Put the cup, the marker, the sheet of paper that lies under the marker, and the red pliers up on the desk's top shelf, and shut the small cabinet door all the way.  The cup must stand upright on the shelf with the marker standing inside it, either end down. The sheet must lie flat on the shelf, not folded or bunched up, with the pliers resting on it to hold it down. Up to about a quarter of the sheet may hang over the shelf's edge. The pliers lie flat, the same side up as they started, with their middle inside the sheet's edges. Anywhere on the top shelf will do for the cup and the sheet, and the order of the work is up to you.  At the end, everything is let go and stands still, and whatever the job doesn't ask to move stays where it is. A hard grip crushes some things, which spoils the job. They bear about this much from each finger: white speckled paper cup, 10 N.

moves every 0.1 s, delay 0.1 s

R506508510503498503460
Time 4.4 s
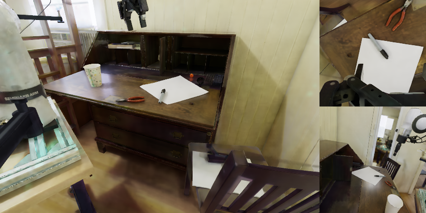C528 R479508414520598499434514574083e363421357

R511515520507496505460
R517523531510493507460
R522526536512492508460
R526527539512492508460
R528527540512492507460
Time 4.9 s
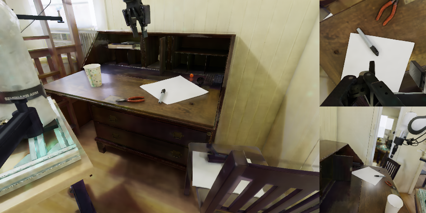C528 R481515421514599510430503571047e370419359

R529527541511492505460
R529527541511492504466
R528526541510492502476
R529526540509492501485
R529525541508492499494
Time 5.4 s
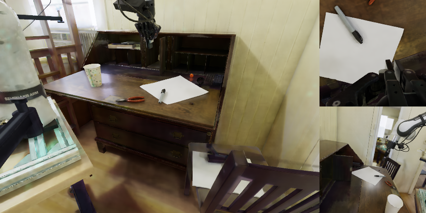C528 R489525434506597525424488564003e387417368

R529524541507493498500
R529523542506493496500
R529522543506493495500
R529520544505493495500
R529518544504493494500
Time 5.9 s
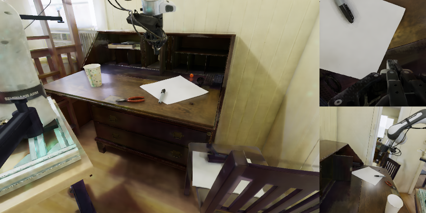C528 R496534449505594534419485556000e399419380

R529516546504492493500
R528514548504492492500
R526511549503493492500
R525508550503493492500
R524503551502494493500
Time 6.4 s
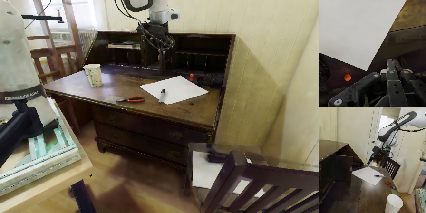C528 R504540465509592538413489549000e407423392

R523499552502494493500
R522496552503494493500
R521494552503494493500
R519492552504494493500
R518490551504494493500
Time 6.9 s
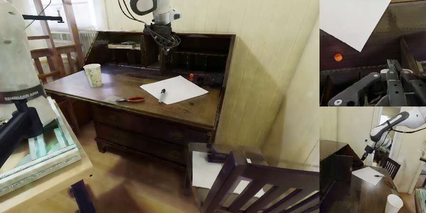C528 R509539482513590541409494542000e412427401

R513486550505494493500
R510482549505493493500
R504480541504495494500
R500480534503497496500
R490480530503498497500
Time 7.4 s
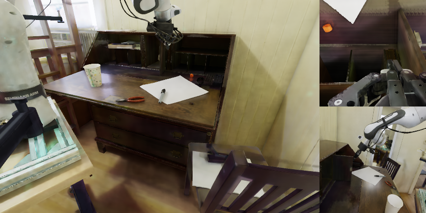C528 R511533498516587546406498535000e413430406

R481480529503499498500
R470485526504499498500
R461489522504499498500
R460493515505499498500
R462495509505499498500
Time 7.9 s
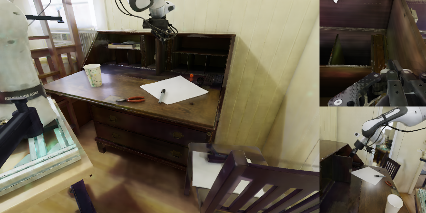C528 R504528510517585550405500532000e411430407

R464495509506499498500
R465496510507498498500
R468496511507497497500
R471497511506497497500
R474497513506497497500
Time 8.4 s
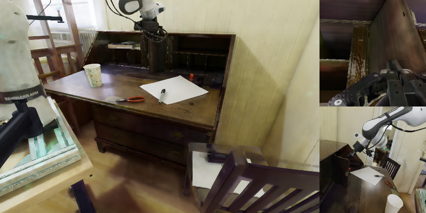C528 R493527516517581556405499531000e408428406

R476497516506497497500
R478498520506497497500
R480500522506497497500
R486502523506497497500
R491504523506497497500
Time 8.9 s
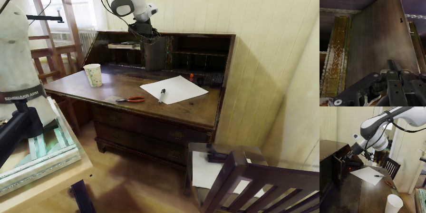C528 R482527525517576563404498527000e406428408

R497505528506497497500
R501505533507498497500
R504505534507498497500
R506505534506498497500
R509504532505498497500
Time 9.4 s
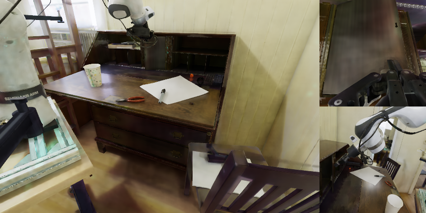C528 R478529534515571569403498524000e408431412

R510503528505499497500
R510502525505499497500
R510501519504500498500
R510501516503500498500
R509500514503500498500
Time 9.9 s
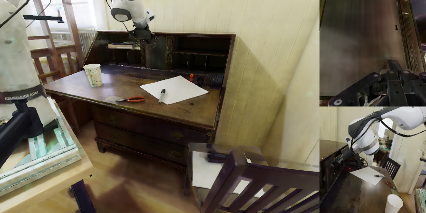C528 R479530542515567572402499521000e412436416

R508500513503500498500
R508500513503500498500
R508500513502500498500
R508500511
R507500508
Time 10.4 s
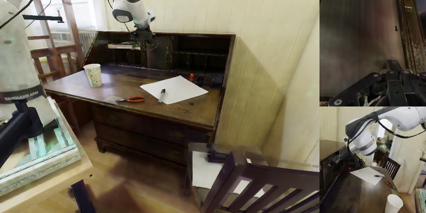C528 R480531546515566574402499521000e413438418

R505500506
R505500506
R505500506
R505500506
R505500506
R505500506
R505500506
R505500506
R505500506
R505500506
R505500506
R505500506
R496500496
R486500486
R477500475501498501500
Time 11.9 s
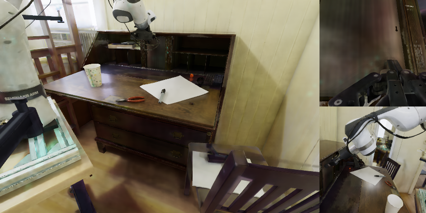C528 R480531546516565574402499521000e414438418

R470500465500497502500
R469498455499492503540
R469497449499488504540
R471499445500481506540
R474501442502477506540
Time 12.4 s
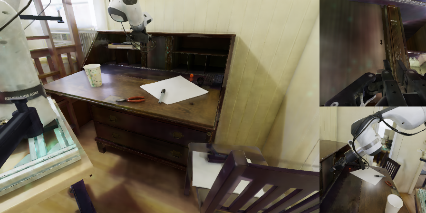C528 R472533538508566575401496514016e413434412

R478504439502474506540
R481506439502473505540
R480507440501472503540
R478507442501472502536
R476507444500473501528
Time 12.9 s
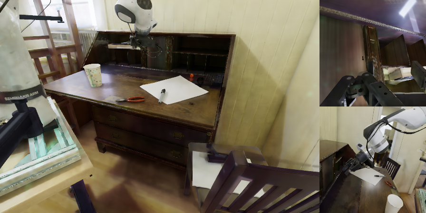C528 R467537520481563575402490483060e414429402

R475506445500474501519
R473505446500475500510
R473505446500476500500
R471504446500476499500
R470503446500477499500
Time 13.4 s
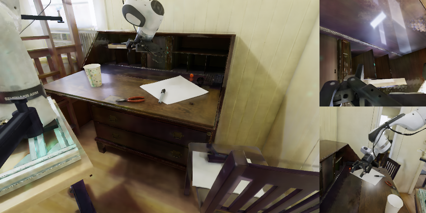C528 R461541503458562566412489454083e416428398

R469502447500477500500
R469502447501478501500
R469502448502478502500
R468502448502479502500
R468501448504479503500
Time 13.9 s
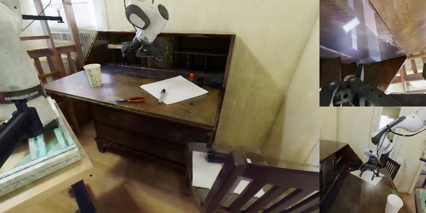C528 R452545487441561553428490432083e417428395

R467501449505479504500
R467501449506478506500
R468502450507478507500
R471502453508479508500
R474503458508481508500
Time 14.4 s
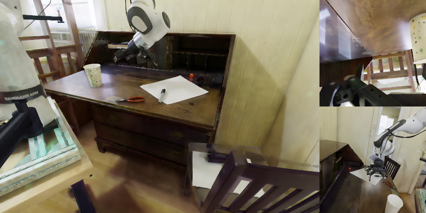C528 R442547471426555539448492415083e419428394

R478502464507484507500
R484500474505489506500
R487498478505490505500
R488497479505491505500
R489496480504491504500
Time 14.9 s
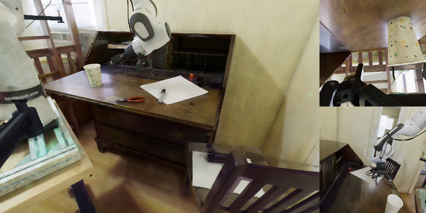C528 R435550462418547531462495407083e423430394

R491496481504492504500
R492496482503493504500
R493496483503493504500
R493496483503493504500
R493495483503493504500
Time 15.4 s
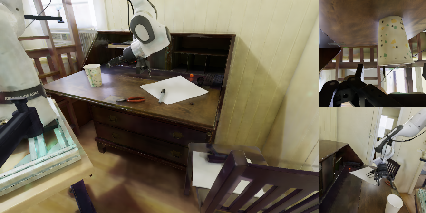C528 R432550458414544527469498405083e425431394

R495495486503495503500
R497494489502496503500e505501493
R499494491501497502500e504500493
R499493492501497502500
R499494492500498502500
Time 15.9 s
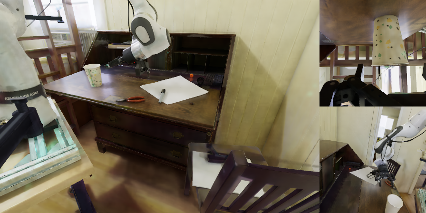C528 R431551456413542525472500404083e426432393

R498494493500498502500
R498495495
R499496497
R500497498
hold
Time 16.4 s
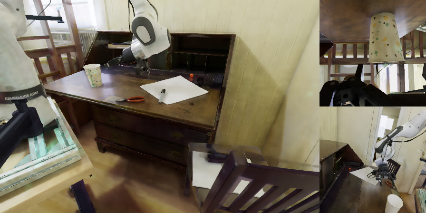C528 R431549454412541524474500403083e426432392

hold
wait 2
R493510502
R486519504
R478528507
R474536509
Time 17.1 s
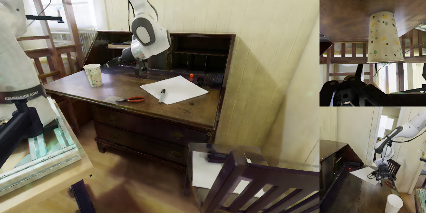C528 R429550454411539523475499403083e427433393

R470538511
R468536513
R466531515501502498500e505505505
R466527515501503497500e503503503
R466522514501503498500
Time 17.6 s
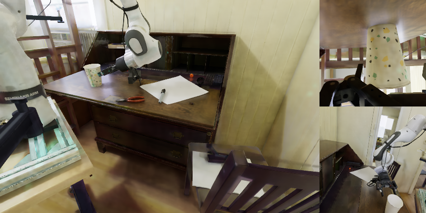C528 R419561456410539520478498403083e430436395

R468518512501504498500
R470515510501505498500
R471515510501505498500
R480512507501504497500
R488510505500504497500e498498499
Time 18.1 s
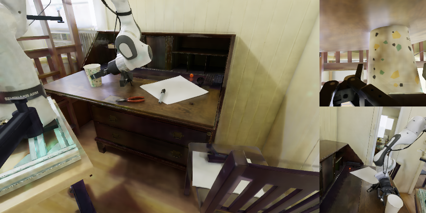C528 R408565460410538520478499403083e431437397

R494508504500504497494e499498498
R497506503500504498494
R499506502500504498500
R500506501499504498500
R499505501500503498500
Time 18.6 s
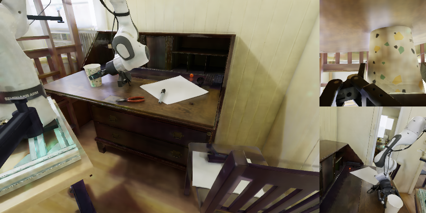C528 R405567461411540521477500403078e431437396

R498503501
hold
hold
hold
hold
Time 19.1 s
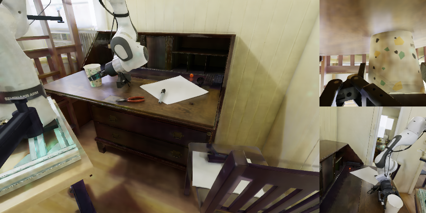C528 R405568461412540523475500403078e431437396

R501490500
R501482500
R501470502
R501460503
R501450506
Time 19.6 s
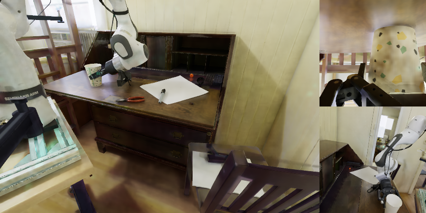C528 R405566462412541524474501403078e429435396

R502445508
R502442510497500501500
R502442511497500501500
R501456508497500502500
R501471504497500502500
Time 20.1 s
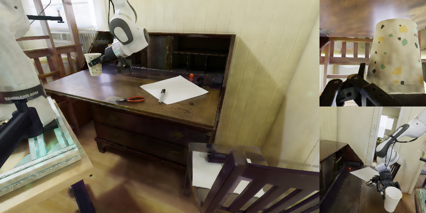C528 R407548467412542524474503403078e418427393

R500484500497500503500
R499490499497500503500
R499492499497500504500
R499492499498500504500
R500493500498500503500
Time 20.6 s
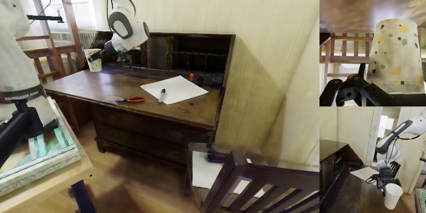C528 R407544467413542524474502403078e414425392

R502495501
R502497501
R502499501
hold
hold
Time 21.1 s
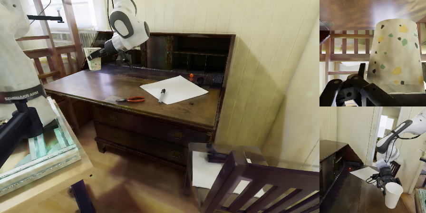C528 R407543467412541524474500403078e414425392

hold
hold
hold
hold
hold
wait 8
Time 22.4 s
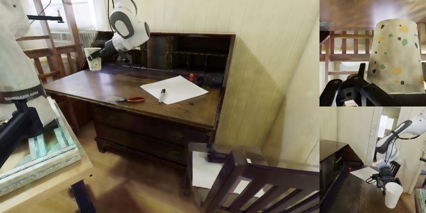C528 R407543467412540523474500403078e414425392

R499492510500503500500
R499485519500506500500
R499473534500510500500
R498462545500514500500
R496456551500517499500
R496453553500518498500
R496454552499519498500
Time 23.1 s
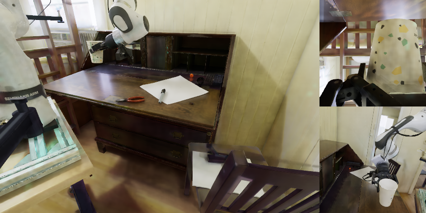C528 R407533480414538534464500407078e410424392

R498457552499519497500
R499459552498520497500
R500461552498520497500
R501461551498521497500
R501462551498521497500
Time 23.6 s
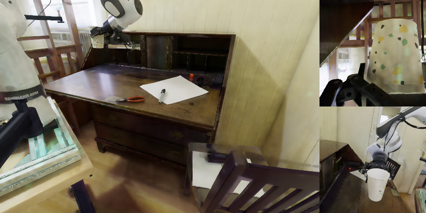C528 R406518498421538548448500414078e399420391

R502462551498521498500
R502462551498521498500
R503462552499521499500
R504463552499521499500
R504468550499520500500
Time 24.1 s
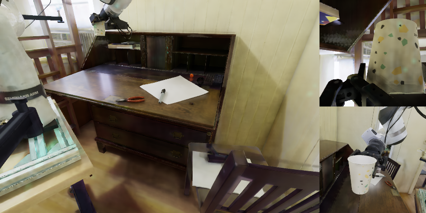C528 R405502518433540563432500427078e390419389

R505473547499519500500
R505479546499517500500
R506483546499517501500
R506487548499516502500
R507491550499515502500
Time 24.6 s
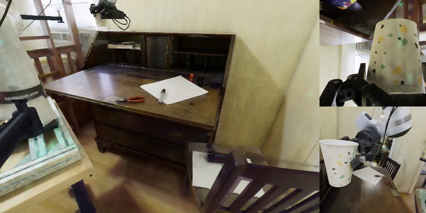C528 R404490536447541574419502441078e388419391

R507494552500514503500
R508497553500514503500
R508501554499513503500
R508504554499512503500
R507506554499512502500
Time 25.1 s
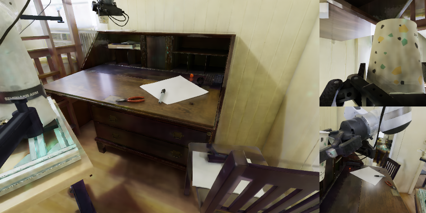C528 R404486554457541581412502452078e395422398

R508507555499512502500
R507507555499511502500
R507506555500511502500
R508506555500512502500
R509507555500512502500
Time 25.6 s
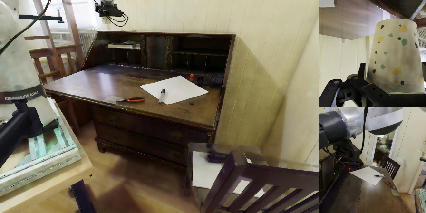C528 R403487572465541584408501461078e404429411

R509507555500512502500
R509506555500512502500
R509509553500512501500
R509512549501511501500
R508511537501510501500
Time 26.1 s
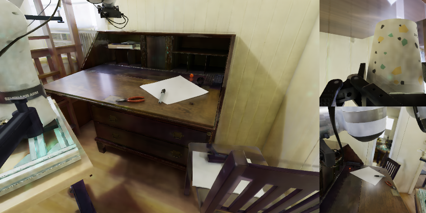C528 R403489590473542587405501470078e404440425

R509516525501508502500
R511519515501506502500
R513518508501505501500
R513517504501505501500
R511515501501504500500
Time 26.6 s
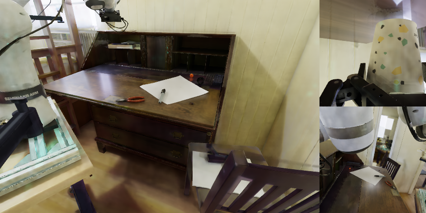C528 R403495597476542588403500474078e403447433

R509512499501504500500
R510511497501503500500
R510511496501503500500
R510512495501503501500
R510513494501504501500
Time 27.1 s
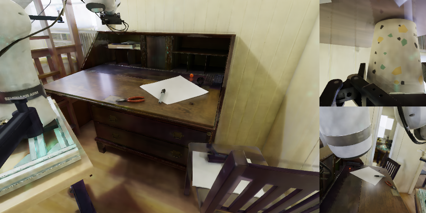C528 R403498598477542588403500474078e404449434

R509511494501504501500
R508508495500504500500
R507506495500503500506
R507505495500503500506
R507504495500503500500
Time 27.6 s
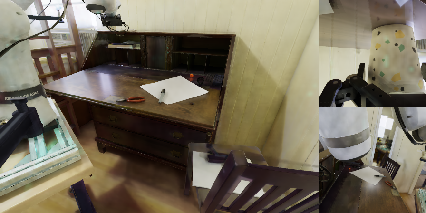C528 R404500598477541588403500475081e406450434

R507504495500503500500
R506505495
R504504495
R502503496
R501501498
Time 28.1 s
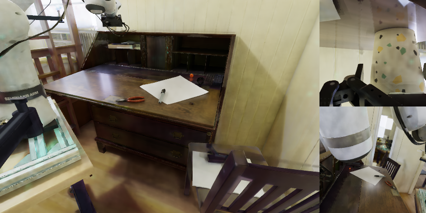C528 R405501597479541589403500477084e407450434

hold
hold
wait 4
R499502493
R499505487
R501505479
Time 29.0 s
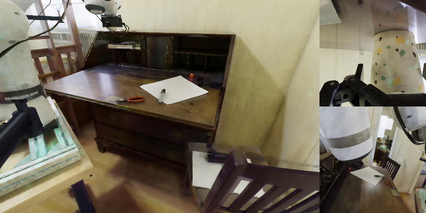C528 R405502596479541589403500477084e408449433

R505504474
R507501471
R508500470
R508499464
R509499457
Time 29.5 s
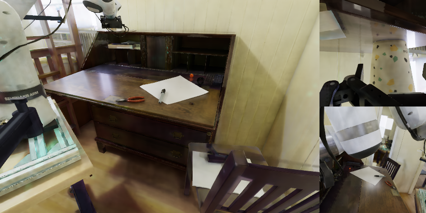C528 R407503588479540589403500478084e414447427

R510499452497498497500
R513500450495497495500
R516504450491496494500
R514505450489495493500
R519507450485496493500
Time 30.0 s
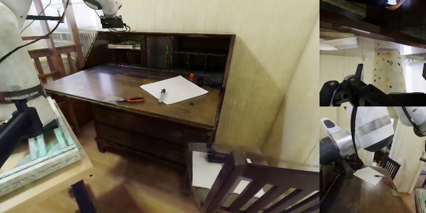C528 R412505573479545587403503475084e418440417

R522508449483498493500
R524509449482499493500
R522510451481500493500
R521510452481500494500
R520511453482501495500
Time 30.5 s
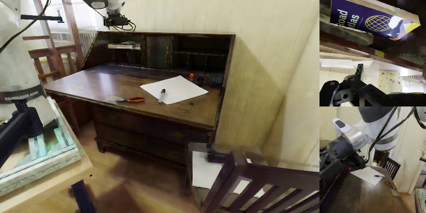C528 R421510558482562577404508471084e407429408

R520512454482501496500
R521513454483502496500
R521513455483502497500
R520513456484503497500
R520512457484503498500
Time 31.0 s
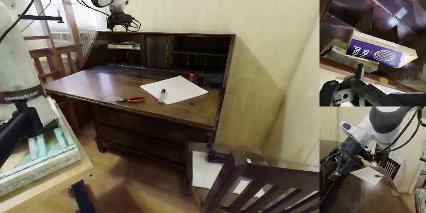C528 R430515544487575565405509471084e401424402

R520512457485503498500
R520512457485504498500
R521512456485505499500
R521512456486505500500
R522512456486505500500
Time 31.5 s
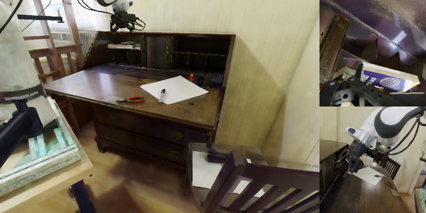C528 R440522528492586551404507474084e399422398

R524512456487506500500
R525512456487506501500
R524511456487507501500
R524511456487507502500
R524511456488507502500
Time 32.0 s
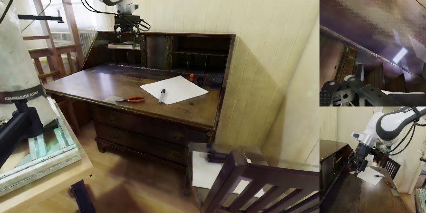C528 R450528514494591540402502479084e399421395

R524511456488507502500
R525511456488507502500
R524510456488507503500
R524510457488508503500
R525510457488508503500
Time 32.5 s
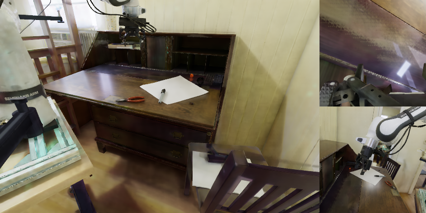C528 R459534499493595530401497486084e400421393

R525510457488507502460
R525511458488507502460
R526511458488507502460
R526512459488507503466
R527513460488507503476
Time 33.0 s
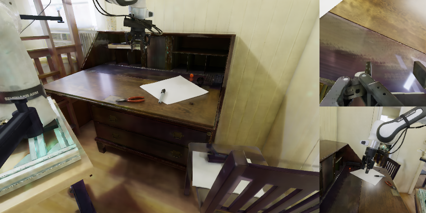C528 R468539484492598520400493495057e403421392

R528514461488506502485
R529514462488506502495
R529513463488506502500
R530512463487506501500
R532512463487506501500
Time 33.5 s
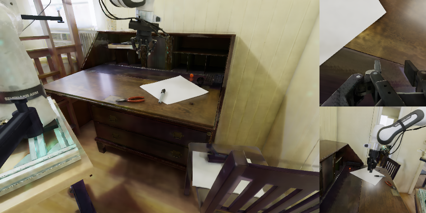C528 R477544469490599509401490502037e406422391

R532512463487505500500
R533512463487505500500
R533512462487505499500
R533511462486505499500
R533511462486505498500
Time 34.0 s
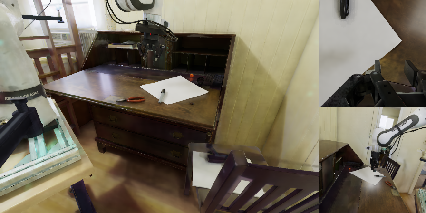C528 R487549454491600498401491507037e411424391

R533511462486505498500
R532511464487505497500
R530509468488505497500
R526508472489504498500
R520504481491503498500
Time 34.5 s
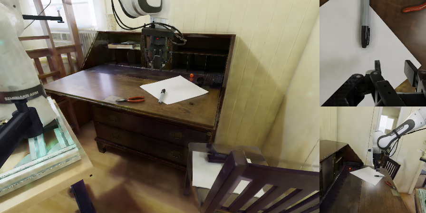C528 R496554441493599487401495512037e416426392

R518503484491503498500
R517502486492503498500
R516501486492503498500
R516501486492503498500
R515501487493503498500
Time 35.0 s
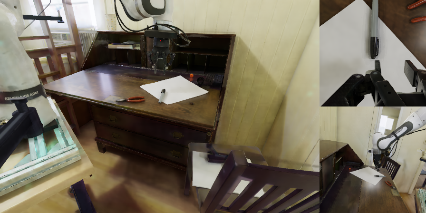C528 R499556436494598482401496514037e418427392

R515501488493503498500
R514501488493503498500
R514501488493502498500
R513500490493502499500
R511499492494502499500
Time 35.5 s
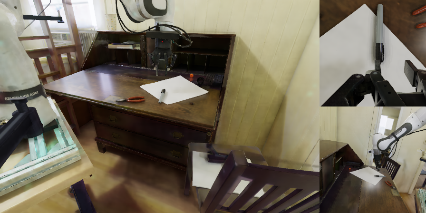C528 R501557433495598479401498515037e420428392

R510498494495502499500
R509498495495502499500
R509498495495502499500
R509498495495502499500
R508499497496502499500
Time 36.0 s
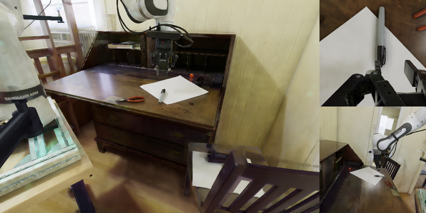C528 R502557432495597477401498515037e420429392

R506500499497501499500
R503501500
hold
hold
R498499501
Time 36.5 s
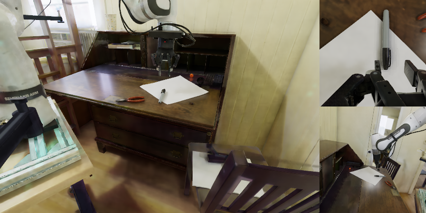C528 R505557431495596474401499517037e422430393

R498499501
R498499500
R499499499
R499499499
R499499499
R499499499
R499510499
R499521498
R499533498501501500500
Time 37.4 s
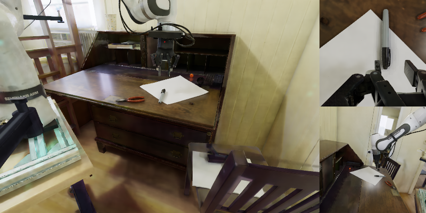C528 R504557432495596474401499516037e422430394

R500542499
R502546501
R502546502
R503541504
R503537504
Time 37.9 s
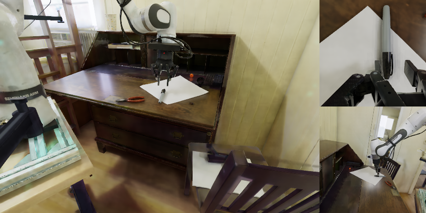C528 R503570430493596473402498517037e427434396

R503525505
R504515504
R504508505
R505504505502501498500
R505504505502501498462
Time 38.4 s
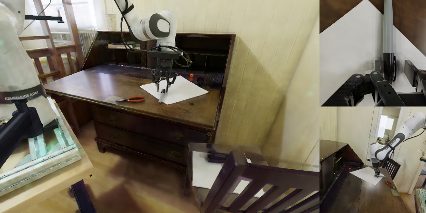C528 R503577430493596473402498517037e431437397

R505504504502500498462
R504504503502500498466
R502504502501500499475
R501503501500500500481
R500503501500500500481
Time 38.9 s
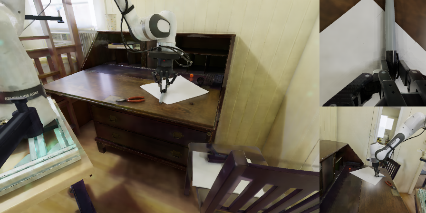C528 R504577431495597474402499518019e431437398

R500503501500500500481
R500502501
R500502501
R500502501
R500502501
R499492502
R497481504
R495466507
R493451509
R489440508
R485434507
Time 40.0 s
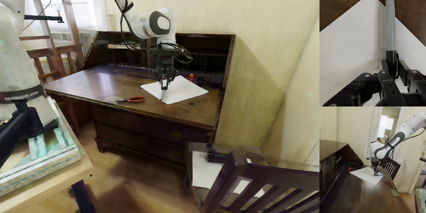C528 R505573434497597475401501517018e429436398

R484448503500502503490
R484464500500501503490
R485479497500501504490
R485487495500501504490
R485490495500501505490
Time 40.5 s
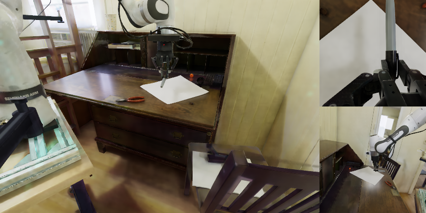C528 R505561436499597474402503517018e423431396

R486489495500501505490
R488489496500500504490
R492490497
R495493498
R498497498
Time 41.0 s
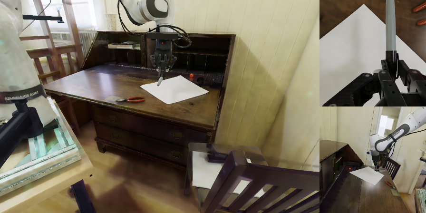C528 R502558435495596474402500518018e422430395

hold
R501502499
R502502500
R502502501
R502502501
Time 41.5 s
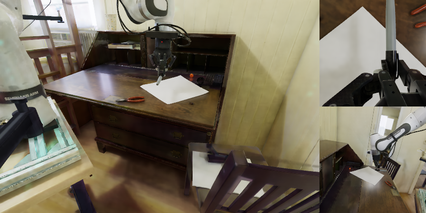C528 R501557435494596474402499518018e421429394

R502502502
R502502501
R502502501
R502502501
R502502501
R497496509501501498490
R493489517501501496490
R489483524501502495490
R486478527501503493490
R480468536504503492490
R473461542506502492490
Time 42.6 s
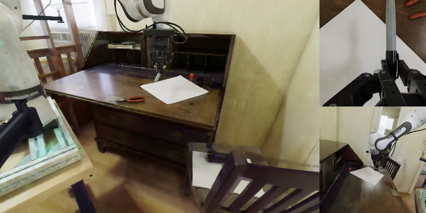C528 R499555441497597476402501518018e418428395

R467455548508502492490
R463452550509502492490
R461451551510501492490
R461452551511501492490
R462453551512501493490
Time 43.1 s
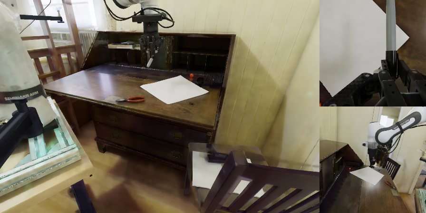C528 R488539462504599486402507517018e408424393

R463454551513501493483
R464455551513501494483
R464455552514501494483
R465455553514500495490
R465454554515500496490
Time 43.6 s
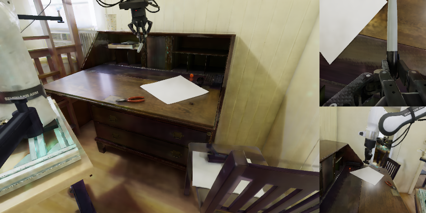C528 R474522483511599502402510517017e398420391

R466453555515500496490
R467452556516500497490
R467452557516500497490
R467452558517500498490
R467453558517499498490
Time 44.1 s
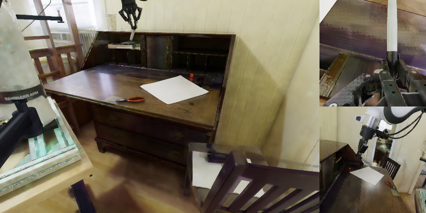C528 R461506504514597521402511515017e392419389

R467453558518499499490
R468453558518499499490
R468452558519499500490
R467452559519499500490
R467453560519499500490
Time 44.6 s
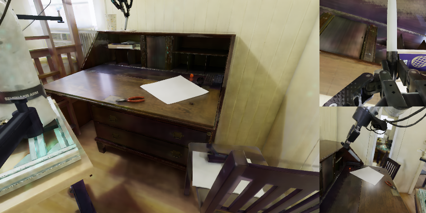C528 R448488525514589543401510513017e390419390

R467454562519499501490
R467455564520499502490
R467455565520498502490
R468456565520498502490
R468456565520498502490
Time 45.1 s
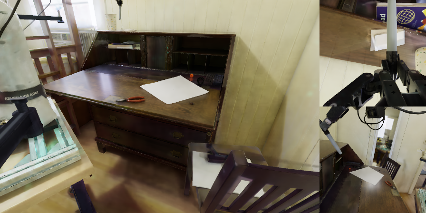C528 R435471546513576563401508512017e390420393

R469457564520498502490
R473463559518499502490
R477469553516499501490
R479475550514499501490
R479479549513499501490
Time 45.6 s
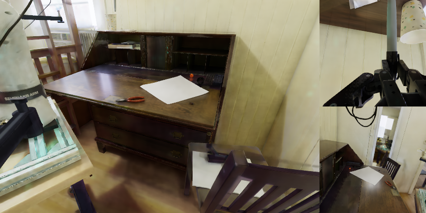C528 R424456565510560579401504510017e394422401

R478482550513499501490
R477485551513499501490
R477489551512499501490
R476492552511499501490
R475495552511499501490
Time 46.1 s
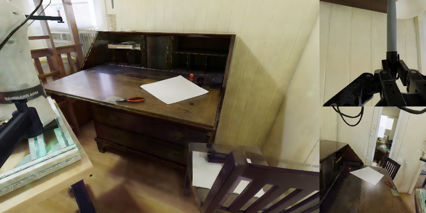C528 R416451578508550586400502508017e397427409

R474497553511499501490
R476508549509500500490
R478518545507500499490
R484530533506500499490
R489537524504500499490
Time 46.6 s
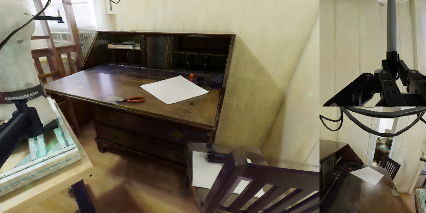C528 R408454594506541591400499507017e397436423

R494542515503500499490
R495543509
R494530505
R492528502
R491526500
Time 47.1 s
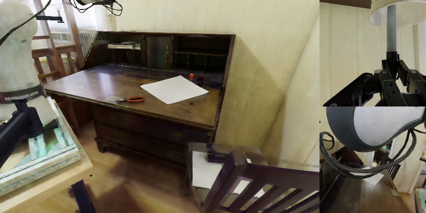C528 R408468599506539592400499507017e397441430

R491525499
R491522499
R491519500
R492517500
R492515500
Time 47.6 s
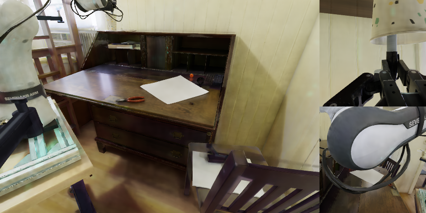C528 R408477599507539592400499507017e396443431

R491513500
R491513500
R490512500
R490512500
R491510500
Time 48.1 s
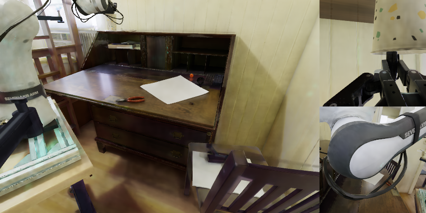C528 R408481599507539592400500508017e395444433

R491507500
R491505499
R491503499
R491503499
R491503499
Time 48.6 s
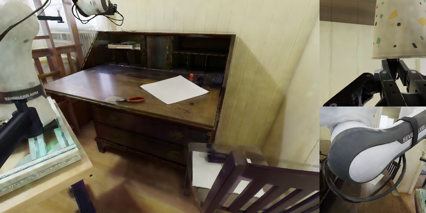C528 R408482599507539592400500507017e395445433

R491503499
R491502499
R494501500
R498500500
R501500499
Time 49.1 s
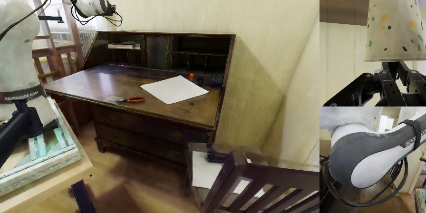C528 R405483599506538592400499507017e394445433

hold
hold
hold
hold
hold
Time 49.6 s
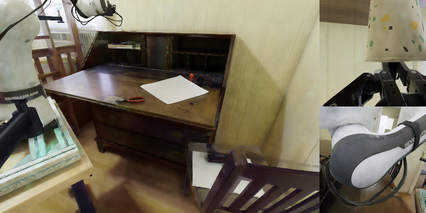C528 R406483599507538592400500507017e394445433

R500499500500500500521
R500499500500500500521
R500499500500500500521
R500500500500500500513
hold
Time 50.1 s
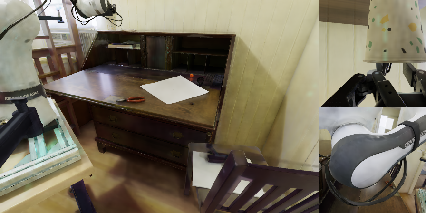C528 R406483599506538592400500507036e394445433

hold
hold
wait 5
R499496487
R498493474
R497490461
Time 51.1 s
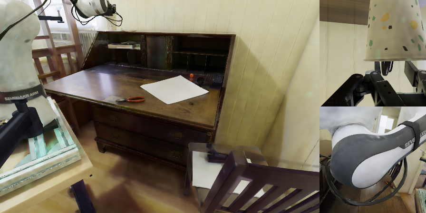C528 R405483599506537593400500507038e394444432

R497488451
R497489445495501499500
R498491442492501498500
R502495440489502498508
R506501440486503497508
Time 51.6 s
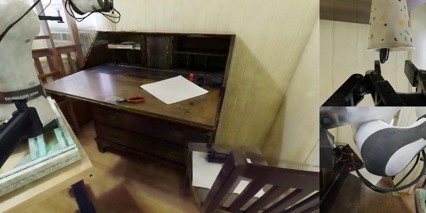C528 R405478587506537593400501506038e392435423

R512507441484505497506
R517511443484505497500
R520516446484506497500
R522519450484507498500
R523522454484508498500
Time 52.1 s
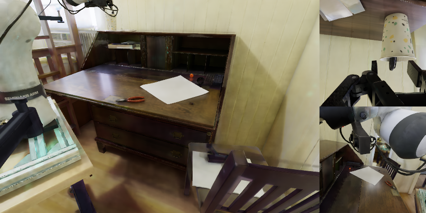C528 R410480567513552585401505512046e390424406

R524522457485509499500
R524521459486509500500
R524520460487509500500
R523519460488509500500
R523519461489509501500
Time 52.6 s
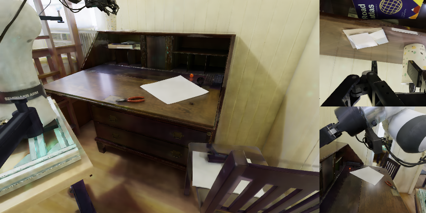C528 R421488553522564573403509522046e389421398

R524518461489510501500
R526518461490510501500
R527517461491510502500
R527517461492510502500
R527517461492510502500
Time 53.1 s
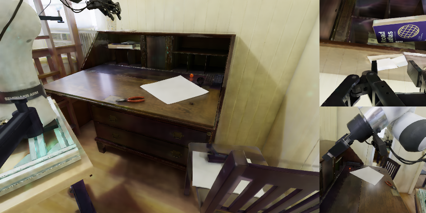C528 R430496540529573563406509532046e390419392

R526517461493510503500
R526516461493510503500
R526516461494510503500
R526516461495510504500
R526516462495511504500
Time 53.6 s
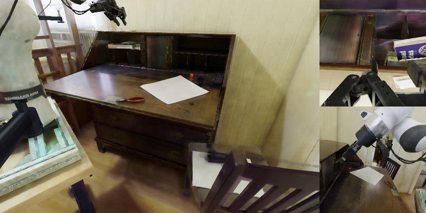C528 R441504527533578553410508543046e390418387

R525516462495511504500
R525516462496510504500
R525516463496510505500
R525516463497510505500
R525517465498510505500
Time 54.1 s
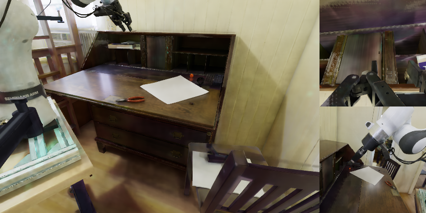C528 R452512513535582546416506554046e391418384

R524518466498510505500
R524518468499509505500
R524519470500509505500
R524519472501508505500
R524520474501508505500
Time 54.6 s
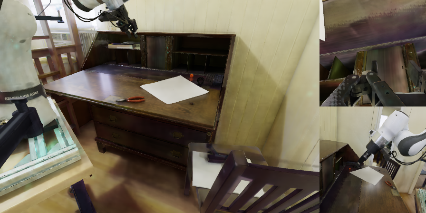C528 R462520500536585538423504563046e392418382

R525522476502507504500
R526524477502507503500
R528526479502506503500
R529528480501506502500
R530529481501505501500
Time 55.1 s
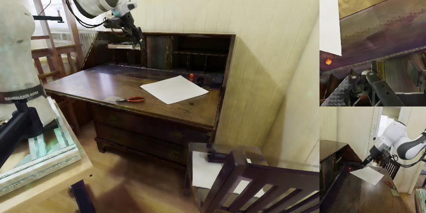C528 R471529488536586535429500571046e394418382

R531530482501505501500
R531531482501505500500
R532531483501504499500
R532531483501504499500
R533532483501504498500
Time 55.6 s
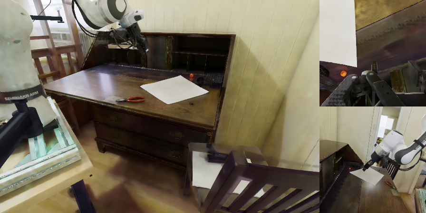C528 R480541479537587534435498576046e399420388

R532530484500504498500
R529527487500504497500
R525523491500503498500
R519514499
R517511503501501498500
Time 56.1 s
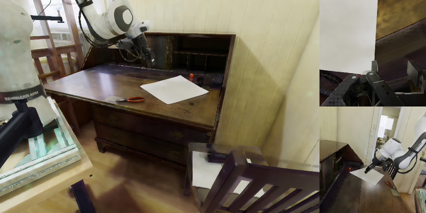C528 R488552471540586532439499579046e405423395

R518508503501501497500
R519507501501502497500
R518507501
R516507503
R515506504
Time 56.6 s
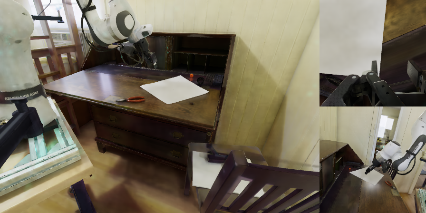C528 R491555468541586532441499581046e407425399

R516505504500501498500
R517505502
R516503503
R515501504
R514500505
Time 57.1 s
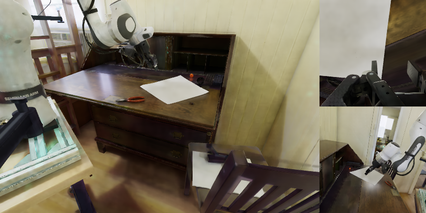C528 R492558468541586531441499581046e408426401

R513499505
R512499505
R512499505
R511499505
R508500503
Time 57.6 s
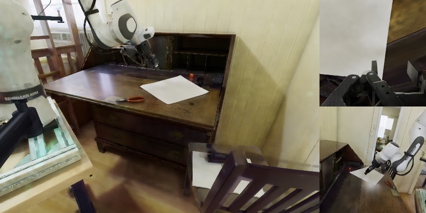C528 R494557468542585531441499581046e409426402

R504500502
hold
hold
R498500501
hold
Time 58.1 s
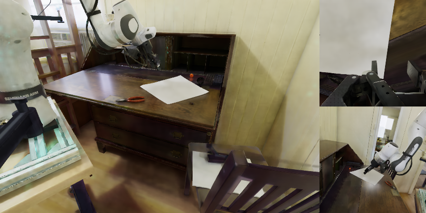C528 R496558469543585531442500581046e409427403

hold
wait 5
R502510501
R504521503
R507532504
R511539506
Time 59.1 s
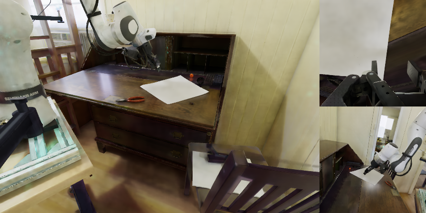C528 R495560469542585531442499581046e410429405

R512541507
R512541508
R510536507
R508531507
R507520506
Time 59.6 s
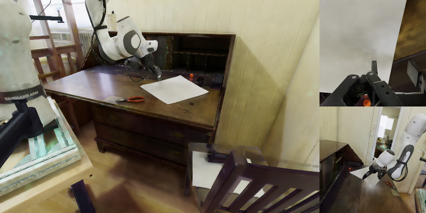C528 R497574470542585531442499582046e416437414

R506511505
R505504504
R504501503
R503502502499499499460
R503502502499499499460
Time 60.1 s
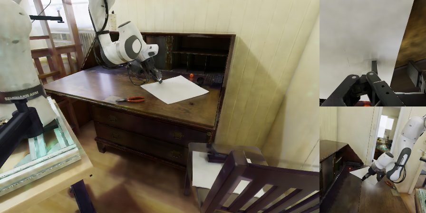C528 R498577471543585531442499581044e418440418

R502502501499499499460
R500504501499500500466
R499505500499500500476
R499505498499500501485
R499505497499500501491
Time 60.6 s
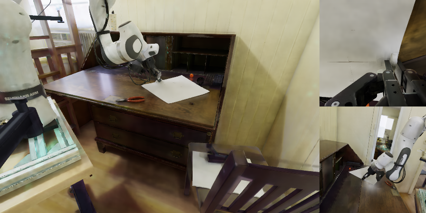C528 R499576472543584532441499581009e418440418

R499504497499500501491
R499504497499500501491
R499504497
R499504497
R499504497
R499504497
R497490500
R495476502
R493463505
R492449507
R491440508
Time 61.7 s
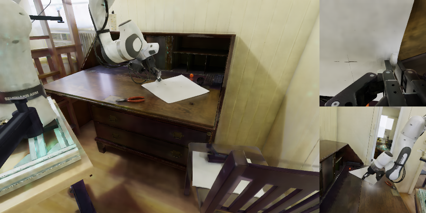C528 R499574473543585531441500581009e417438416

R489437506
R486438503
R484441501
R484455499
R485469497
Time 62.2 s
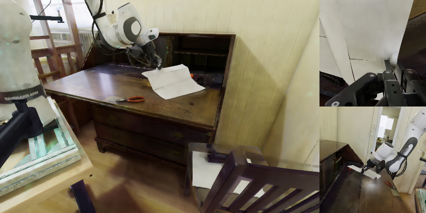C528 R499558476544584531441501581009e411430407

R486480496
R488487495
R490489496
R491488497
R493487498
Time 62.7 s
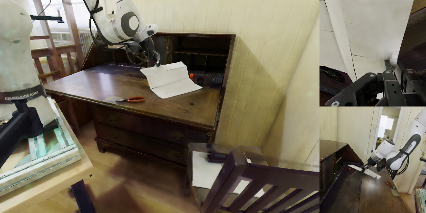C528 R497554476543585531441500581009e409427403

R495488498
R497491498
R499496499
hold
R501502501
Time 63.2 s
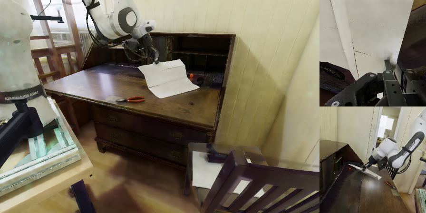C528 R495551475542585531441499581009e407425400

R502503501
R502503501
R503502501
R503502501
R503502501
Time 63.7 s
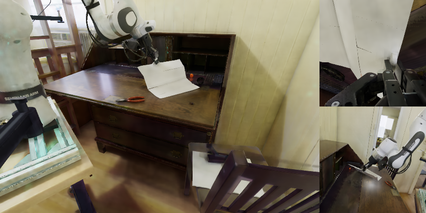C528 R495551475542585531441499581009e406425400

R503502501
R503502502
R503501502
R503500503
R502499503
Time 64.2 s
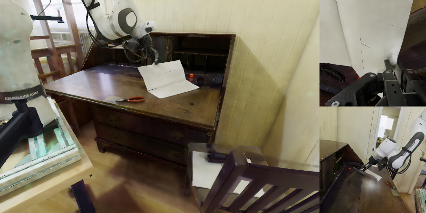C528 R495551475542585531441500581009e407425400

R502499502
hold
hold
hold
hold
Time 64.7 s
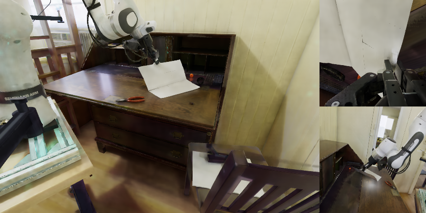C528 R496551476542585531441500581009e407425400

hold
R498486504502500500491
R496472507
R493450513504500500491
R488433515504500501491
R484423515503500502491
R482418514503500502491
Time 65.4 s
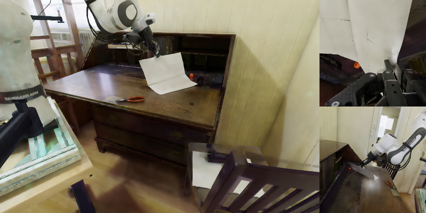C528 R496539481544583535441497581009e404423396

R482418513502500502491
R483420512502500502491
R488422513
R493424515501501501491
R502426519501502500491
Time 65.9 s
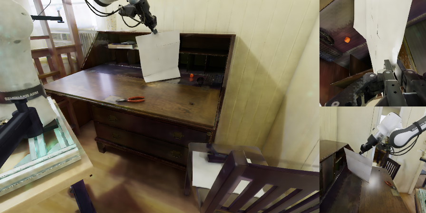C528 R493509489543581539441492581009e395418382

R508429521500504500491
R518433524500505500491
R525436526500507500491
R531441532499508499491
R535446538499509499491
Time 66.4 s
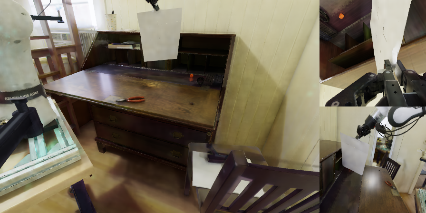C528 R497482498546579541443491582009e394418381

R530457544498508499491
R525467548498507499491
R517478549498505500491
R511484548498504500491
R505490546498503500491
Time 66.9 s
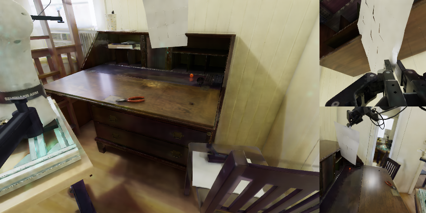C528 R503466514550578538446493584009e399421394

R500494545497502500491
R496497544497502500491
R493498544497502500491
R492500544497502499491
R492500543497502499491
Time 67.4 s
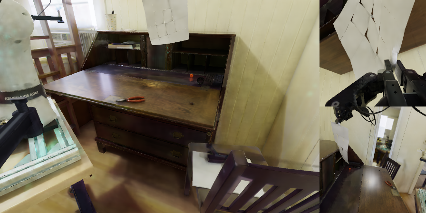C528 R500465531549578538443495582009e403427406

R492503541497501498491
R493505540497501498491
R492510538497499498491
R492514536497498498491
R491520532497495498491
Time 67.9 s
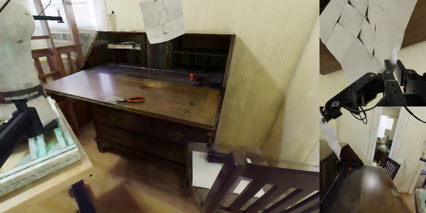C528 R492468548547579540439496579009e405434417

R491524529497493498491
R490527526497490498491
R489528525498488498491
R489530524499487499491
R488532523500487499491
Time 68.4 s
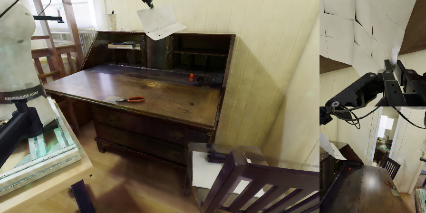C528 R485478560542580543429500571009e407440424

R489534520500487500491
R489536518500486501491
R490538515499486501491
R491539513499486501491
R496527507500491501491
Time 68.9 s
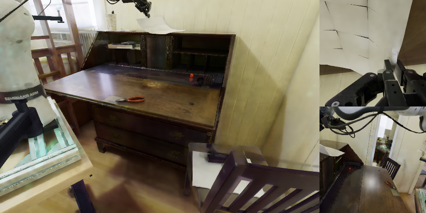C528 R478492569534581548417501556009e408444428

R497526505500492501491
R497523503499493501491
R496523503499494501491
R498517502500496501491
R499515501500496501491
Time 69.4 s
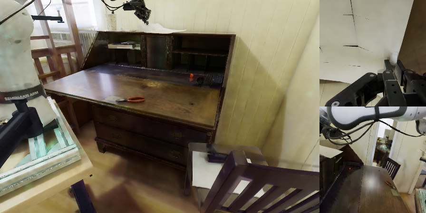C528 R476502572528582550412501548009e410447430

R500513500500497501491
R501512500500497501491
R502511500
R502511500500498501491
R502510500500498501491
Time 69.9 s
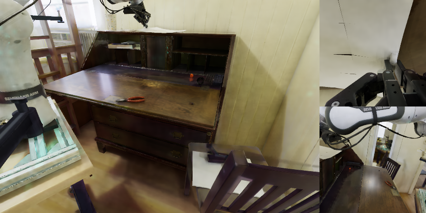C528 R474507573525583550410501544009e411449431

R502509500500498501491
R502508500501498501491
R503505500
R504503499
R504501498
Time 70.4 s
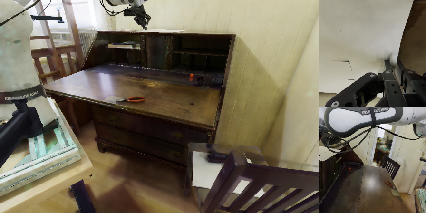C528 R473511574523583550409501541009e411450432

R504500498
R504500497
R504500497
R504500497
R503501497
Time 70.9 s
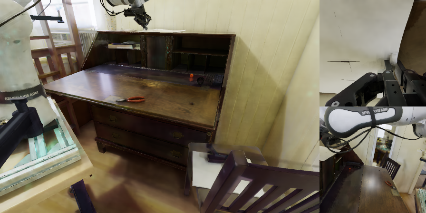C528 R473511574523583551409500541009e412450432

R501500498
hold
R498500499
hold
hold
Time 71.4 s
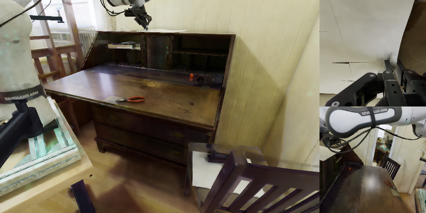C528 R474511574523583551409499541009e413450431

hold
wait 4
R500499499499500500520
R500499499499500500520
R500499499499500500520
R500499499499500500511
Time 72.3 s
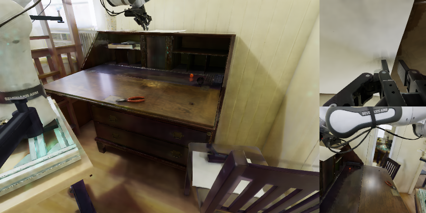C528 R474511574522583551409499541022e413450431

hold
hold
hold
hold
hold
hold
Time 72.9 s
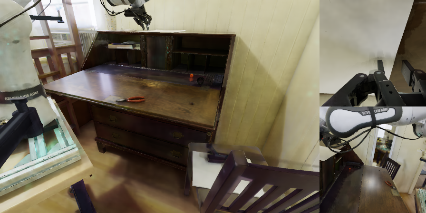C528 R474511573522583551409499541029e412450431

hold
hold
R495491489
R490482477
R484474463
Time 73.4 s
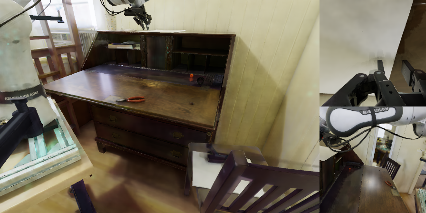C528 R473510573522583551409500541029e412448430

R480469453498500501500
R480472447497501503500
R481479444496502505500
R483492442494503507532
R486502442493504509532
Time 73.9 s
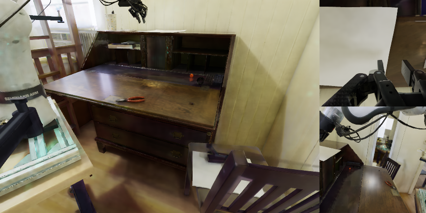C528 R468499559522585547409500541031e407436419

R489513445493506511529
R492520448493507511520
R495524451492508512511
R496526453492508512500
R497526456492509512500
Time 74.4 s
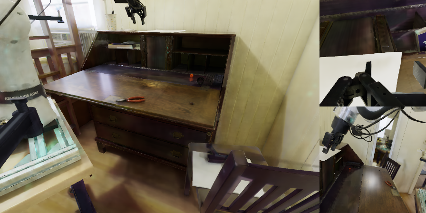C528 R465504540514592535412495547061e404429410

R497525457493510511500
R497524458493510511500
R497523458494511511500
R497522459494511511500
R497522459494511511500
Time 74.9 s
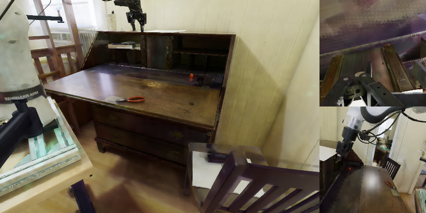C528 R465514524505597522418491556061e404427406

R497522459494511511500
R498521459494511510500
R499521459494511510500
R499520459494512510500
R500520459495512510500
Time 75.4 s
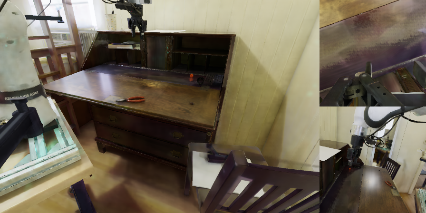C528 R465523507495599511425489565061e404426403

R500519460495512509500
R501518460495512509500
R501518460495512508500
R502517461496512508500
R503517461496512508500
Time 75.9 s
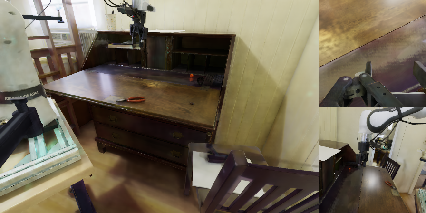C528 R466531490485599502433488574061e405425400

R504516460496512508500
R505516460496512507500
R505515461496512507500
R505515462496512507500
R506514462496512507500
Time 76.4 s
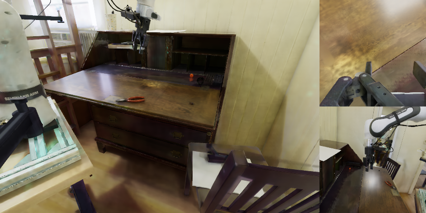C528 R469538474475597496443489581061e407425398

R507514462496512506500
R508514462496512506500
R509514463497512506500
R510514463497512506500
R511515463497512506500
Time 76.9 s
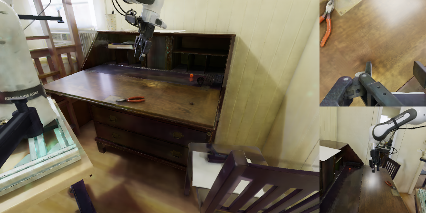C528 R471544456467594492453491588061e410425396

R512516464497512506500
R513517464497512506500
R514518465496511505500
R514518465496511505500
R515518464496511505500
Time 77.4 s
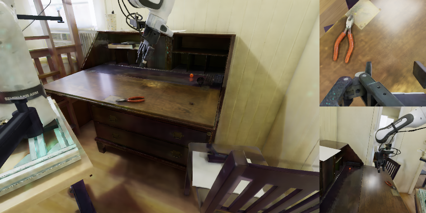C528 R474548440459591491465494594061e413425394

R515518463496511505500
R516517465497511505500
R515516469497509504500
R514514475498508503500
R512510487499505502500
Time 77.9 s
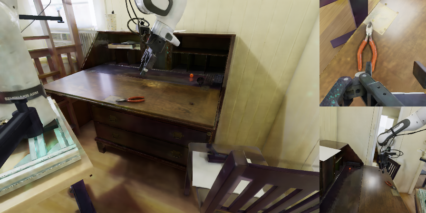C528 R478553424452587491477497597061e417427393

R511509491499504502500
R511508493499504501500
R512507493499504501500
R513507493499504501500
R513507493499504501500
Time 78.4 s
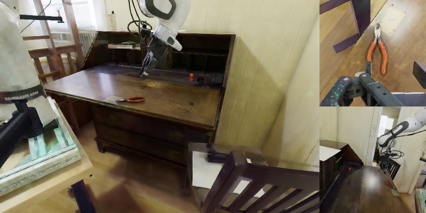C528 R478555419449586491481499598061e420428393

R513507494499504501500
R513507494499504501500
R513507494499504501500
R513506497
R512505500
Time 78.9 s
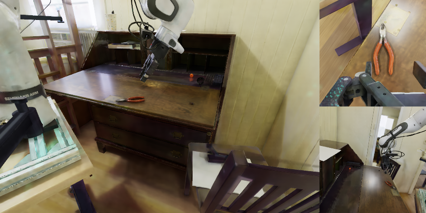C528 R479556415447584491484500599061e421429392

R511504502
R510504503
R510504503
R509504503
R506503503
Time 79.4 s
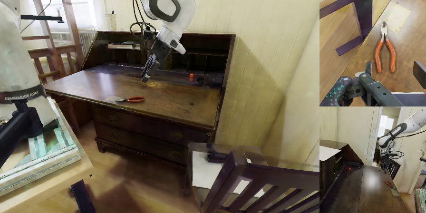C528 R481557415447584492484500599061e422430393

R503502503
R500501503
R499499503
R499499502
R499498501
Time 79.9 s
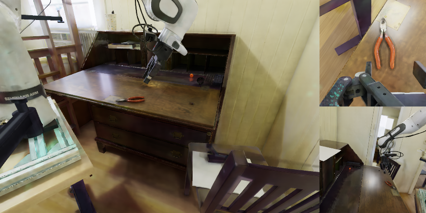C528 R482558416447584492485500599061e424431393

hold
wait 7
R491508498501499499500
R483518496
R475528495502499498500
R472535494503499497500
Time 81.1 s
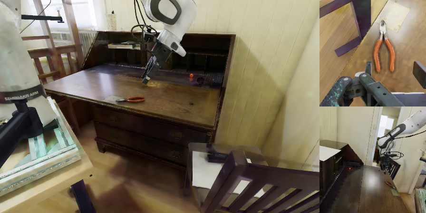C528 R480559415446584492486500599061e424431393

R471538494504498497500
R471538494504498496500
R478536495504497496500
R484535496504497496500
R492533498503497497500
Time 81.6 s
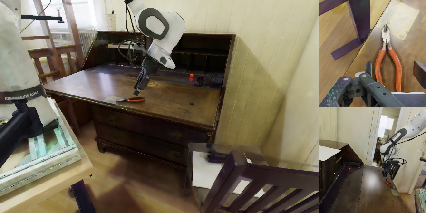C528 R470572414447584494486499599061e424431394

R497532498503498497500
R501526499502498498500
R503519498502498498500
R504514498502497498494
R505510499502497497494
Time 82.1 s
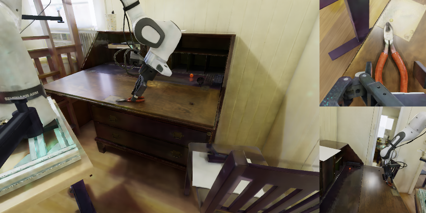C528 R467579414447585494486498599060e426433395

R505508499502498497500
R505508499502498498500
R502508499
R501506498
R500504498
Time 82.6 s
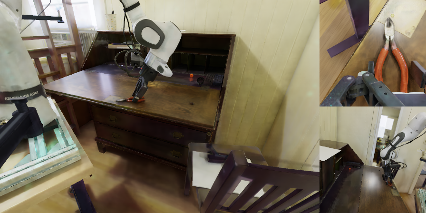C528 R469580414448585495485497599055e426433396

R500502498
R500502498
R500502498
R500502498500500499494
R500502499500500499494
R499502499500500499495
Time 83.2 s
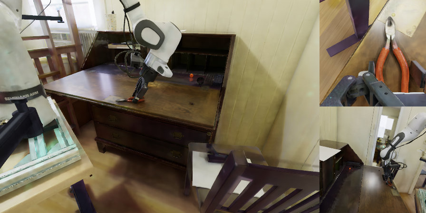C528 R469580413449586496485496599051e426433396

R498503501
R498503501
R498503501
R498503501
R498503501
R498503501
R498503501
R498503501499499500460
R498503501499499500460
R498503501499499500460
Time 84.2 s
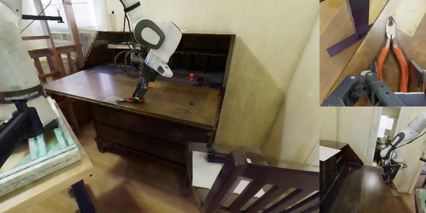C528 R469580413449586496485496599048e426433395

R498503501
R498503501
R498503501
R498503501
R498503501
R498503501
R499492503
R500481505
R502465509
R503448512
R503435514
R502429513
R500443507
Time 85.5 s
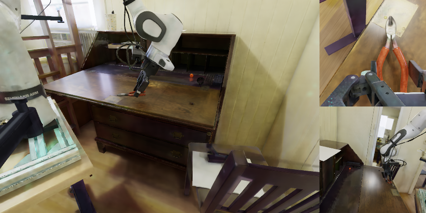C528 R471572417449586498484494599048e423430394

R498460501496499501490
R496476496496499501490
R495484495495499502490
R494487494495499502490
R494487494495499502490
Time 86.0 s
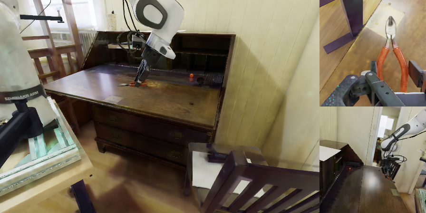C528 R472563419450587498484493598048e418427391

R496487497496500501490
R499489499
R500492500
R500496500
hold
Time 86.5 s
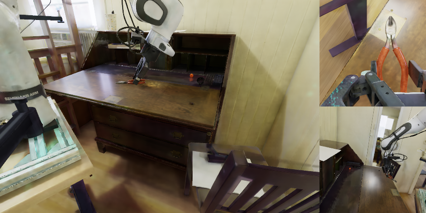C528 R471560418449586495484496599048e417426390

hold
R500502500
R500502500
R500502500
R500502500
R500502500
R500502500
R500502500
R500502500
R499500513500503500490
R499497526500506500490
R498494540500509500490
R498492552501511500490
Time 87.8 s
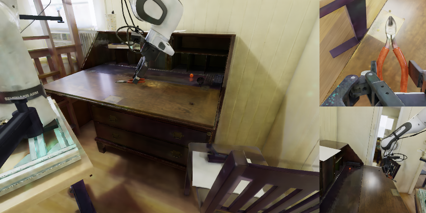C528 R470559420449586495487498599048e416426391

R499491556502512501490
R499491557502512501490
R500491556502513502490
R500492555502513502490
R500491555502513502490
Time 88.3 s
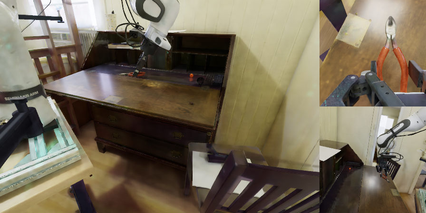C528 R469556438450586501499498600048e416427394

R499491555502513502490
R499491555502513502490
R500490556502513502490
R501489556502513502490
R502488556502514501490
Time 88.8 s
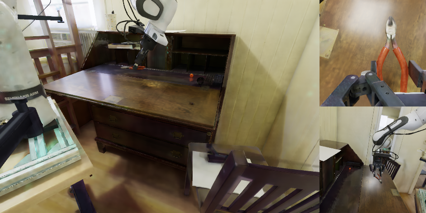C528 R467553456450586508513498599048e416428398

R502486555502513501490
R503484555502513501490
R504482554502513501490
R505480554502513501490
R505485541502510501490
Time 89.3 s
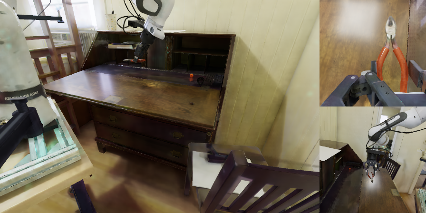C528 R467547473451586515527499596048e416429401

R505477546502511501490
R505469554502513502490
R505456562503515502490
R505447566503515502490
R505440563502514503490
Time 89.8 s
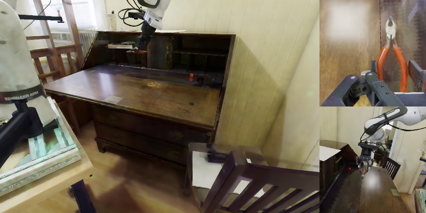C528 R468536490455587521540498592048e415430403

R506436560502513503490
R510436559502514503490
R512437559502516503490
R516445560502518504490
R518452561503521504490
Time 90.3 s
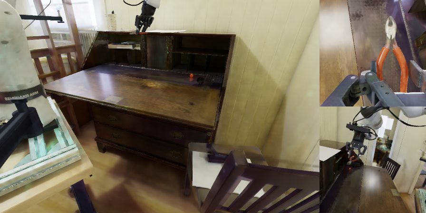C528 R470513509460587529555497583048e414431406

R521464559503522504490
R523473556502522504490
R526483555503524503490
R530488555503527503490
R532495554504528502490
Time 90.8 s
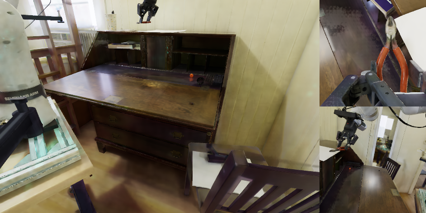C528 R476500526468587538575499566048e416435412

R533498552504529502490
R534502551504530502490
R534503549504530502490
R535504548504530501490
R535505547503530501490
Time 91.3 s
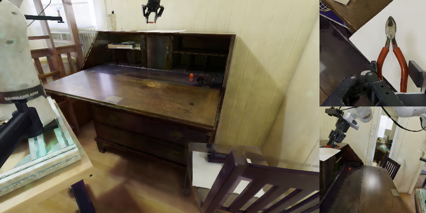C528 R485500540481586547592499539048e418440418

R535510544503528501490
R535515542502527500490
R528521531502519499490
R521525522502512498490
R516523512502507498490
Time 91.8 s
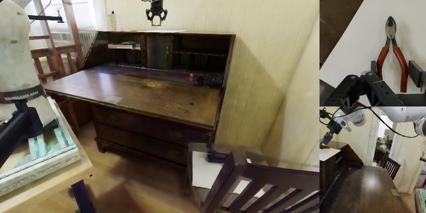C528 R494506553496586551600501506048e419450427

R513519505503505498490
R511510503503504499490
R508504502503503499490
R506500502503502500519
R506499502503502500519
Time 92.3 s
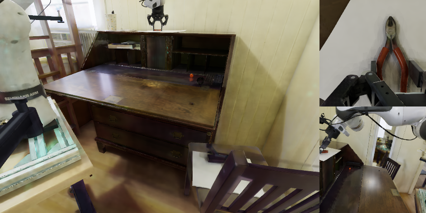C528 R496512555499586551600500503048e420453429

R506499502503502500519
R506499502503502500512
R504501501
R503502500
R501502500
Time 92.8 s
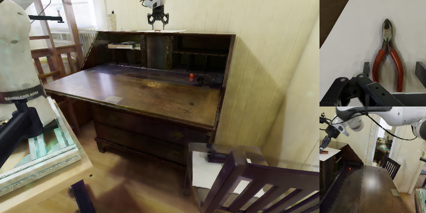C528 R497511555500585552600499502067e420453429

hold
hold
hold
hold
hold
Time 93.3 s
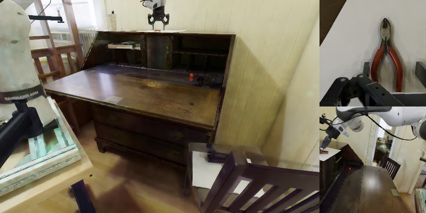C528 R497512555500585553600500500067e420452429

R498487499
R497475497
R494460492500499500517
R491450486499499500517
R485446473498499501514
R482447462497500501505
R479452453496500501500
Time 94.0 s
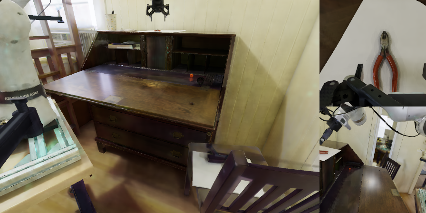C528 R496497554500583556600499501084e418447425

R476458448495500501500
R479474458494500501500
R484489469494500501500
R489501479494500500500
R494508486494500500500
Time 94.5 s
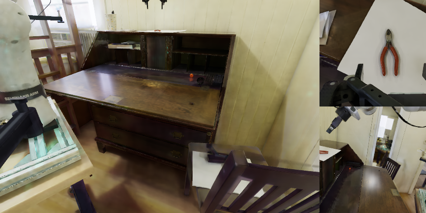C528 R491482543499582557600500501084e413436416

R496508489494500499500
R498505490495500499500
R498501492496501499500
R498498494
R498497496
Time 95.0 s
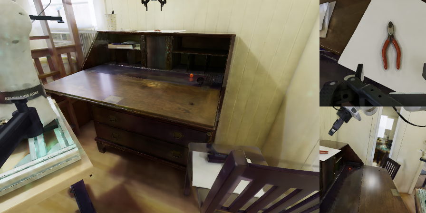C528 R490485541500584554600499501084e411435415

R499498498
hold
hold
R500502501
hold
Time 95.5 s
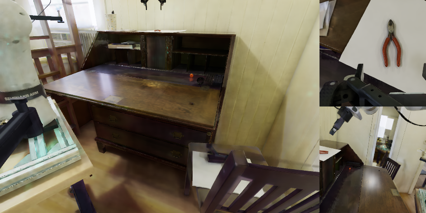C528 R490484540500585553600499501084e411434415

hold
R501499502
R501499502
R501499502
R501499502
R501499502
R501499502
R501499502
R501499502
R501499502
R501499502
R501499502
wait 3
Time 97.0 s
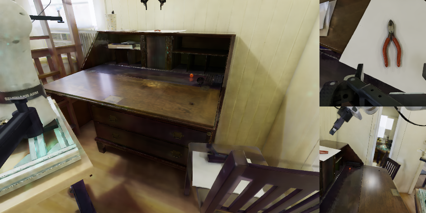C528 R490484540500585553600499501084e411434415

done
